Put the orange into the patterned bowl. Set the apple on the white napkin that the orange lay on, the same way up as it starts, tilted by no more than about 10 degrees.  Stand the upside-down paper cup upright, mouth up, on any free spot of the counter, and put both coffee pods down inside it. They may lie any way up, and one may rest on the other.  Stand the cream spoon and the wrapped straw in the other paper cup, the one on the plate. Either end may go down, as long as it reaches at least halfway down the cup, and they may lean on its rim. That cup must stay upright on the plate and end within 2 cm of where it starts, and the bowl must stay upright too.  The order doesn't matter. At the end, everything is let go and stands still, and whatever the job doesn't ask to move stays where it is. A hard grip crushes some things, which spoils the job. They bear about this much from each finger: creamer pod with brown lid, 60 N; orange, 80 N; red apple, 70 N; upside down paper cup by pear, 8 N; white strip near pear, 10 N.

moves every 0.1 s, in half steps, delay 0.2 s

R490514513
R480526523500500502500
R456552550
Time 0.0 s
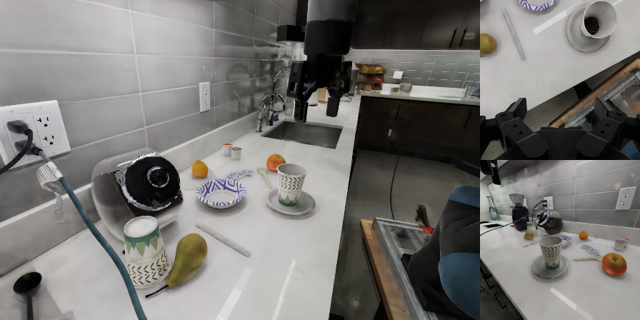C523 R533524362502600499582499557085

R436576571501500504500
R416596596
R399610616504500503500
R389614628504500503500
R381614637506500503500
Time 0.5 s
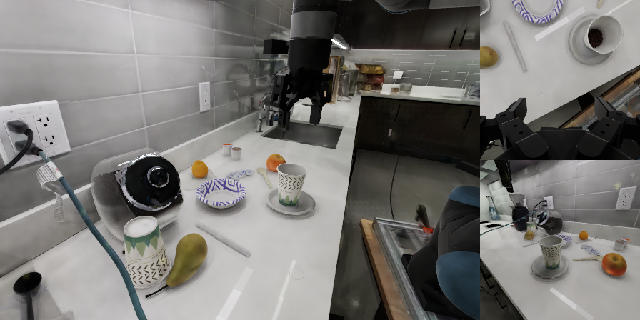C523 R524533372500600500582500557085

R378610643506500503500
R374606646506500503500
R371598650506500503500
R369594653506500503500
R366588655506500503500
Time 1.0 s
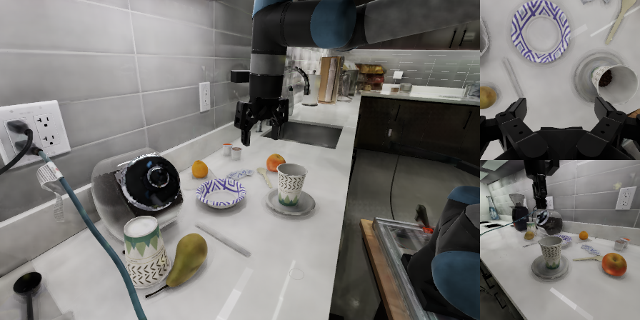C523 R506549393498600503582500557085

R366584657506500503500
R364580659506500503500
R364576659506500503500
R366572655506500503500
R369568651
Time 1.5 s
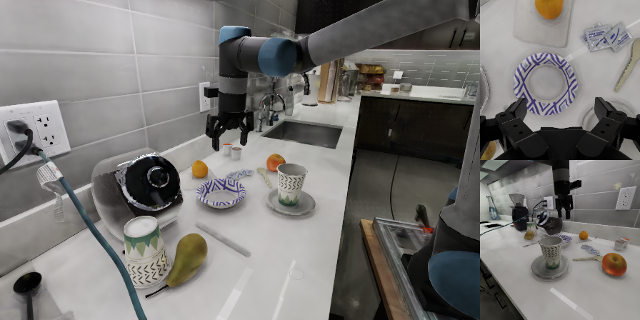C523 R485561416496600506582500557085

R383558636504500503500
R398550620
R423540593
R442530570502500502500
R465522545
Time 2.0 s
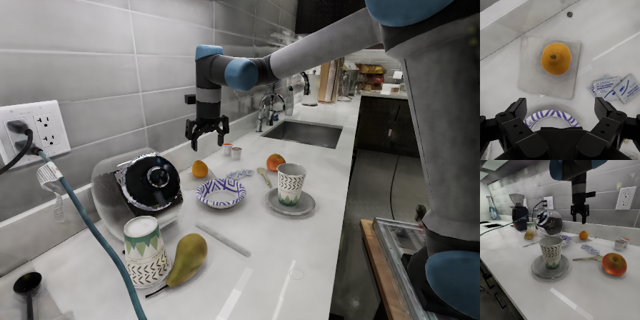C523 R467569437495600508582500557085

R480514525
R490510515
R495508507
R499506504
hold
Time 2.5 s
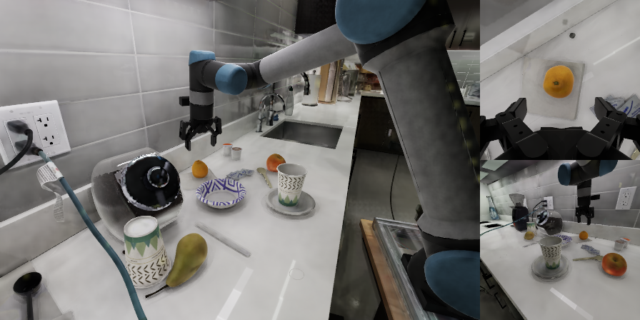C523 R463572442494599509582500557085

hold
hold
R503498496
R503498496
R503498496
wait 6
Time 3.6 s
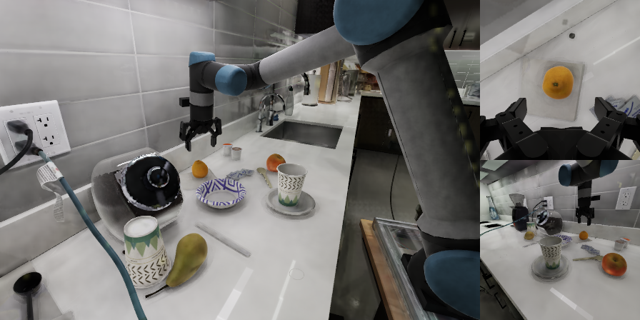C523 R463572442494599508582500557085

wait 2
R496518501504500503500
R494534501509500506500
R491560503513500508500
R489582504517500511500
R489592506515500508500
R489596508511500508500
R488594510507500505500
R488592512
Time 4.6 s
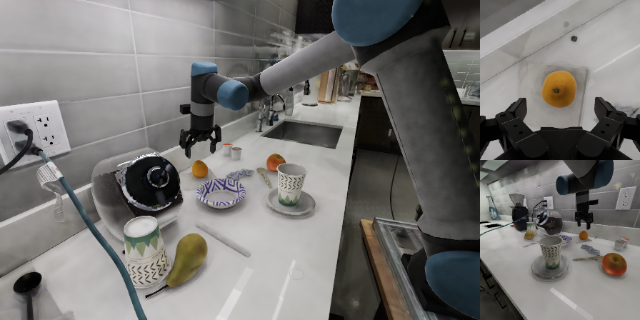C523 R462581443489598515582500557085

R490580511
R493568509
R495550505
R497534504
R500522502
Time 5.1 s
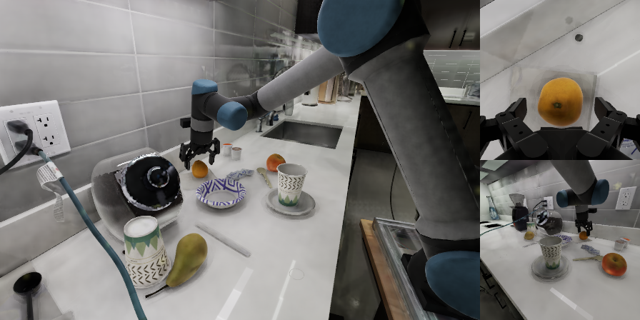C523 R460591444488598517582500557085

R500516502
R500510500500500498460
R502504500500500498460
R502500500500500500460
hold
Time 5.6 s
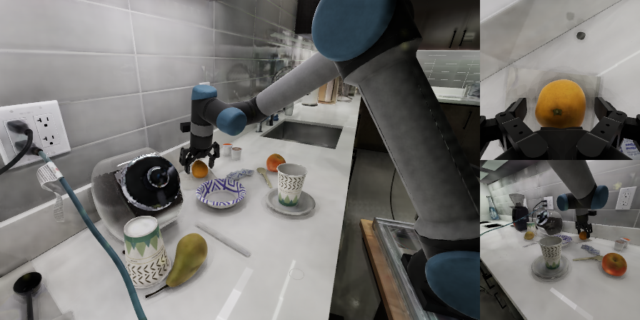C523 R460595445488598517582500557085

R500496500500500500460
R500496500500500500460
R500496500500500500460
R500496500500500500460
R500496500500500500460
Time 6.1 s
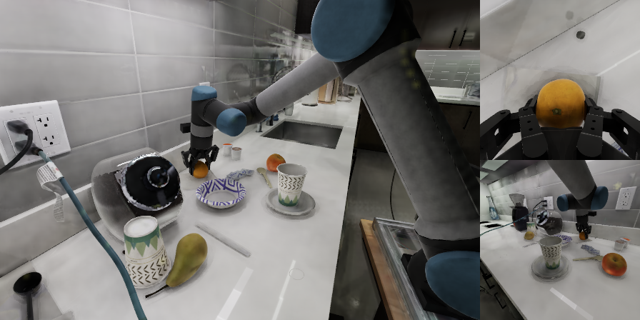C523 R460595445488598517582500557049

R500496500
R500496500
R498496500
R498496500
R498496500
R498496502
R498496502
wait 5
R500480498
R500462498
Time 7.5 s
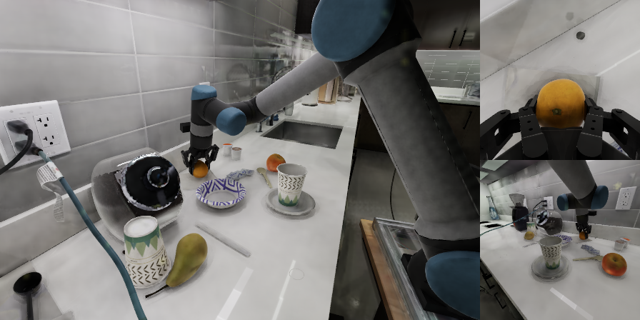C523 R460595445488598517582500557049

R517436472496500497490
R530414448493500495490
R553424405487500492490
R575440368483500489490
R592460340480502487490
R601474324478502484490
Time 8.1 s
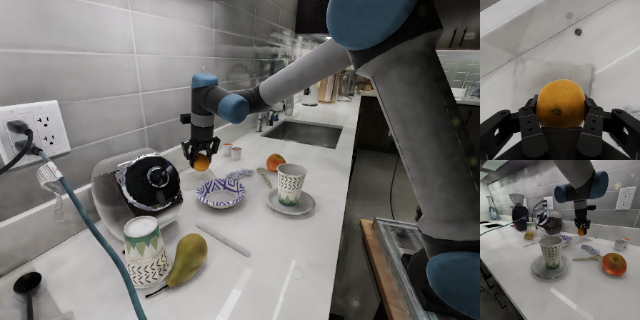C523 R464584438490598514582500557049

R601490324478502484490
R598502327478502484490
R581532361483502489490
R564560391487502492490
R544572428491500494490
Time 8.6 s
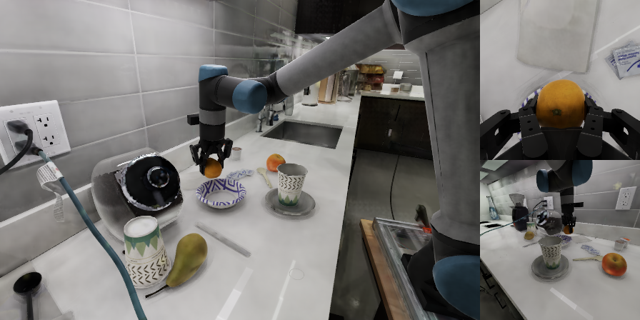C523 R477581413497600504583500556049

R527576456495500495490
R516564476
R510554485
R507540491
R507528495
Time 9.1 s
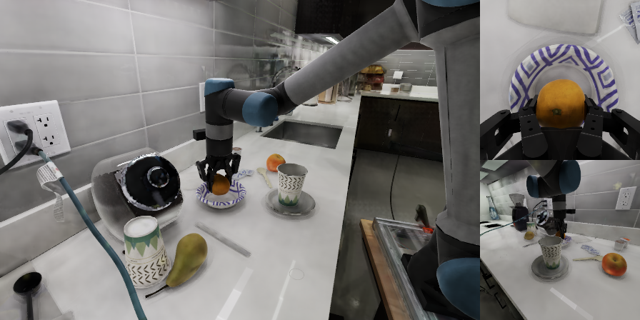C523 R482589405499600501583500556049

R505522497498500500525
R505518497498500500525
R505514497498500500525
R505514497498500498525
R505512497498500498522
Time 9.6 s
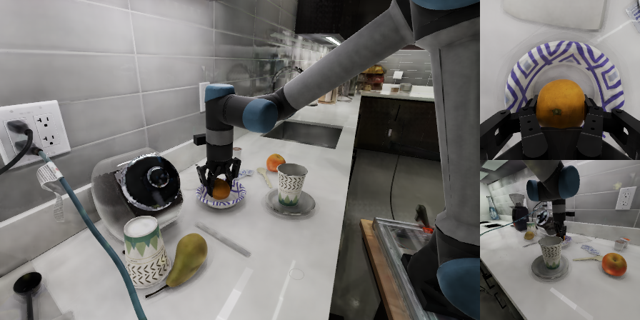C523 R482592404499600501583500556052

R506512499498500498508
R504510499
R504508499
R504506499
hold
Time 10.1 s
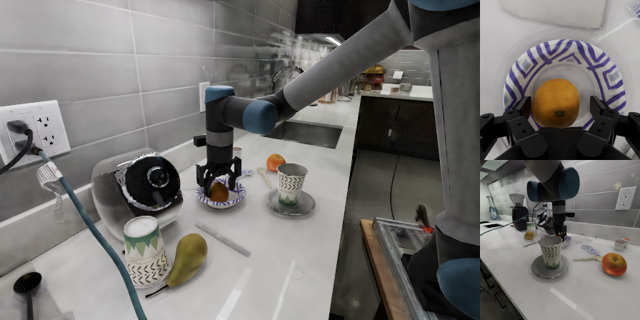C523 R483593404500600500583500556074

hold
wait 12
R498478500
R498456500
R505424509500500500511
R513398518500502500511
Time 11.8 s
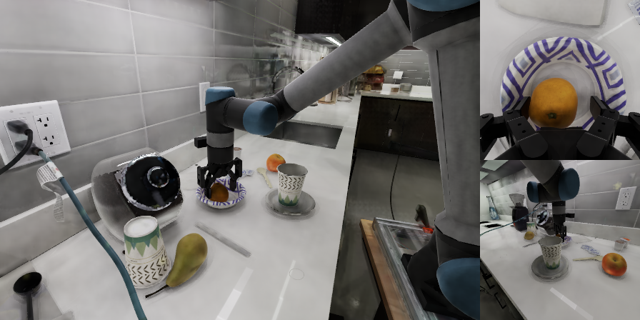C523 R483592404500600500583500556074

R546406558500504500511
R576422593500508500511
R604442626500510500500
R622458649500512500500
R633468661500512500500
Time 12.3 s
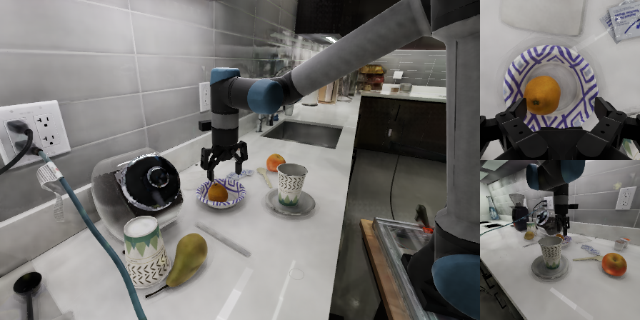C523 R489580411500600500584500554085

R640474666500512500500
R644478666500512500500
R646478669500514500500
R642478666500514500500
R640478664500514500500
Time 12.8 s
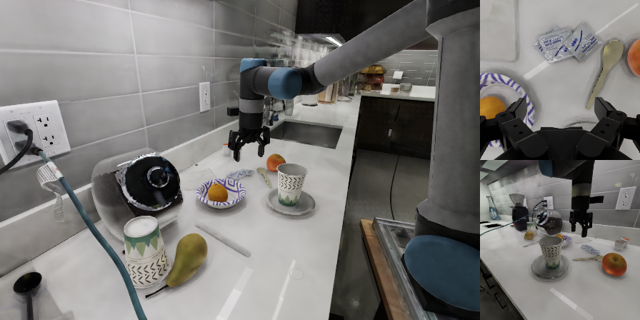C523 R509575436500600500587500549085

R625480645500512500500
R609484629498510500500
R584490598498508500500
R563494575
R539498549
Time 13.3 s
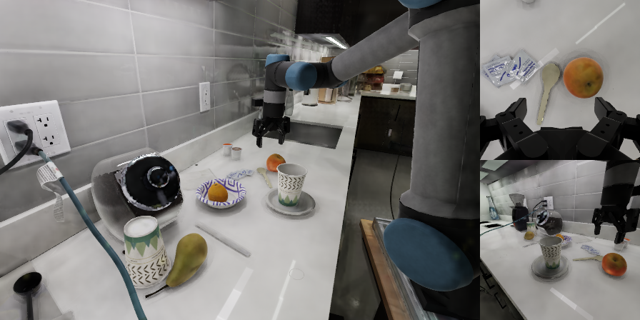C523 R528572458500600501590500543085

R524500528
R512502516
R505504507
R501504504
R500504502
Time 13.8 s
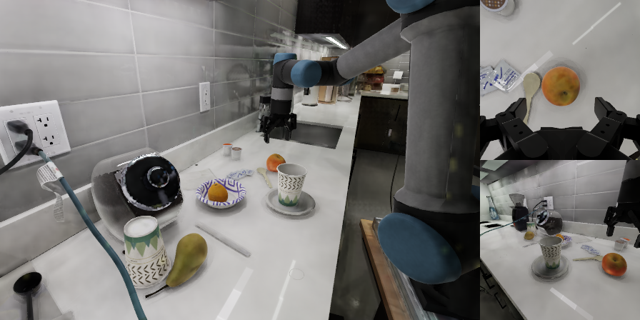C523 R533571464500600500591500542085

R500504502
hold
hold
hold
hold
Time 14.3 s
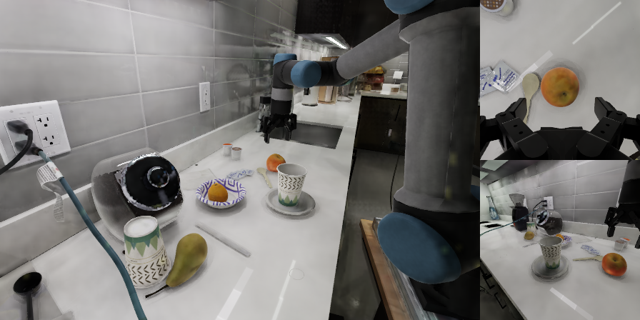C523 R533571464500600500591500542085

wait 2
R500516498
R501532496
R501558494
R501580492
R501590492
R501592492
R501590494
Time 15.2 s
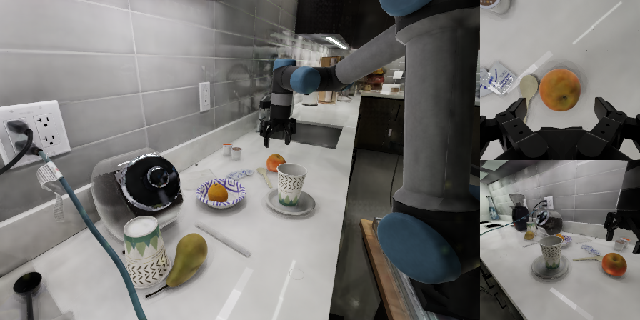C523 R533577464500600500591500542085

R501588494
R501576494
R501564496
R501544496
R501528496
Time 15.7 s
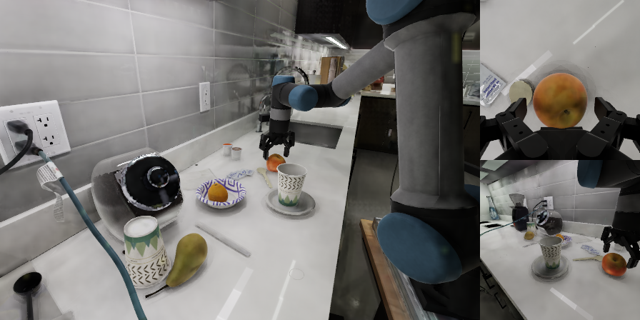C523 R533591464500600500591500542085

R501518496
R501510496
R501506496500500500460
R501502496500500500460
R500498498500500500460
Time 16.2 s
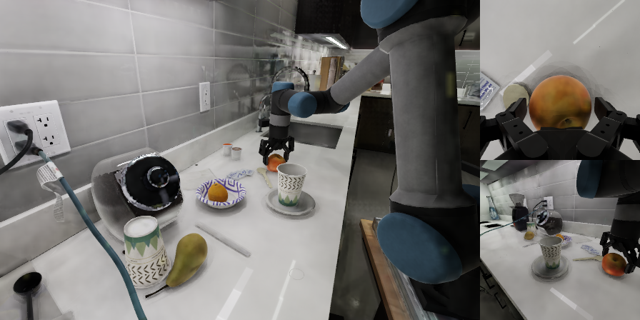C523 R533594463500600500591500542085

hold
R500496500500500500460
R500496500500500500460
R500496500500500500460
R500496500500500500460
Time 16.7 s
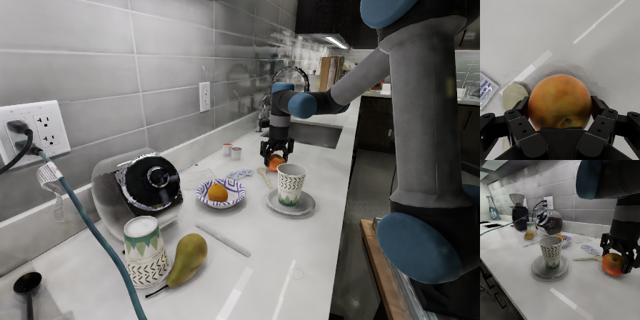C523 R533594463500600500591500542072

hold
hold
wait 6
R498478502
R496458501
R465434488500504500490
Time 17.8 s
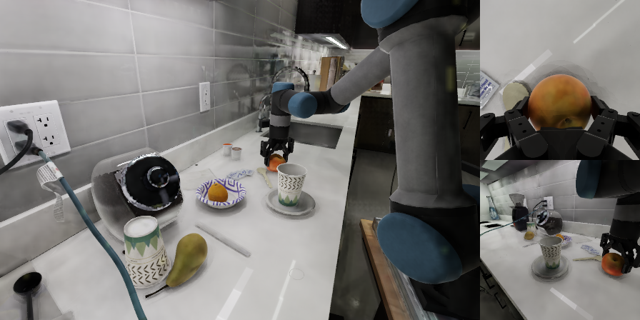C523 R533594463500600500591500542072

R435416478500506500490
R387428460500512500490
R349446446500516500490
R322466435500520500490
R305480429500522500490
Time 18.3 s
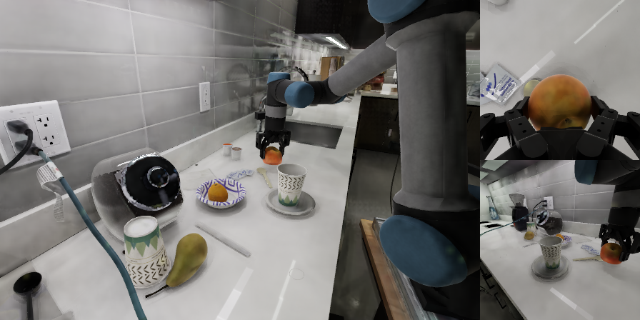C523 R524584460500600500592500539072

R295490425500524500490
R292494423500524500490
R290496422498524500490
R290498422498524500490
R297506426498524498490
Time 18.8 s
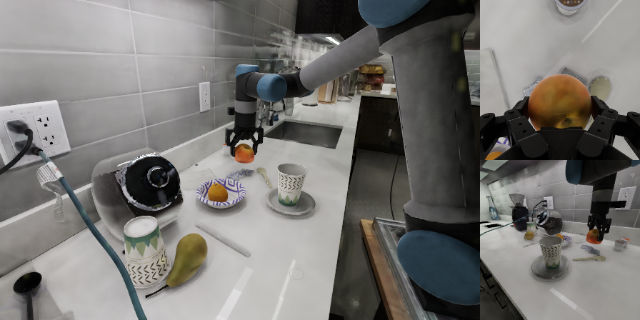C523 R498580451499600501596500529072

R305512427498522498490
R341540441498518498490
R374564452500514500490
R418578467500510500490
R451582480
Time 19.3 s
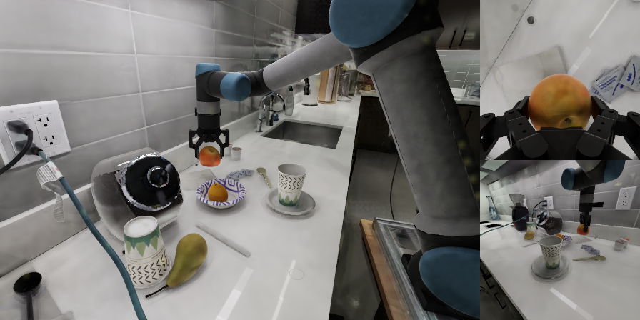C523 R466582440500600500599500516072

R474572488
R487560494
R495544495
R501532496
R503524496498500498514
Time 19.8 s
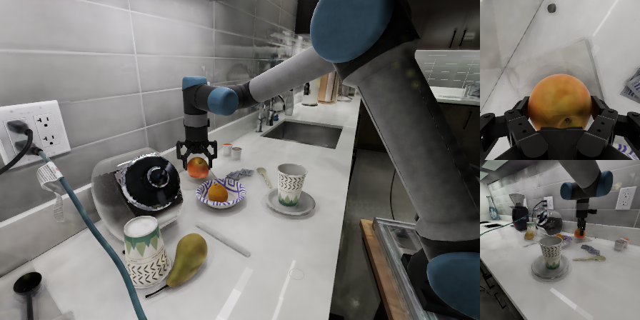C523 R460591438499600501599501514072

R503518496498500498513
R503516496498500498513
R503514496498500498513
R503512496498500498511
R503510496
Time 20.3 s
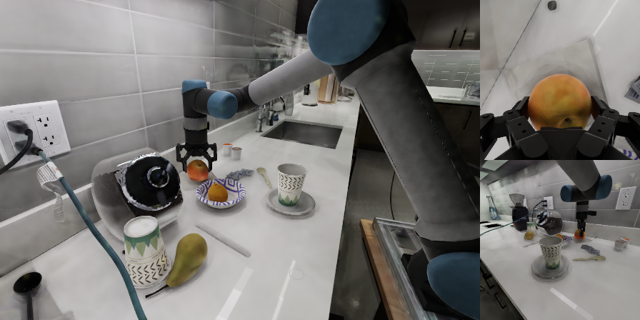C523 R460592438499600501599501514085

R502506498
R502504498
hold
hold
hold
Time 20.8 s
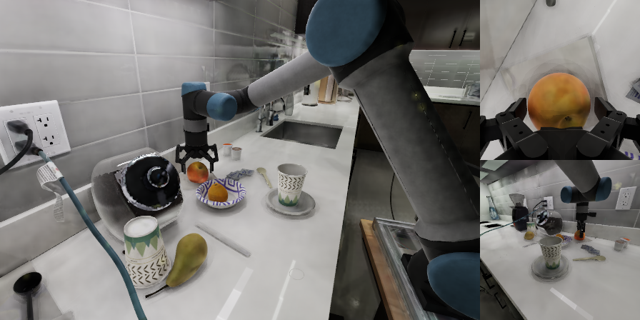C523 R460594438500600500599500514085

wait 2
R498476502
R498454502
R504416501
R510384502
R556380503508498503460
R603388502514496504460
R651414504517496505460
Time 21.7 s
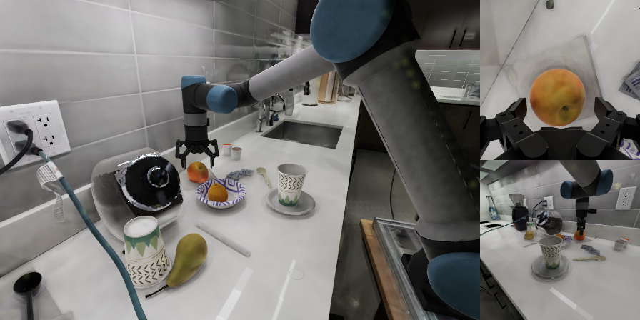C523 R461585437501600499599499514085

R688440503519496505490
R708464502521496505460
R719478500522496503473
R723492499522494503487
R725502499524494504487
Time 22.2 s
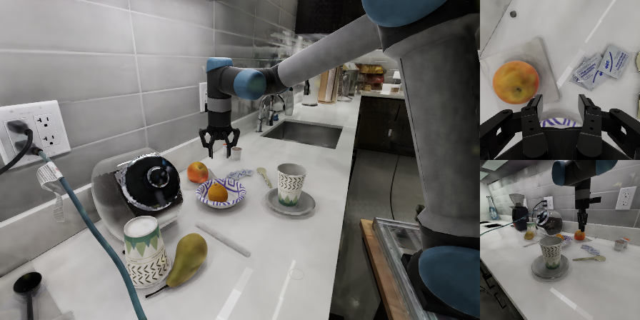C523 R483576437499600507599500516045

R703538500522494503500
R680570500521494505500
R632594500519496505500
R589610500517496505500
R553596500516498502500
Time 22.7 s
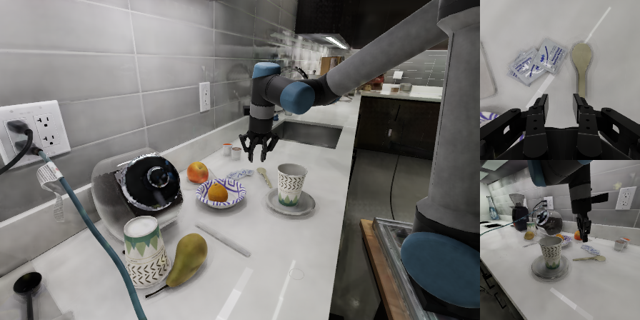C523 R516581437496598519598500519032

R528580502512498502500
R514554502508498501500
R508532503
R504516503
R502508502
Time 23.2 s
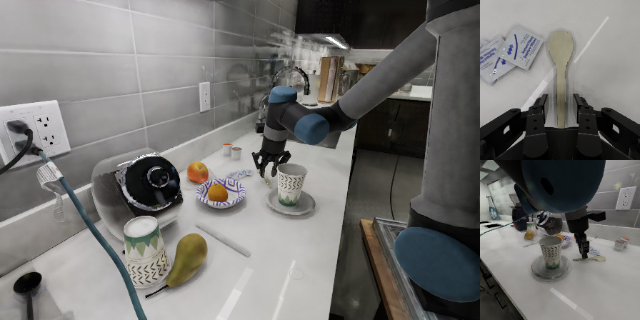C523 R523593437495597525598500520032

hold
hold
hold
hold
hold
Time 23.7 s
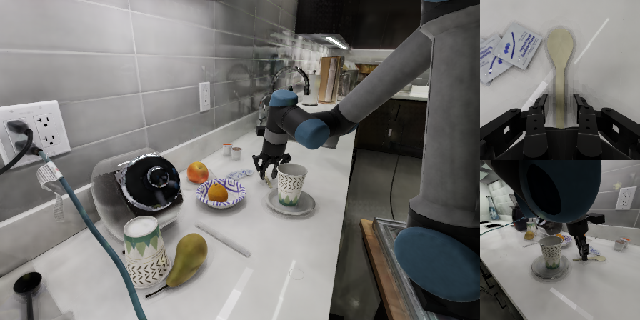C523 R523594437494597526598500520032

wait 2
R500502500
R500504500
hold
R498506502
R498506502
R498508502
R498506502
R498506502
R498504500
R498504500
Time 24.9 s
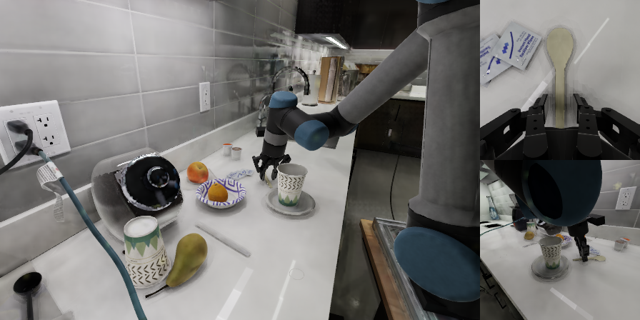C523 R523596437495597525598500520032

hold
R500504500
R500504500
R500504500
R500504500
R500504498
R500504498
R500504498
hold
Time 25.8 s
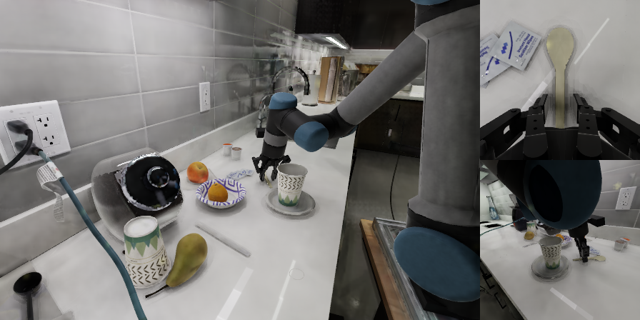C523 R523596438495597526598500520032

R498504500
hold
hold
R500500500
hold
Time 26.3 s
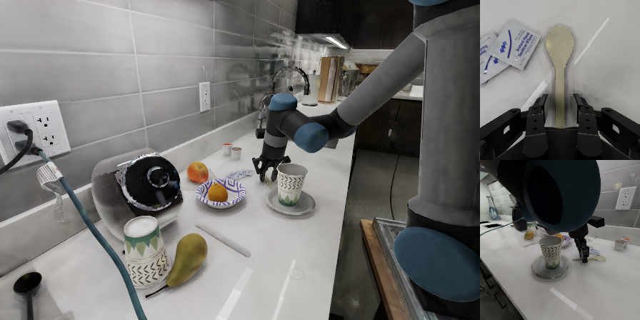C523 R523597437495597526598500520032

R500498498
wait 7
R500496500
R500496502
R500496502
R498496502
R498496502
R500496502500500500468
R500496502500500500468
R500498502500500500468
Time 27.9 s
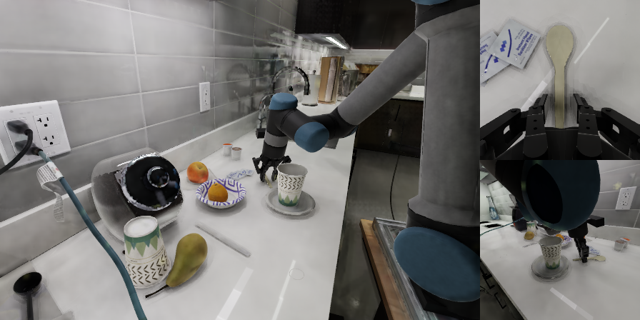C523 R523597437495597525598500520032

hold
R500498502500500500480
R500500502500500500488
R500496502500500500488
R500492500500500500488
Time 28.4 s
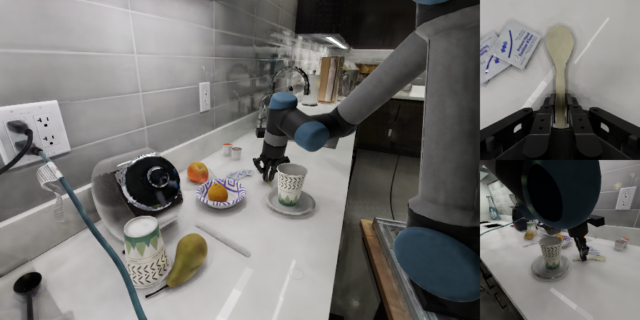C523 R523596437495597525598500520012

R500478500
R500466500
R500450500
R500438500
R500436500
R500438500
R500454500
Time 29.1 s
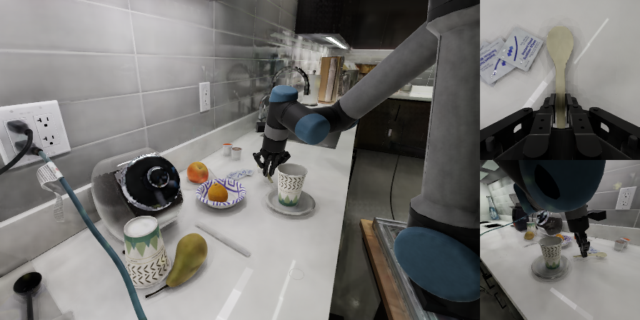C523 R523589437495597525598500520012

R500470500
R500484498
R500492498
hold
hold
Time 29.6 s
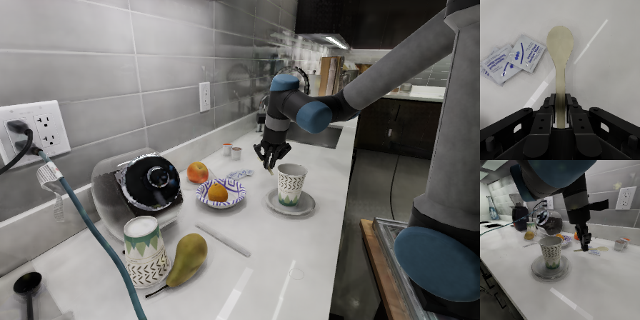C523 R523584437495597525598500520012

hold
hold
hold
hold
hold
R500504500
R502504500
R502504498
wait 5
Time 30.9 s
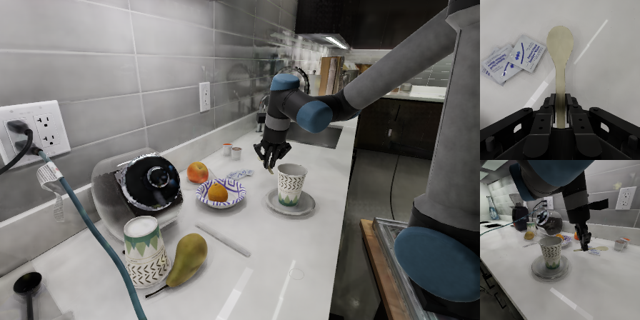C523 R523584437495597525598500520012

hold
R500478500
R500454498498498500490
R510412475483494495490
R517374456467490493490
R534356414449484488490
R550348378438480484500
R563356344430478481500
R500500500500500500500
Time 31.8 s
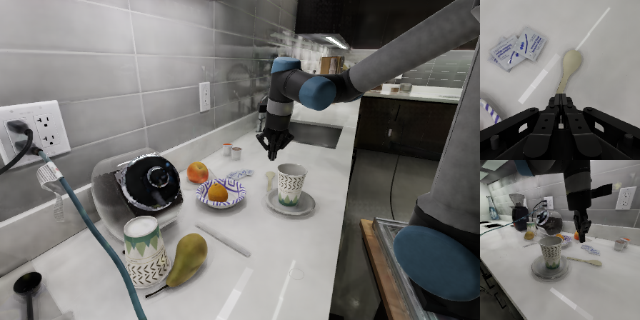C523 R526570430498600510597499525001

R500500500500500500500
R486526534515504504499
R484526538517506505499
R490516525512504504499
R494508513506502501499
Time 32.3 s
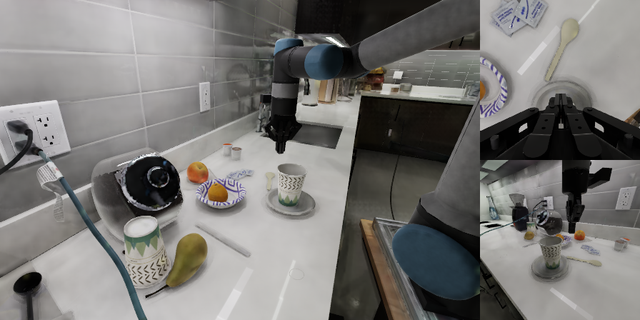C523 R528565424501600500596499528001

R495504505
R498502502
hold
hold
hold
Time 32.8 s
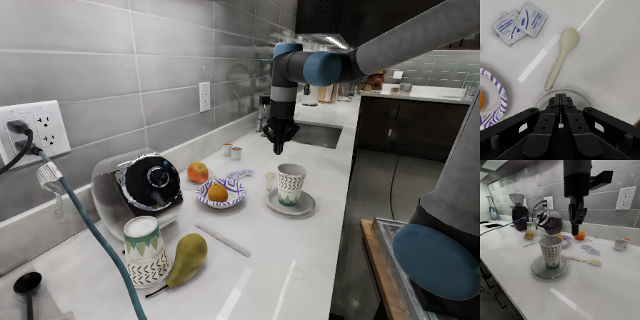C523 R527566426500600503596499527001

hold
R497518506504508503527
R494538513505516505527
R488568524511530506527
R483594532517540507527
R480612537521548507516
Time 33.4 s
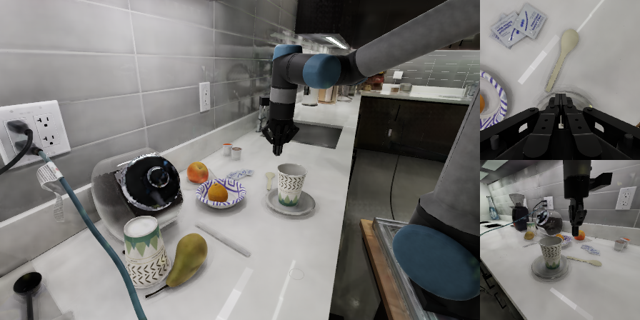C523 R527568427500600504597499525007

R479622541523552506500
R479624541524554504500
R480622539522552503500
R483600532518544503500
R488580526514536502500
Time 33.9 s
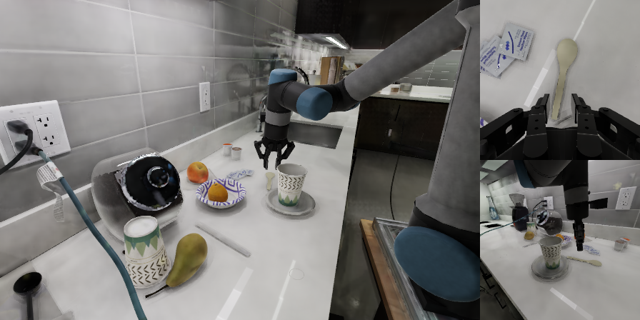C523 R524586433499599515600501498028

R491552517510524502500
R496532510506514501500
R497518506504508501500
R500508502
R500504502
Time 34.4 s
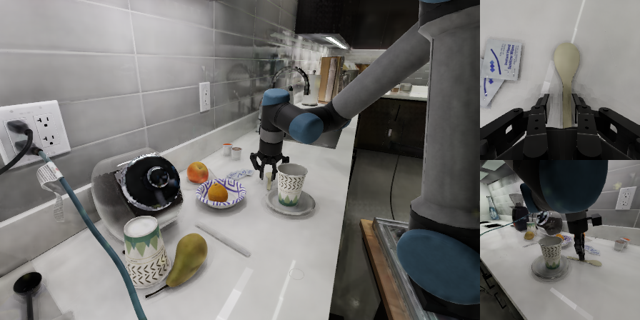C523 R522595436501598521599502483028

hold
hold
hold
hold
hold
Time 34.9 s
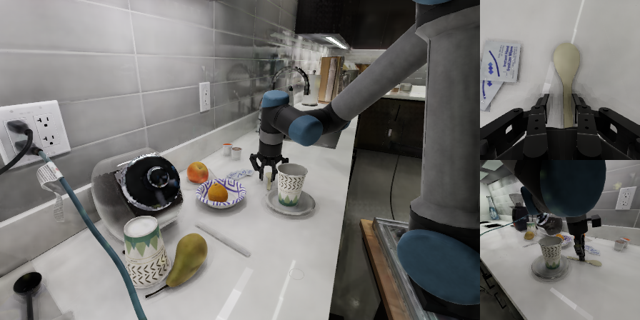C523 R522596436501598522598503482028

R504500499499498496500
R507498497499498494500
R511498494497498493500
R512498490497498495500
R511498483494498497500
R507496479494498499500
R503498478494498501500
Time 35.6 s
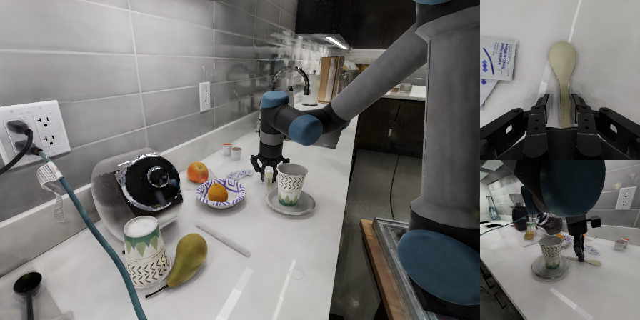C523 R523596435504598521599500483028

R501500480494498501500
R500502486
R500502490
R499500494
R501500496
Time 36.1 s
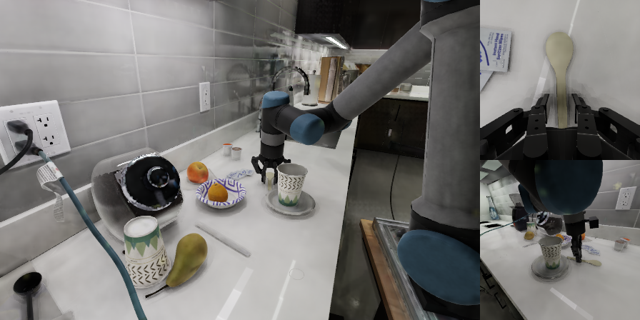C523 R524597432504598518599499484028

hold
hold
R500498500500500500472
R500498502500500500472
R500498502500500500472
hold
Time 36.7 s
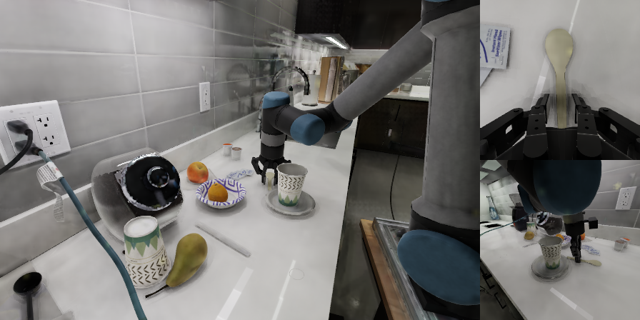C523 R524597432503598517599499484028

R500498502500500500484
R500498502500500500488
R500494502500500500488
R500490502500500500488
R500478502
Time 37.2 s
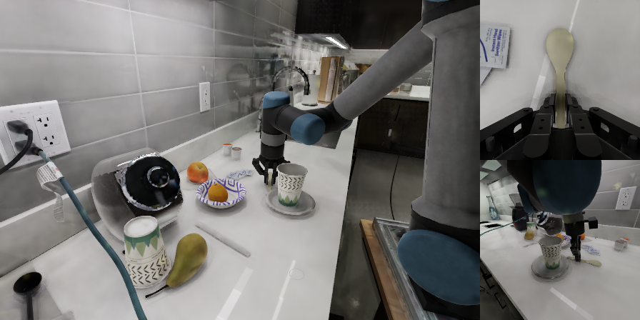C523 R524597431503599517599499484012

R498466502
R498448502
R497436504
R500434502
R500436502
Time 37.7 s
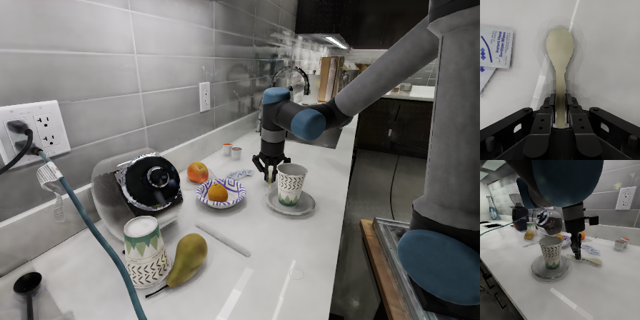C523 R524592432504599517599499484012

R500452502
R500468502
R500482502
R500490502
R500496502
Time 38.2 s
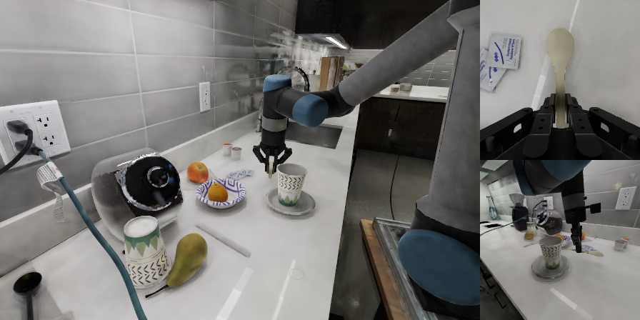C523 R524585432504599517599499484012

hold
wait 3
R498480500
R500458498498498502490
R502410488483494503490
R503368480469490505490
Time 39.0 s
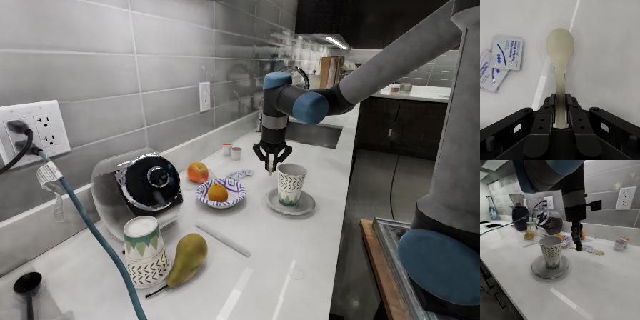C523 R524583432503598517599499484012

R512336451448484506490
R520314426434480508490
R535326382424476506490
R546344347418474505490
R558382315420474504490
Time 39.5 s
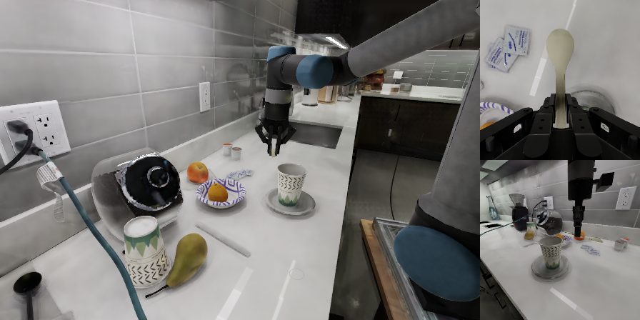C523 R525562426500600494600499492012

R563416295421476502490
R559456317425480500490
R551486346427484499490
R535520404432488497490
R521546455434492496490
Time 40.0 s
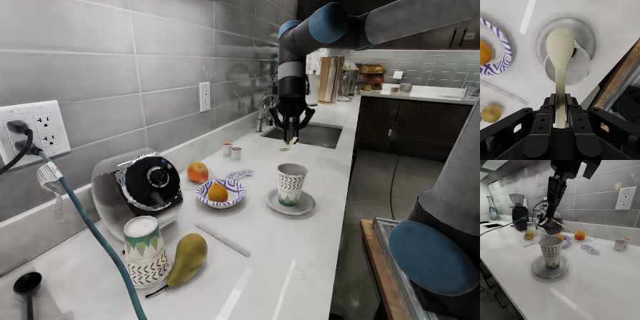C523 R534548399502589455600500505012

R511566496438496496490
R503574521440498495490
R501578535444500495490
R498580540446500496490
R498572538452500496490
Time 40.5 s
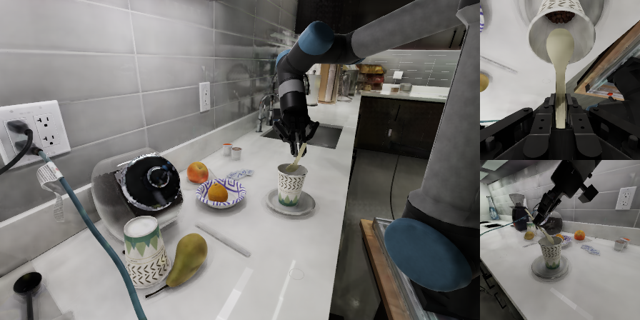C523 R536556395506570429600500508012

R499564534460500498490
R498552526468500497490
R499542520474500498490
R500530514482500497490
R499518508488500498490
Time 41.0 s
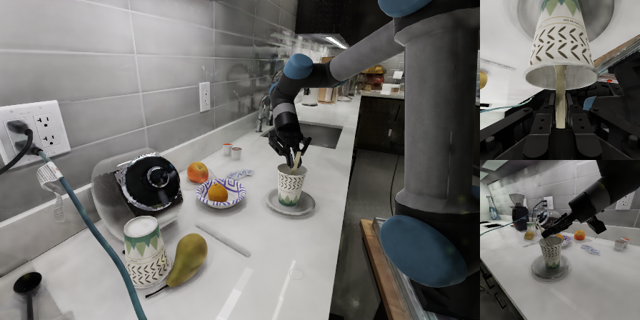C523 R536565400507554416600500508012

R499512504492500499523
R500506502496500499523
R500504502496500499523
R500502500498500500523
R500502500498500500516
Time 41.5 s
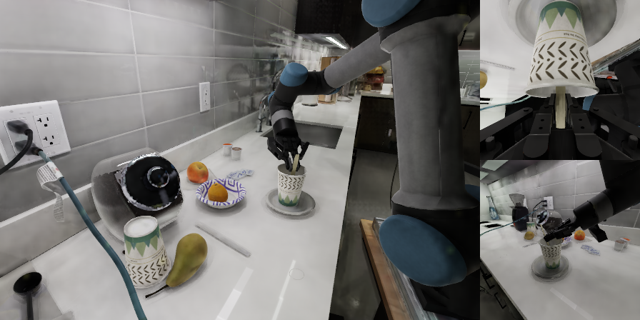C523 R536568402507549413600500508019

hold
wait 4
R499490518
R497480534
R483472530512494502487
R468468521524486504487
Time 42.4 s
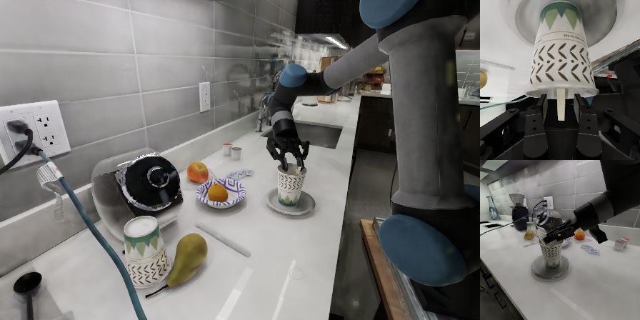C523 R536568403507548413600500508035

R447478479541476507487
R430486440557468509490
R420494406567462513500
R413500385572460517500
R411504373574458522500
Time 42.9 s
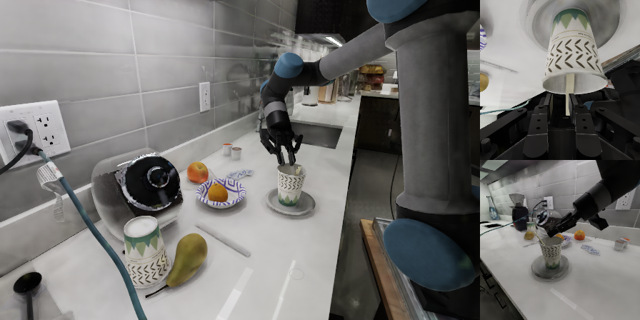C523 R529565401514563424598500518022

R409506368575456524500
R408506366575456528500
R406506364574456532500
R408508366571456536500
R409512368569456539500
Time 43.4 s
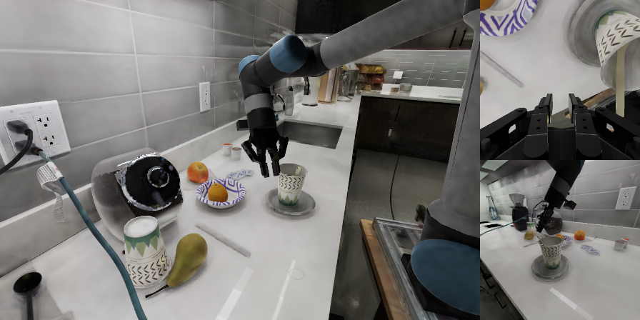C523 R515566383519589458592500540022

R414526375566456543500
R419540382566458545500
R431566398563458548500
R439588411561458550500
R456602434555460549500
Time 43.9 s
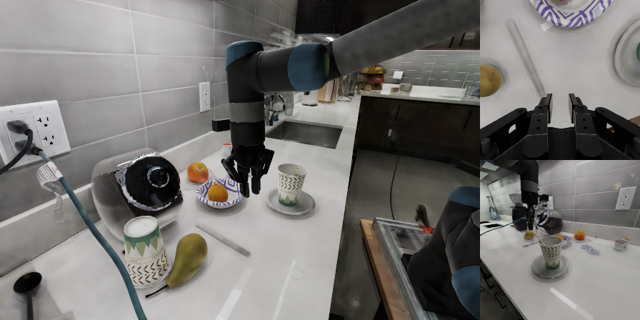C523 R501570365504600495580500560022

R469610453549462548500
R483608469542466543500
R491602480536470540500
R498582488528476531500
R501562492521482523500
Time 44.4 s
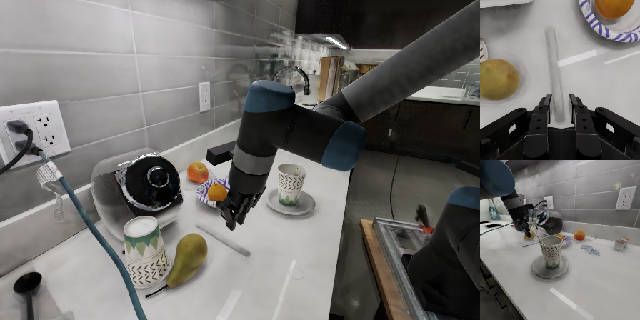C523 R495586357478596519566500575022

R505540495514488516500
R505524497509494509500
R505514497505496505500
R505508497
R505504497
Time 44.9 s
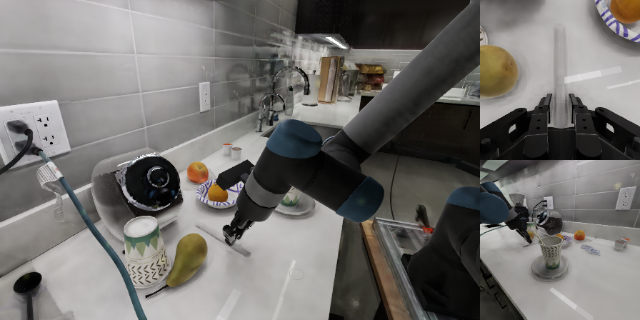C523 R494593356467591525561500579022

R505504497
R503502496
R502502498
hold
hold
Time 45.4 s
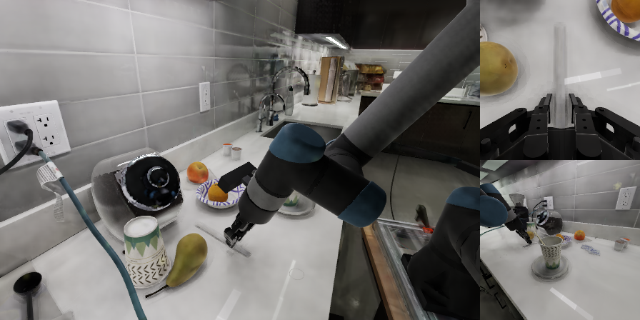C523 R495594356466590526560500580022

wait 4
R500502502
R500506502
R500508502498502500500
R500512502
R500512502
R500512500
R500510500
R500508500
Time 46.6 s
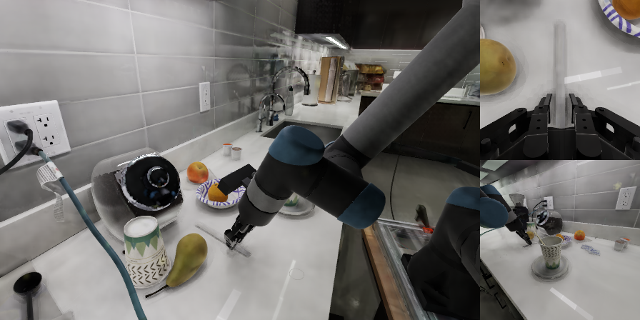C523 R495595356467591525560500580022

R500504500
hold
R500502500500500500492
R500500500500500500492
R500500500500500500492
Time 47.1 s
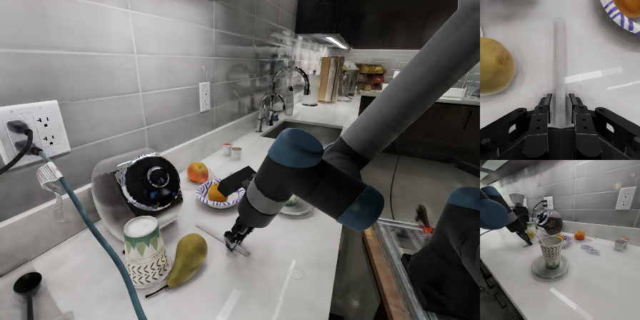C523 R495596356467591525560500580022

hold
R502496500
R502492500
R502478500
R500466500
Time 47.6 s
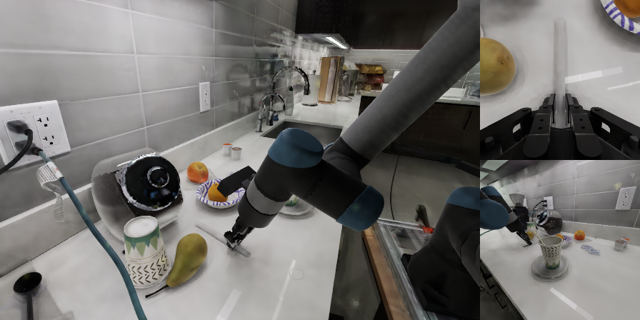C523 R495596356467591525560500580014

R500448502
R498432502
R498430502
R498430502
R498448502
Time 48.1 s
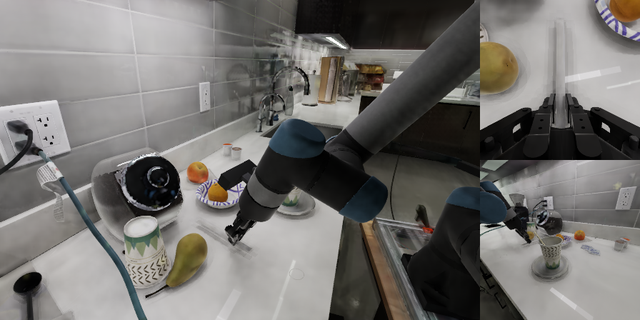C523 R495590356467591525560500580014

R496462501
R495476503
R495484503
R495488503
R496490501
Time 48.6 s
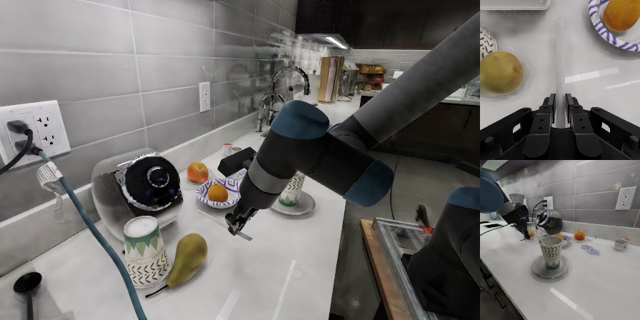C523 R495585356467591525560500580014

R496492501
R498494502
hold
hold
hold
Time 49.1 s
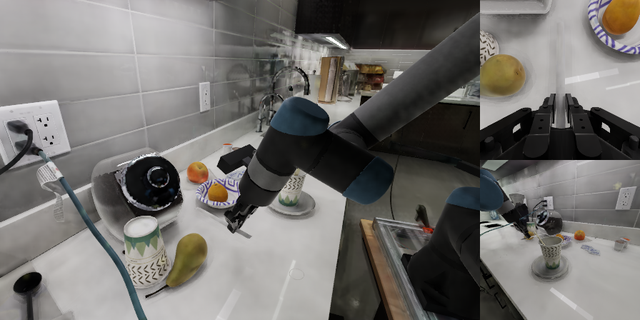C523 R495584356467591525560500580014

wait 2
R504482503
R508460503
R535428524495498493500
R560400544492496489500
R592384569487494482500
R618374587483494477500
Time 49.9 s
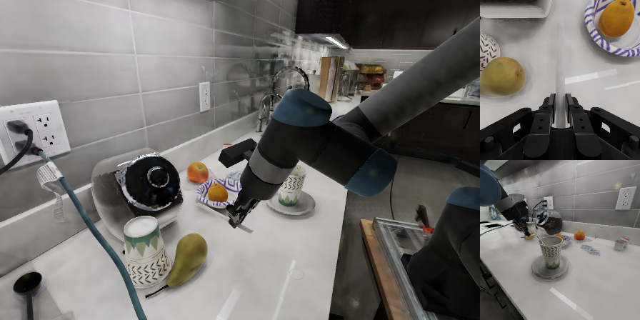C523 R497578358468591525560500580014

R638374601477490468500
R651376607470488459500
R655382605462484445500
R656388604457482437500
R649394596452480430500
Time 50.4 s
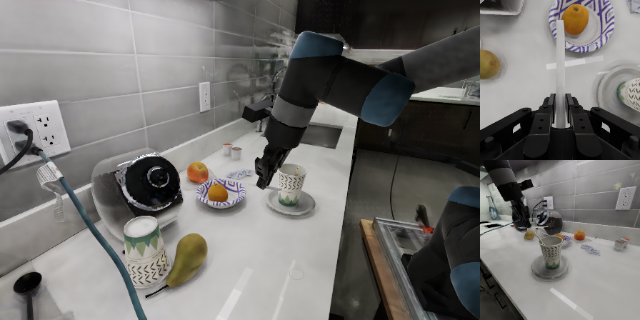C523 R516560373483598513556499583014

R642400591453478426500
R634408586454478422500
R626414585454476420500
R617424579456478418500
R607432578458478418500
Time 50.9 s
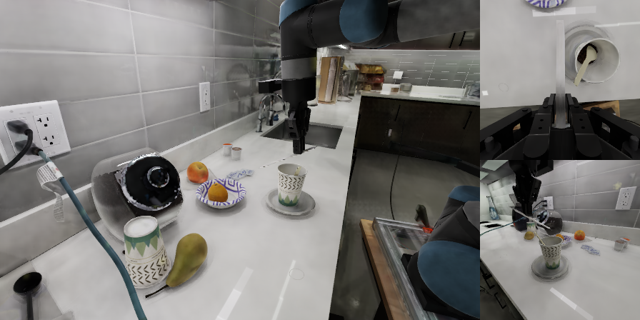C523 R537545387521597490547499588014

R573470566463482423500
R542506557468486430500
R505548545473490439500
R478580535476494444500
R463596529480496450500
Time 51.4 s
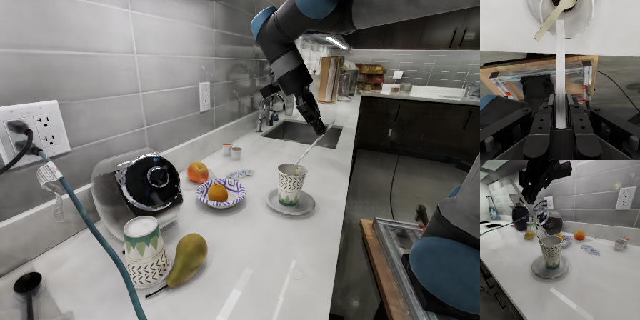C523 R549539397555580477538500592014

R454606523483498455500
R457598517486500461500
R461588514487500468500
R468570511490500474500
R474556508491500478500
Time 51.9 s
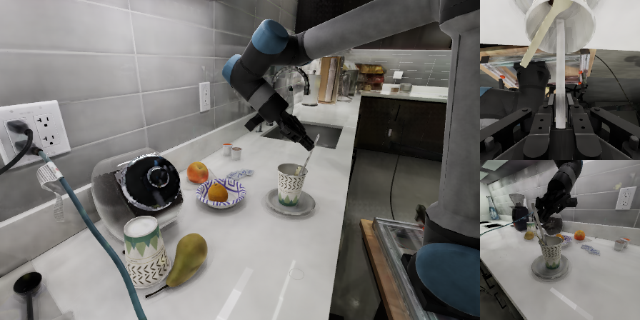C523 R544553401574560471537500593014

R483538505494500485500
R489526502497500491500
R494516501499500494521
R496510499499500496521
R496506499500500498521
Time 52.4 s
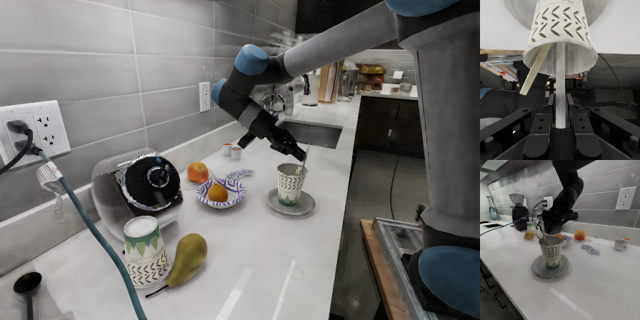C523 R541560403579553469537500593014

R496504499500500498521
R498504500500500500510
hold
hold
hold
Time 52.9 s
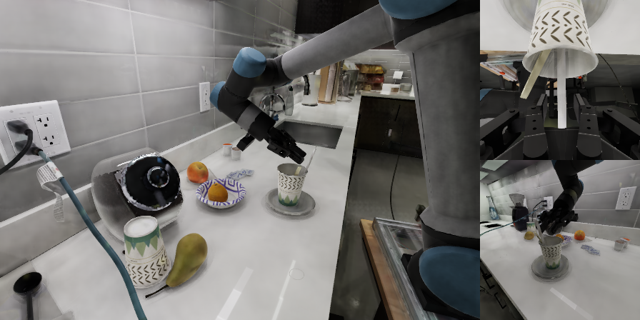C523 R541561403580552468537500593035

hold
R485490506
R468480511
R437470500502498511534
R409464488507498519534
R388474454516498539534
R374484424522500556534
R368492398528500569522
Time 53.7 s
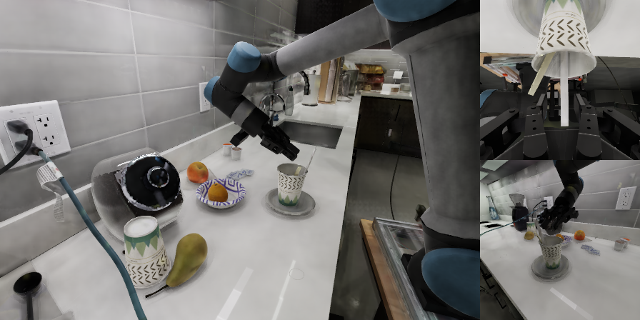C523 R534558403578555469537500593041

R365498382530500580508
R364500373532498582500
R363502369531498584500
R363500367531498586500
R363500367531498586500
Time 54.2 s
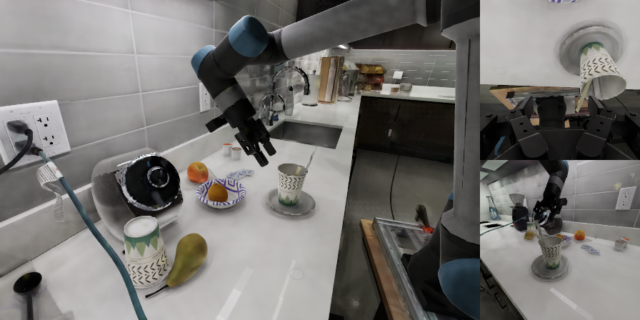C523 R512558387550584481536500593069

R363500365531498586500
R365498365531498586500
R365498365531500586500
R365496365531500586500
R366496363531500586500
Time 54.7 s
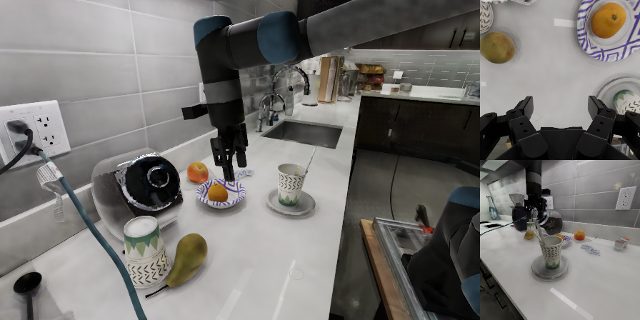C523 R491559367509600497535500594069

R366496363531500586500
R367498368531500586500
R368498372531500586500
R377510396528500581500
R385522419527498575500
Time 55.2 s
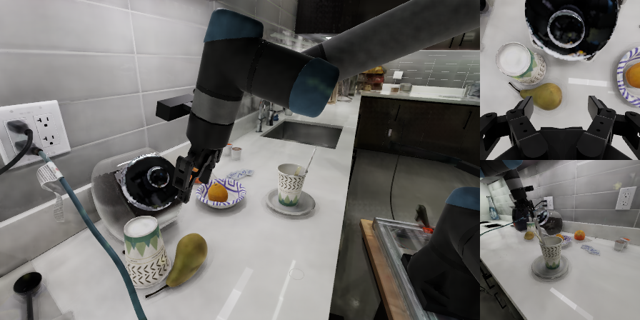C523 R470559347465593514535499594069

R401534450524498567500
R413542474521500558500
R434540492515500545500
R451536500511500534500
R471526504507500521500
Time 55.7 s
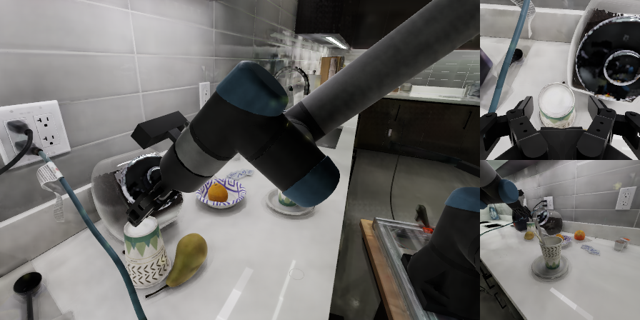C523 R453563338435572524534500594069

R483516503504500513500
R493510503503500507500
R498506502
R502504502
R502504500
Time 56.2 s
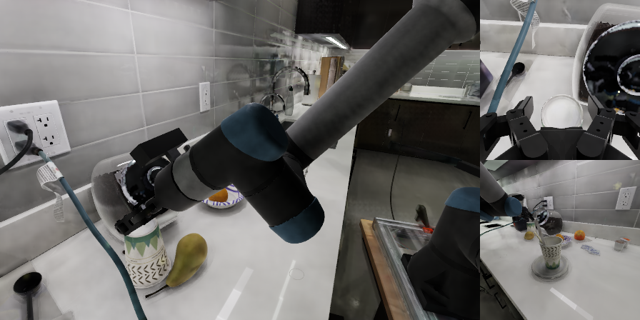C523 R449565339428564526534500594069

hold
hold
hold
hold
hold
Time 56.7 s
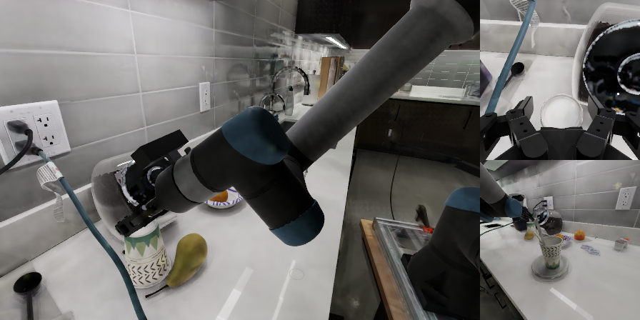C523 R450566339428564526534500594069

hold
R500516500
R500532502
R500548502
R500560502
R500566500
R500570502
R500564502
R500558502
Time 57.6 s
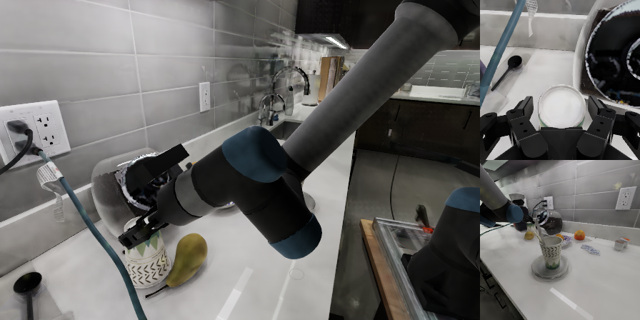C523 R450574339428564526534500594069

R500540502
R500526502
R500514502
R500506502
R500504502
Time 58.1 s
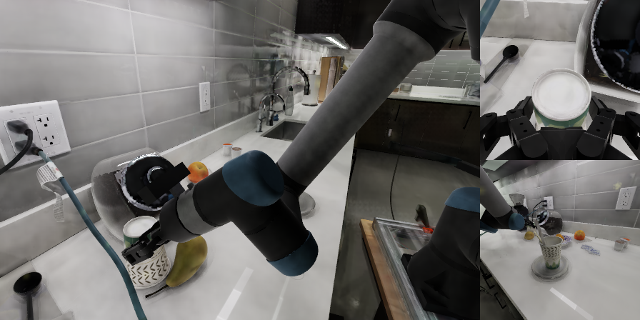C523 R450581339428564526534500594069

hold
hold
hold
hold
hold
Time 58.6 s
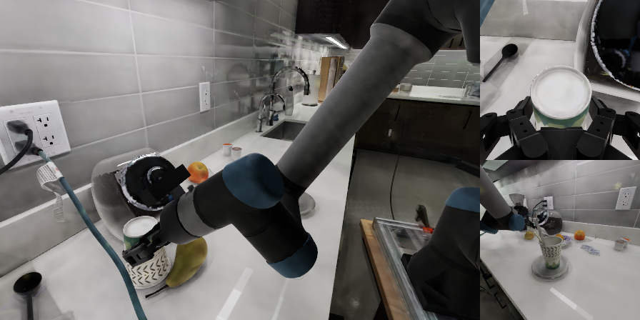C523 R450582339428564526534500594069

hold
R500500498
R500502498
R500504498
R500504500
R500506500
R500506500
R500500500
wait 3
R500494498
R498486498
R497472493
R495460491
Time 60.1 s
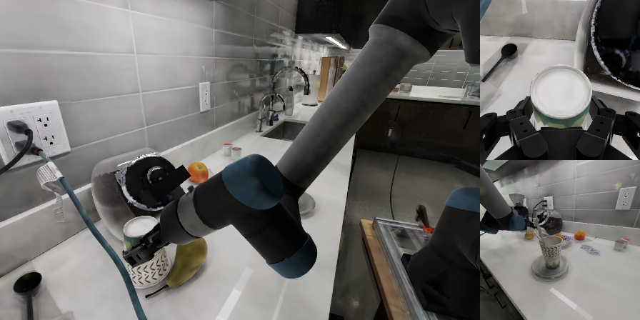C523 R450582339428564526534500594069

R494442487
R493430483
R494440485
R496454489
R495470491
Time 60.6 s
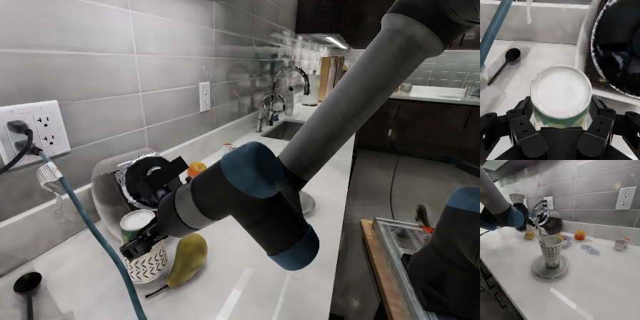C523 R449576338429565526534500594069

R497480495
R497486495
R496490497
R496492497
R496494497
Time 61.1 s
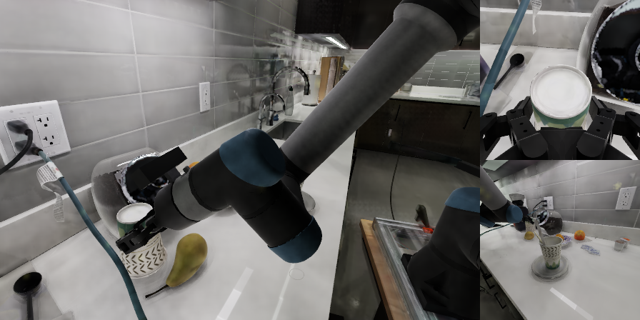C523 R449573337428565526534500594069

hold
hold
hold
hold
hold
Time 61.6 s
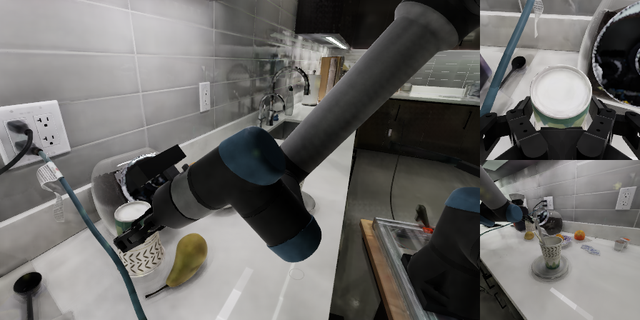C523 R449571336428564526534500594069

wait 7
R506482501
R510460502
R528434500499504496500
R546414501497506493500
R590414508491518480500
R629420514485530467500
R646442551477542454500
R650462586472550447500
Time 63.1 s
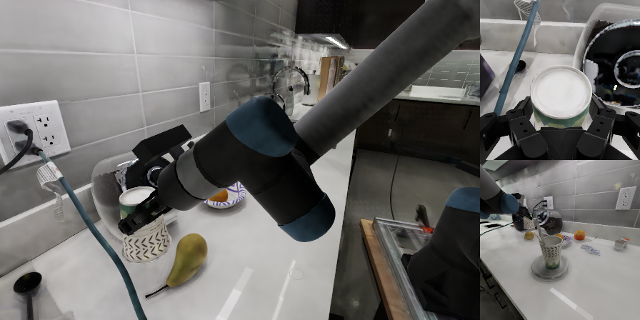C523 R455561337432568528538500592069

R629486634466554444500
R605502668464554446500
R587512694460554447500
R575518706457554451500
R572520712453556454500
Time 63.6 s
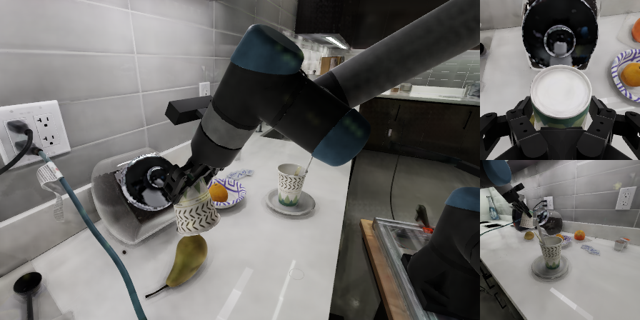C523 R473558351459586530559500581069

R574522714450556456500
R578526713448556459500
R582526711445556461500
R587528708443556465500
R593528705441556466500
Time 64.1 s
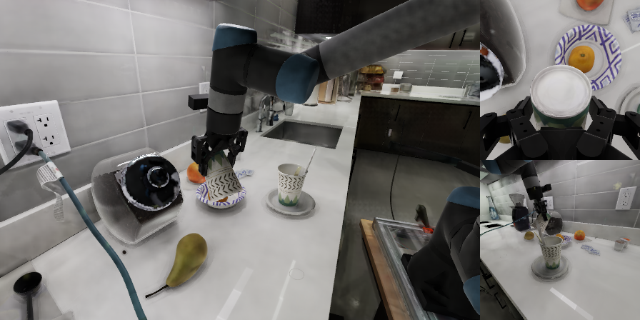C523 R485562386491599512581500559069

R600528702440554470500
R606528699437554474500
R615530692437554478500
R622530689436556482500
R629530682435556486500
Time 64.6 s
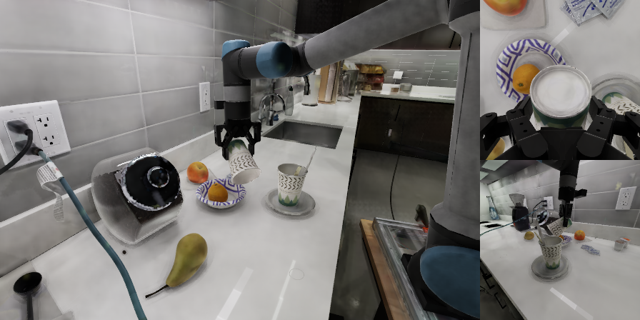C523 R500567417507598481594500533069

R636530677435554490500
R636536675434554494500
R637542673434554498500
R622556665437552500500
R605568656441548503500
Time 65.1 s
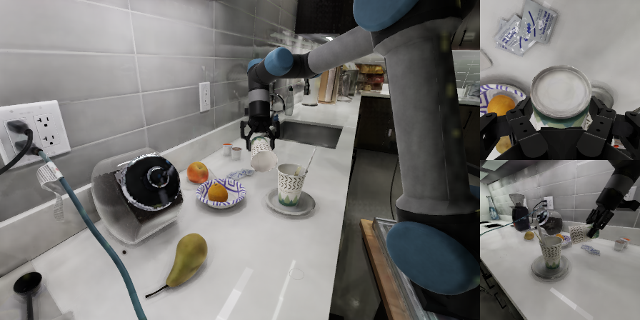C523 R519572444503585448600500505069

R578584624455538505500
R554596594467528505500
R533594560479518503500
R519586535488510502500
R511568518494506501500
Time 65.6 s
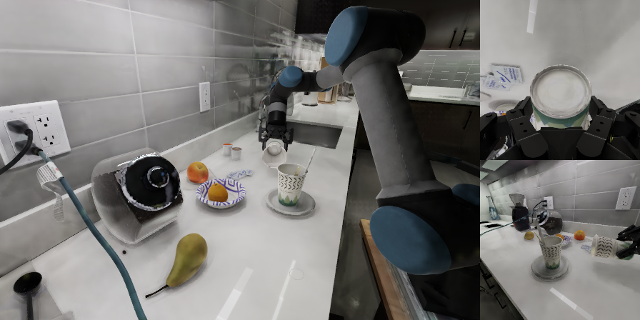C523 R531582462490571430599500485069

R507552509
R503534505
R502522502
R502514500498500500516
R500510500498500500516
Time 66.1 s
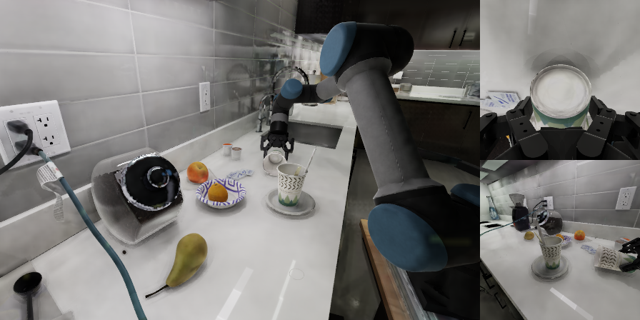C523 R533591465487568428598500482069

R500508500498500500516
R500506500500500500516
R500504500500500500505
hold
hold
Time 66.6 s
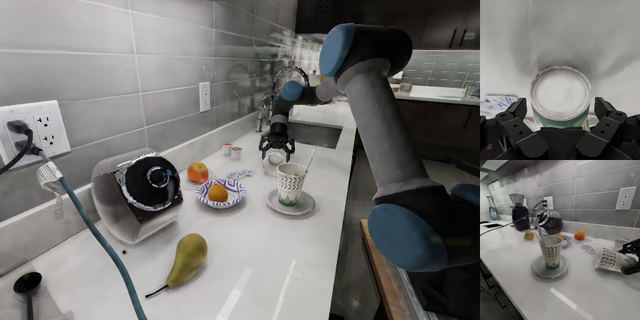C523 R533592465487568428598500482085

R500498498508500499500
R500494498517500497500
R501484496535500493500
R501472496552500490500
R499464496569500489500
R499460494581500486500
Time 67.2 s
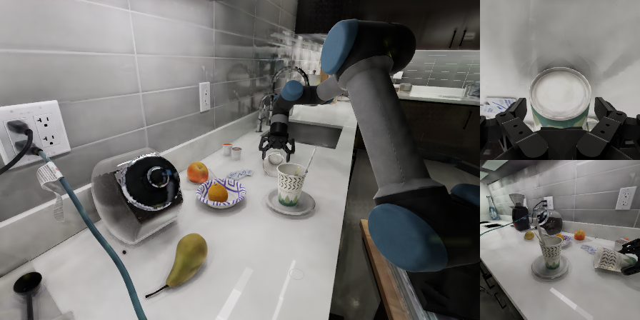C523 R533592465488574434598500482085

R497462493587500485500
R497464491592500484500
R498468489594500484500
R498474488594500482500
R496480487592502484500
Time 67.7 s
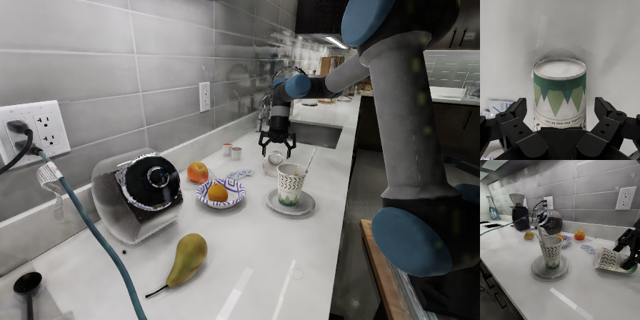C523 R533589465494594466598500482085

R496484485592502484500
R496488485581502486500
R498490488573500489500
R498490489552500492500
R499492492535500495500
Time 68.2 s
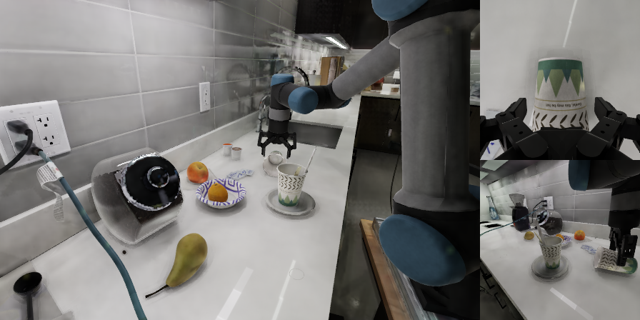C523 R533587463503599516598499482085

R499492494521500497500
R499492496512500500500
R499494496510500500487
R499494496510500500487
R498494498508500499487
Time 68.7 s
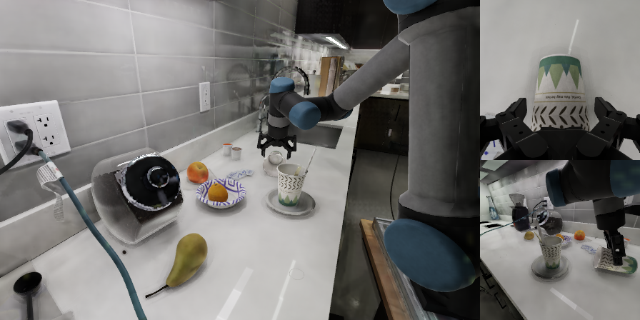C523 R533587462505595530598500482085

R500496498
hold
hold
hold
hold
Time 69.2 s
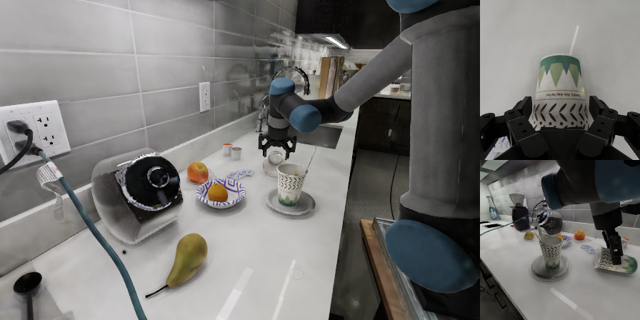C523 R532586462506594534598500482072

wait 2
R500502502
hold
R499504504
R499504504
R500506502
R500506502
R500506502
R500508502
R500508502
R500508502
R500500500
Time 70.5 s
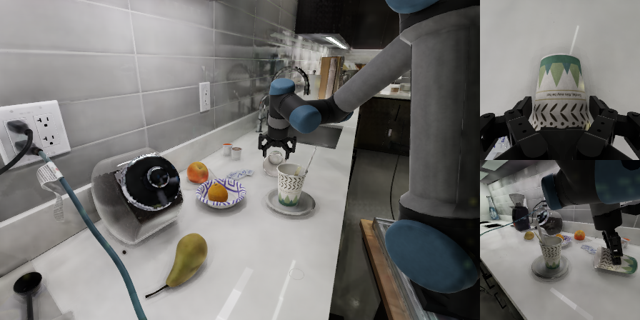C523 R532587462506594534598500482072

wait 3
R500494500
R500488500
R500472502
R500456502
R500442502
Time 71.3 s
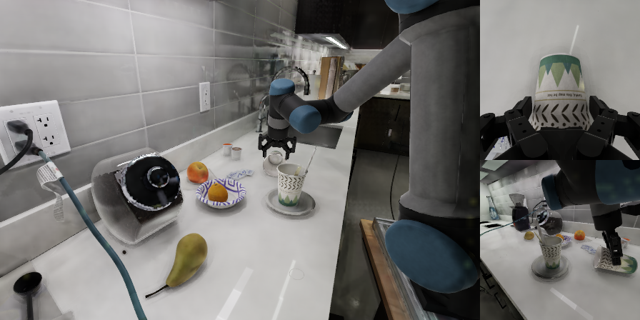C523 R532586462506594533598500482072

R500432502
R500446502
R500460502
R500476502
R500486502
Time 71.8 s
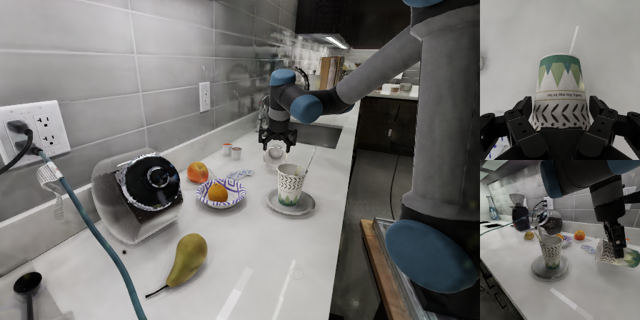C523 R532579462506594533598500482072

R500492502
R500494502
R500496500
hold
hold
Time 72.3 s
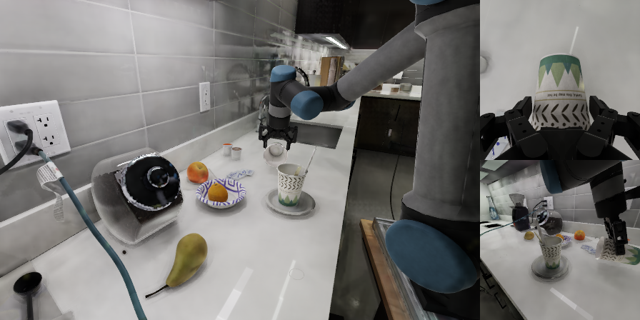C523 R532577462506594534598500482072

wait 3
R500502500492500501500
R500502502483500503500
R500504502467500505500
R501504504452500509500
R501504506435500512500
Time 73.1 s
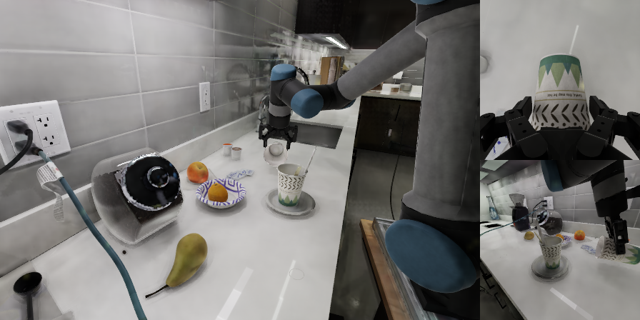C523 R532576462505595530598500482072

R501504506425500514500
R503504507417500515500
R503502507415500515500
R503502507412500517500
R503500507410500516500
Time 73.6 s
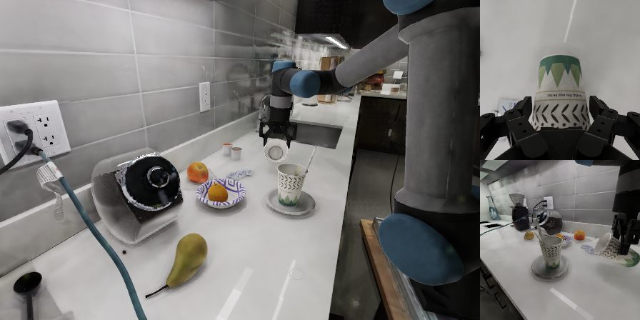C523 R532577463500600499598500482072

R501500506410500516500
R501498508410500516500
R501498508410500516500
R503498509410500516500
R502498511412500517500
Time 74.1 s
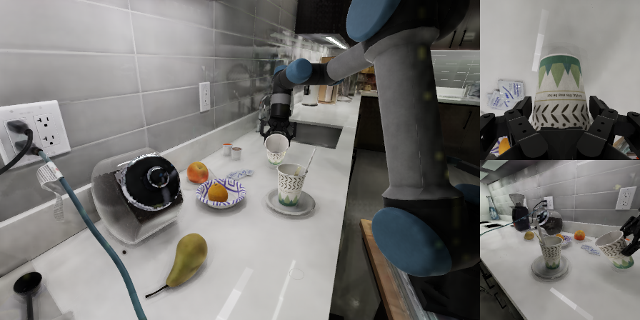C523 R533577464492587451598500483072

R502498511417502515500
R503506509427502515500
R501516508437502512500
R501532506454500509500
R501546504469500505500
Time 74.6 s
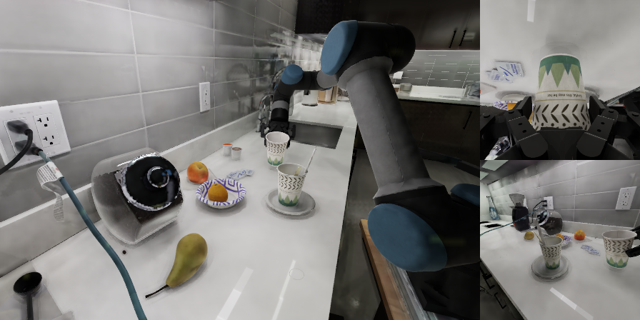C523 R533576465486558420598500483072

R500548502481500503500
R500544502489500502500
R500532502494500501500
R500522502
R500516502498500502513
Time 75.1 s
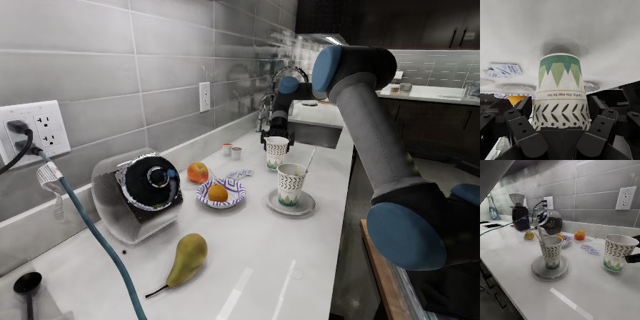C523 R533582466485547413598500483072

R500512500498500502513
R500508500498500502513
R500506500500500500513
R500504500
hold
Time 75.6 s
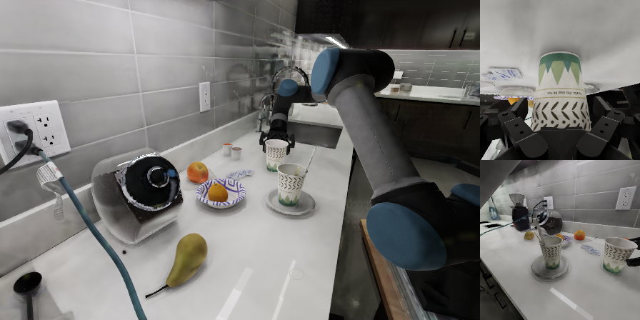C523 R533584466485546413599500483085

hold
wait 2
R503490517
R507480535
R512460567
R514444593504500499500
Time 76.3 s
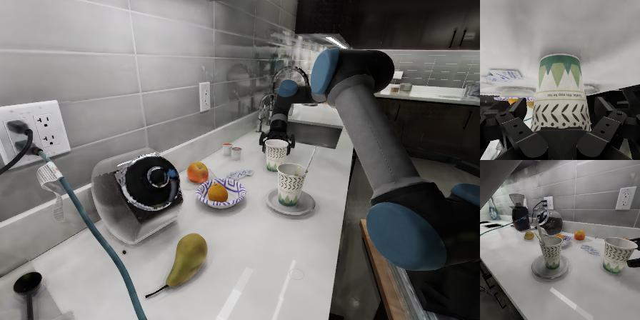C523 R533584467485546413599500483085

R493432586525494496500
R468424572543490495500
R437434551564486492475
R411446537576482492475
R390460531584480491475
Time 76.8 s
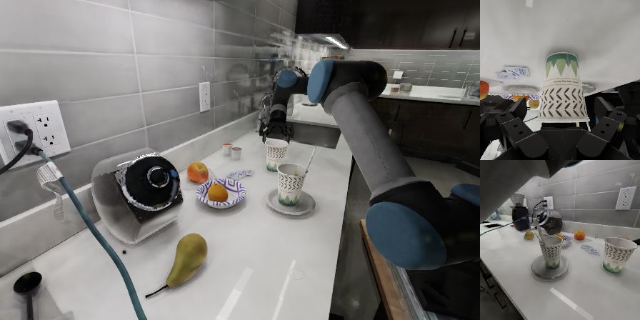C523 R532575478488556418599500485085

R376472527588480494490
R366482526590480494487
R362488525592480496500
R363496523591480500500
R367502522589480502500
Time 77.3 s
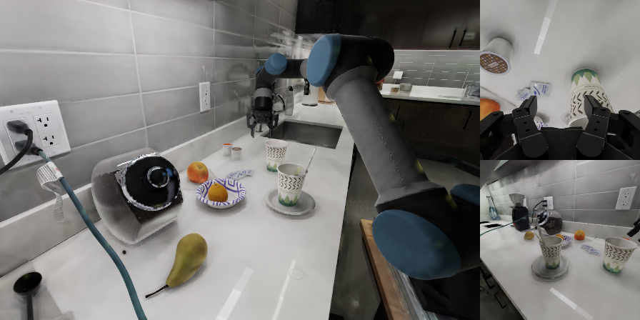C523 R515572483498586449600500495060

R384510518579482502500
R401516515570484503500
R425516511554488502500
R446514506542490503500
R467508503526494502500
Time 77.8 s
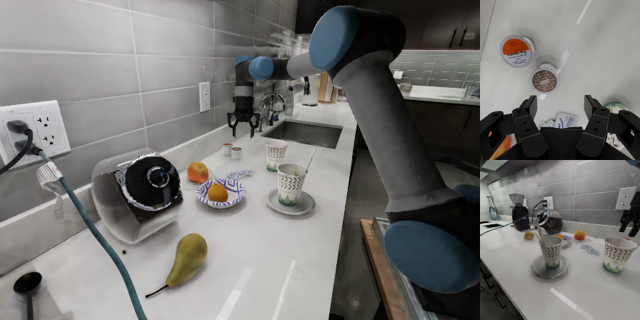C523 R499574486501599485600500504060

R480502501516496502500
R488496500508498501500
R494494499
R496492499
R496492497
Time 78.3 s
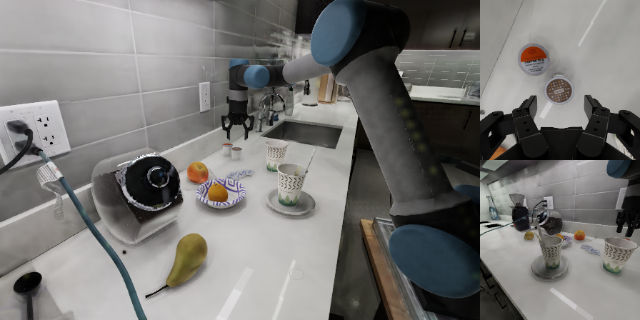C523 R494577487500600499600500507060

R498492498
R498494498
hold
hold
hold
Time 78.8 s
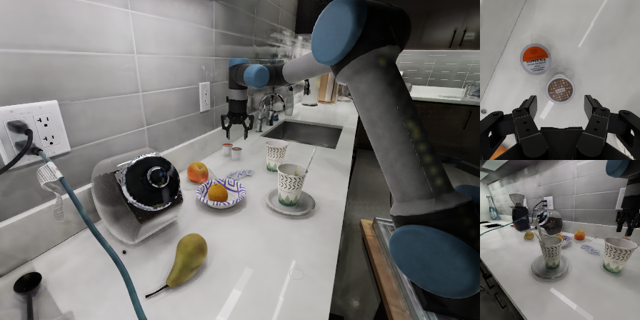C523 R493576487500600500600500508060

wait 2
R500506500
R500508500
R502520500
R502534500
R502550500
R502564500
R502570500
R502570500
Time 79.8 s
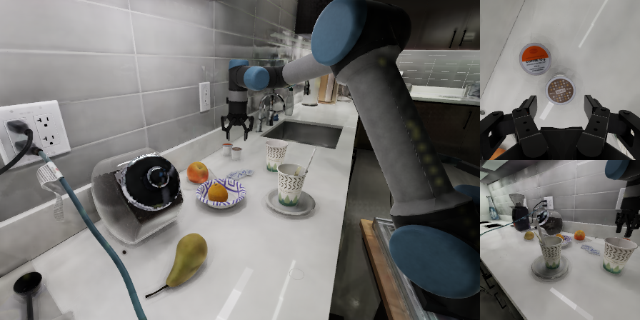C523 R494578487500600500600500508060

R502558500
R502548502
R502534502
R502524502
R502518500
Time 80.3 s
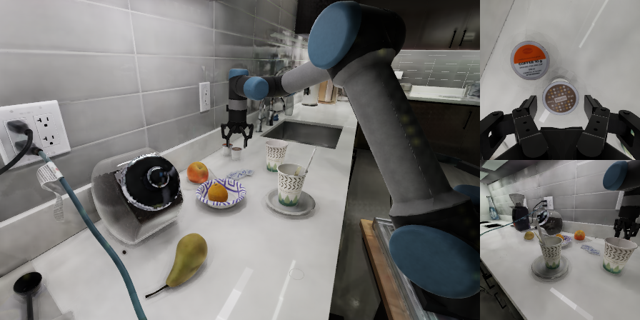C523 R494586487500600500600500508060

R502514500
R502510500500498500460
R502504500500498500460
R500502500500500500460
R500498500
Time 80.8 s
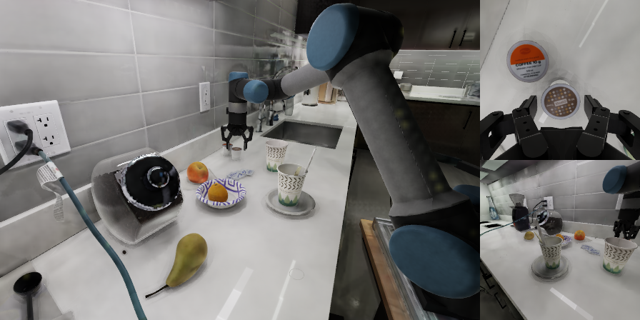C523 R494588487500600500600500508060

R500498500500500500460
R500498500500500500460
R500498500500500500460
R500498500500500500460
R500474500
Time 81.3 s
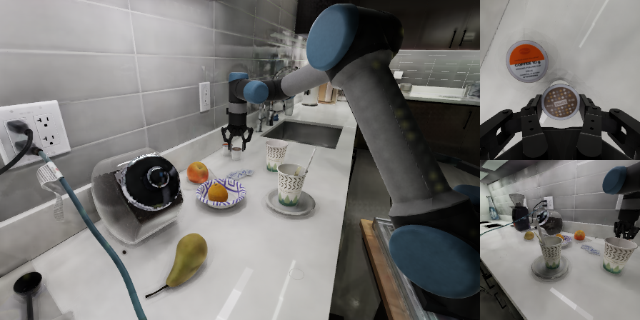C523 R494589487500600500600500508046

R500452500
R502402500
R502356500
R525320486
R547298473
R592320446
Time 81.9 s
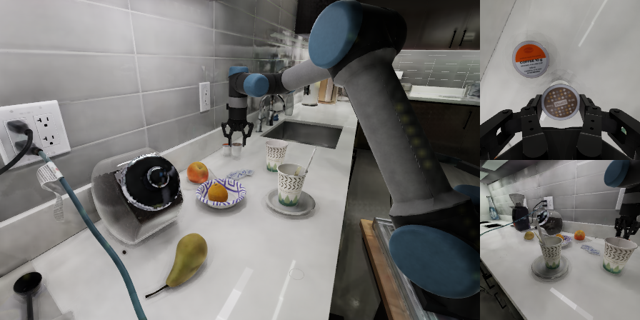C523 R494578486500600499600500508046

R630350423
R659396404
R677436392
R668464397
R655480403
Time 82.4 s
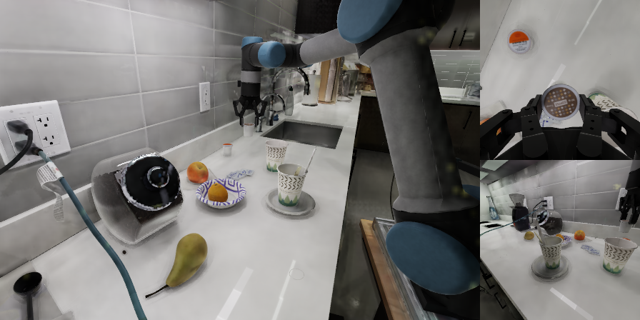C523 R511557477500600499600500508046

R621488424
R592490442
R559492463
R534490477
R518490487
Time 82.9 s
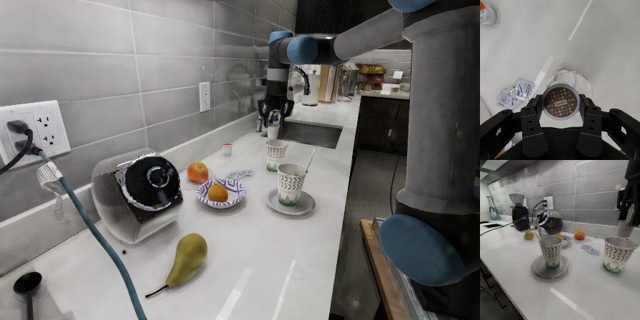C523 R530556465500600499600500508046

R507490493
R503490496
R502490498
R500492498
R500494500
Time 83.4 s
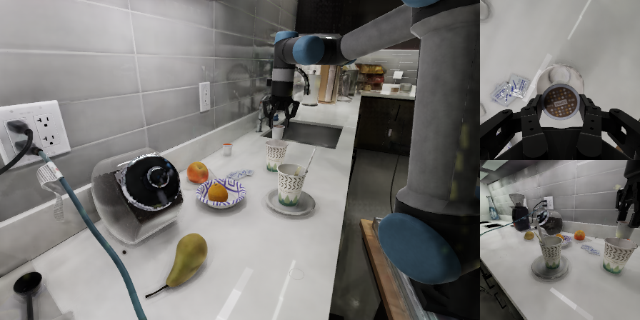C523 R532555463500600500600500508046

R500496500
hold
hold
hold
hold
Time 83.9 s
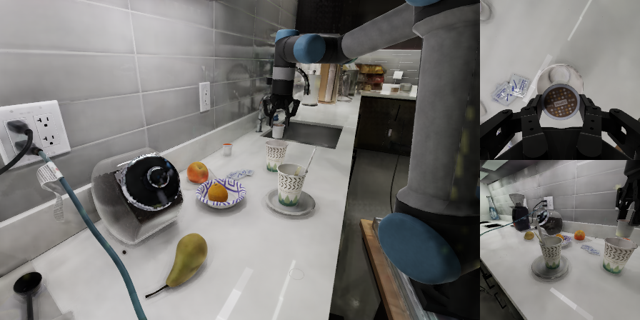C523 R533555463500600500600500508046

R500504500
R500506500
R498516500
R498528500
R498546500
R498562498
R498574498
R498580498
R498576498
R498570498
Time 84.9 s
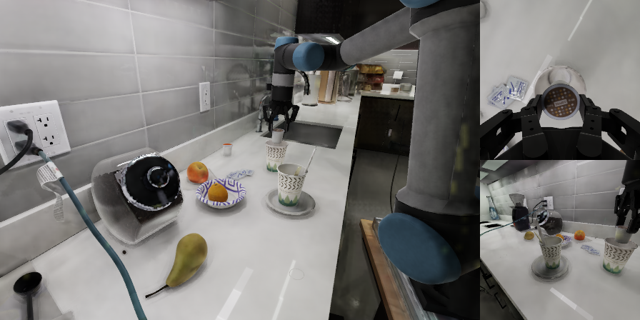C523 R533561463500600500600500508046

R498554498
R498540498
R498526498
R498516498
R498512498498500500514
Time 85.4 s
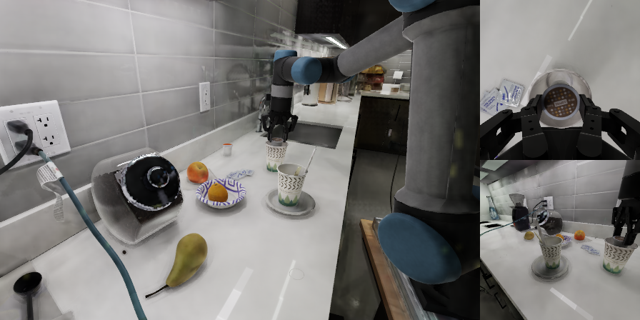C523 R533569463500600500600500508046

R498510498498500500506
R498508498498500500506
R498506498500500500506
R498504498500500500505
hold
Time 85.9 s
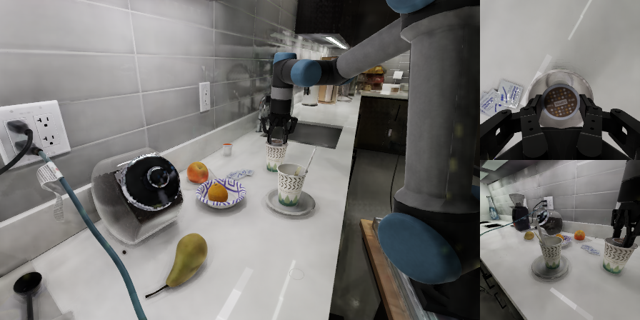C523 R532571463500600500600500508053

hold
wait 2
R500476502
R500454502
R465450527506496499508
R433452550512494500508
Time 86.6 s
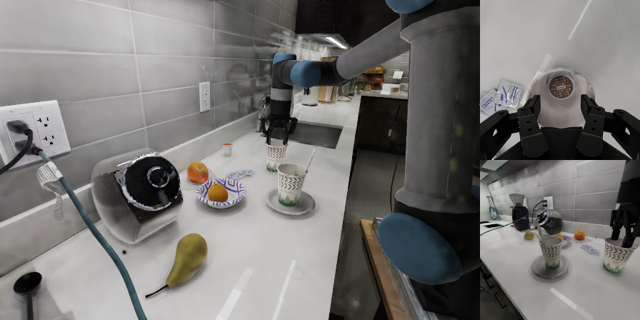C523 R532571463500600500600500508052

R390476580518488501508
R358500603522486503508
R338520618526484504500
R326532628526482504500
R322540630528482504500
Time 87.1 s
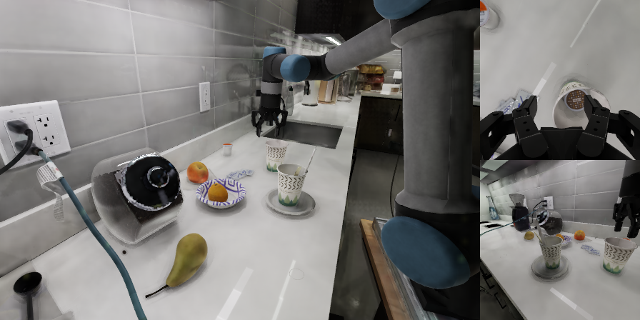C523 R519567473499600507599500513060

R322542628528482504500
R340538615525484506500
R358534603521486505500
R390526580517490505500
R418518560512492502500
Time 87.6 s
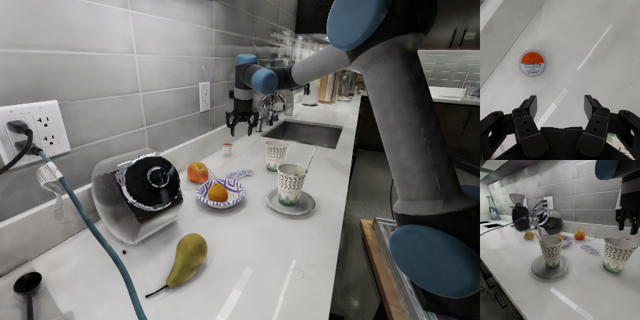C523 R493573491496598520598500522060

R447510540508494501500
R468504523506496501500
R484500514
R493498509
R495498505
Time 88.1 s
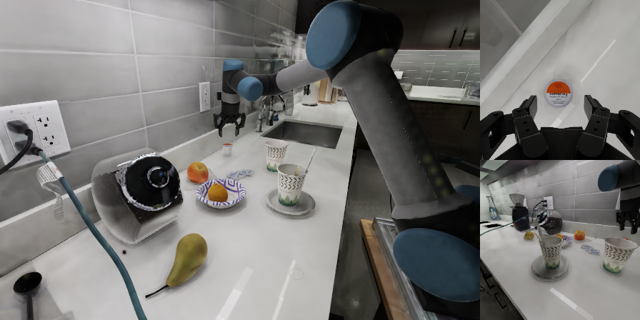C523 R484576498494597524597500525060

R497498506
R497498504
R499498504
hold
hold
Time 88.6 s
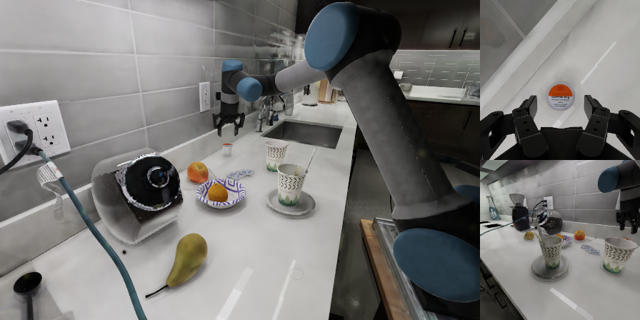C523 R483576498494597525597500525060

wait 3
R502504498
R502506498
R502520498
R502532498
R502548498
R502562498
R502566498
R502566498
R502554498
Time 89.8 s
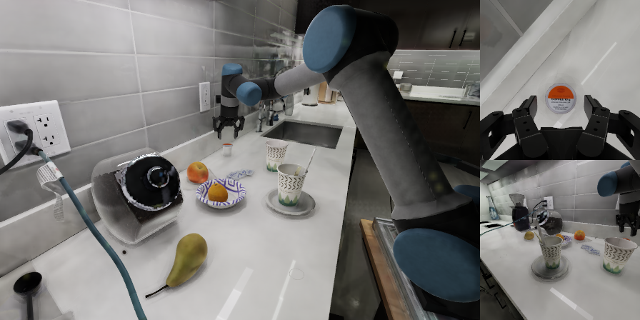C523 R483581499493596526597500525060

R502544498
R502530498
R502520498
R502512498
R502508498
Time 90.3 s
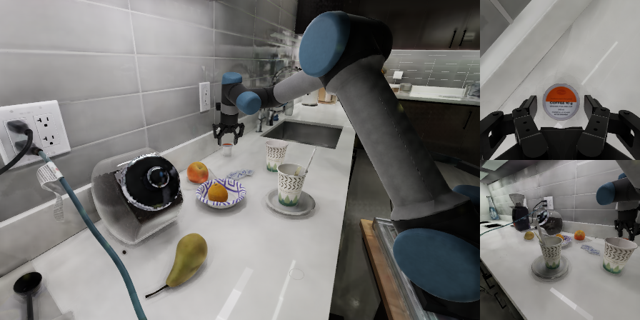C523 R483587499493596526597500525060

R502506498498500500460
R502502498498500500460
R502500498498500500460
hold
R500498500500500500460
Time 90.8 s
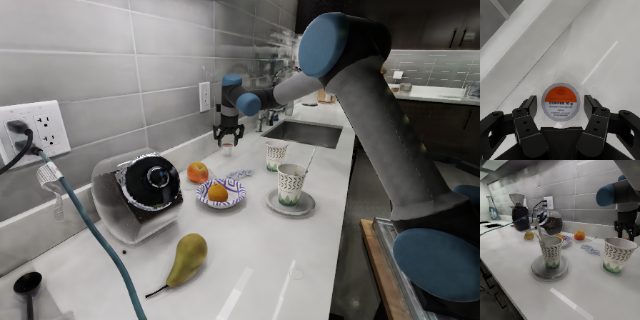C523 R483588499494597525597500525048

R500498500500500500460
R500498500500500500460
R500498500500500500460
R500474500
R500452500496500499490
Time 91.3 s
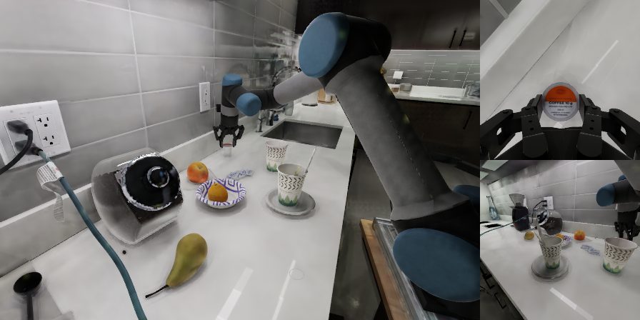C523 R483588499493597525597500525045

R500404498492500499490
R502358498490500498490
R523322483486500496490
R543298468483500495490
R585320438481500495490
R621346414481500495490
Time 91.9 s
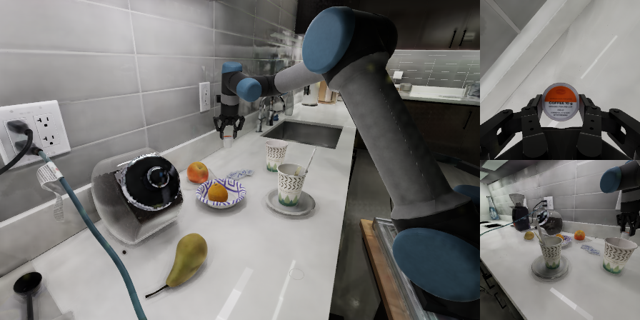C523 R484576498495598520597500525045

R651392392481500495490
R671432377482500497490
R681462369482500497490
R685480365484500498490
R674492374484500498490
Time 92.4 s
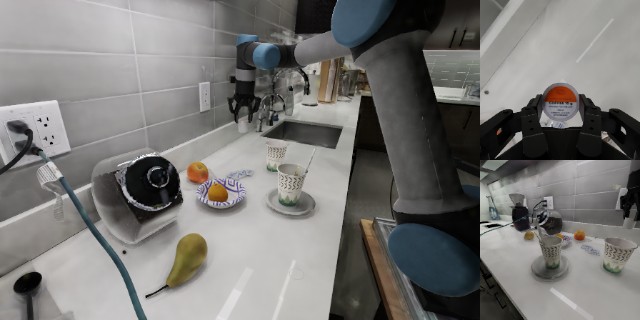C523 R505556483498600508597500525045

R660498382486500496490
R622522410490500496490
R587544435494500499490
R553564460
R528578478
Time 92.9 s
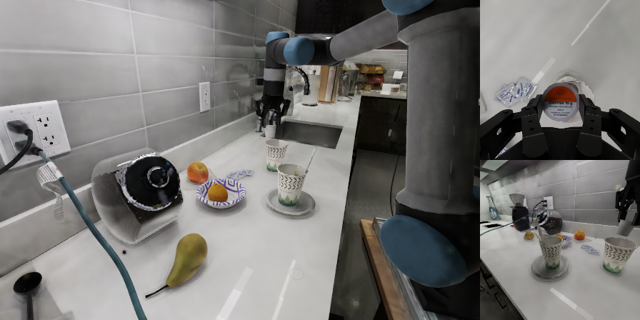C523 R529557466500600500597500525045

R514572490
R505562495
R502542498
R500524500
R500512500500500500514
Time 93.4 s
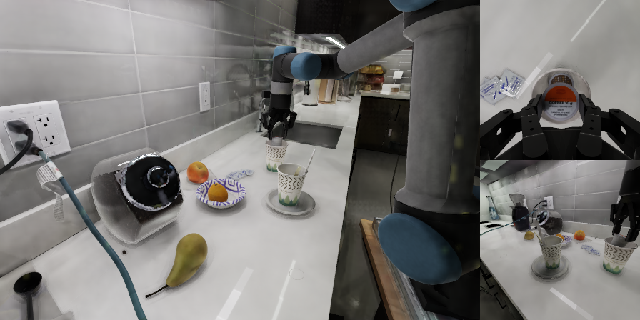C523 R532567463500600500597500525045

R500506502500500500506
R500502502500500500506
R500500502500500500506
R500500502500500500505
hold
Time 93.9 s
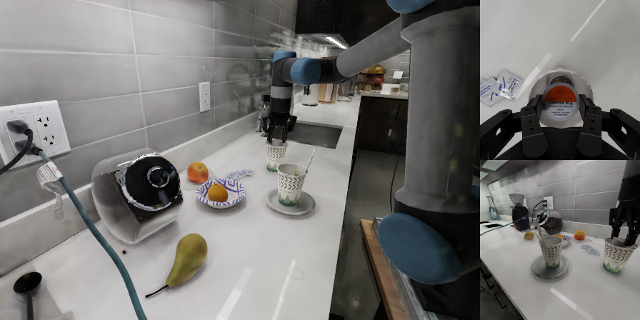C523 R532570463500600499597500525049

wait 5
R500480500
R500464500
R500434498500500500534
R500406498502500500534
R500394498502500500534
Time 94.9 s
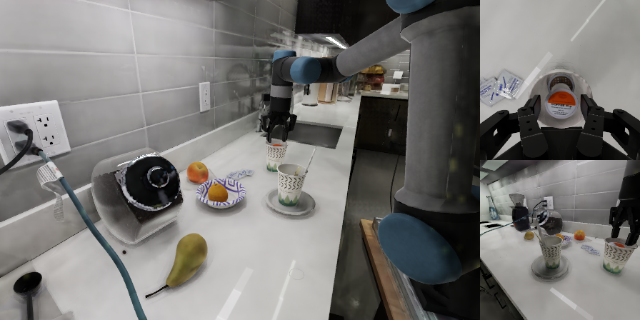C523 R532568464500600499597500525051

R500390498502500500534
R500408498500500500522
R500426498500500500508
R500450498
R500468498
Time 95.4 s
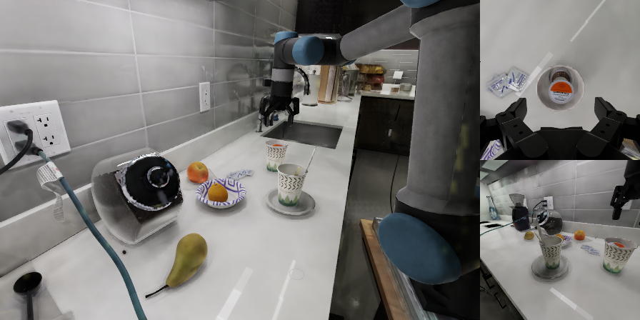C523 R532554464500600499597500525085

R500480498
R500488498
R500492498
hold
hold
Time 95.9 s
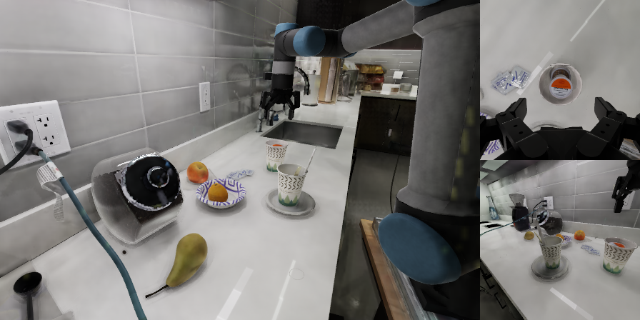C523 R532550464500600499597500525085

hold
hold
R498504500
R498504500
R500504500
R500504500
R500504500
R500504500
R500504500
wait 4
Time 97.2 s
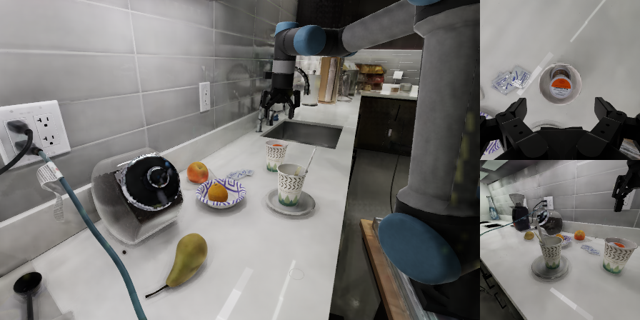C523 R532549464500600500597500525085

hold
hold
hold
hold
hold
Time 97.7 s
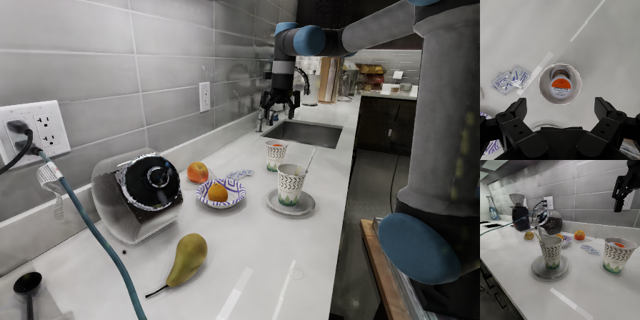C523 R532550464500600500597500525085

hold
hold
hold
hold
hold
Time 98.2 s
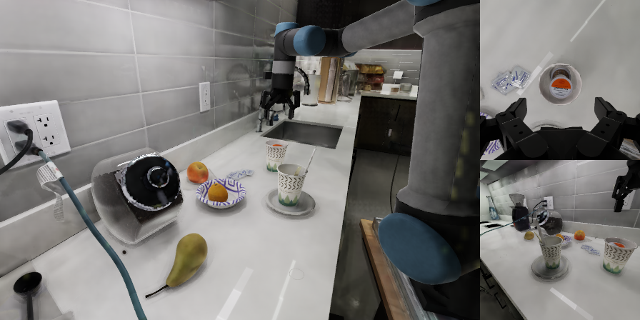C523 R532550464500600499597500525085

hold
hold
hold
hold
hold
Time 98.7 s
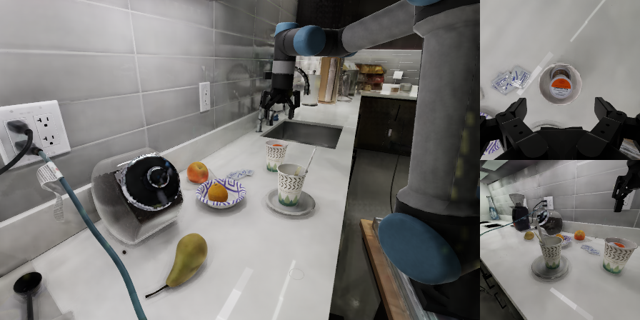C523 R532550464500600500597500525085

done
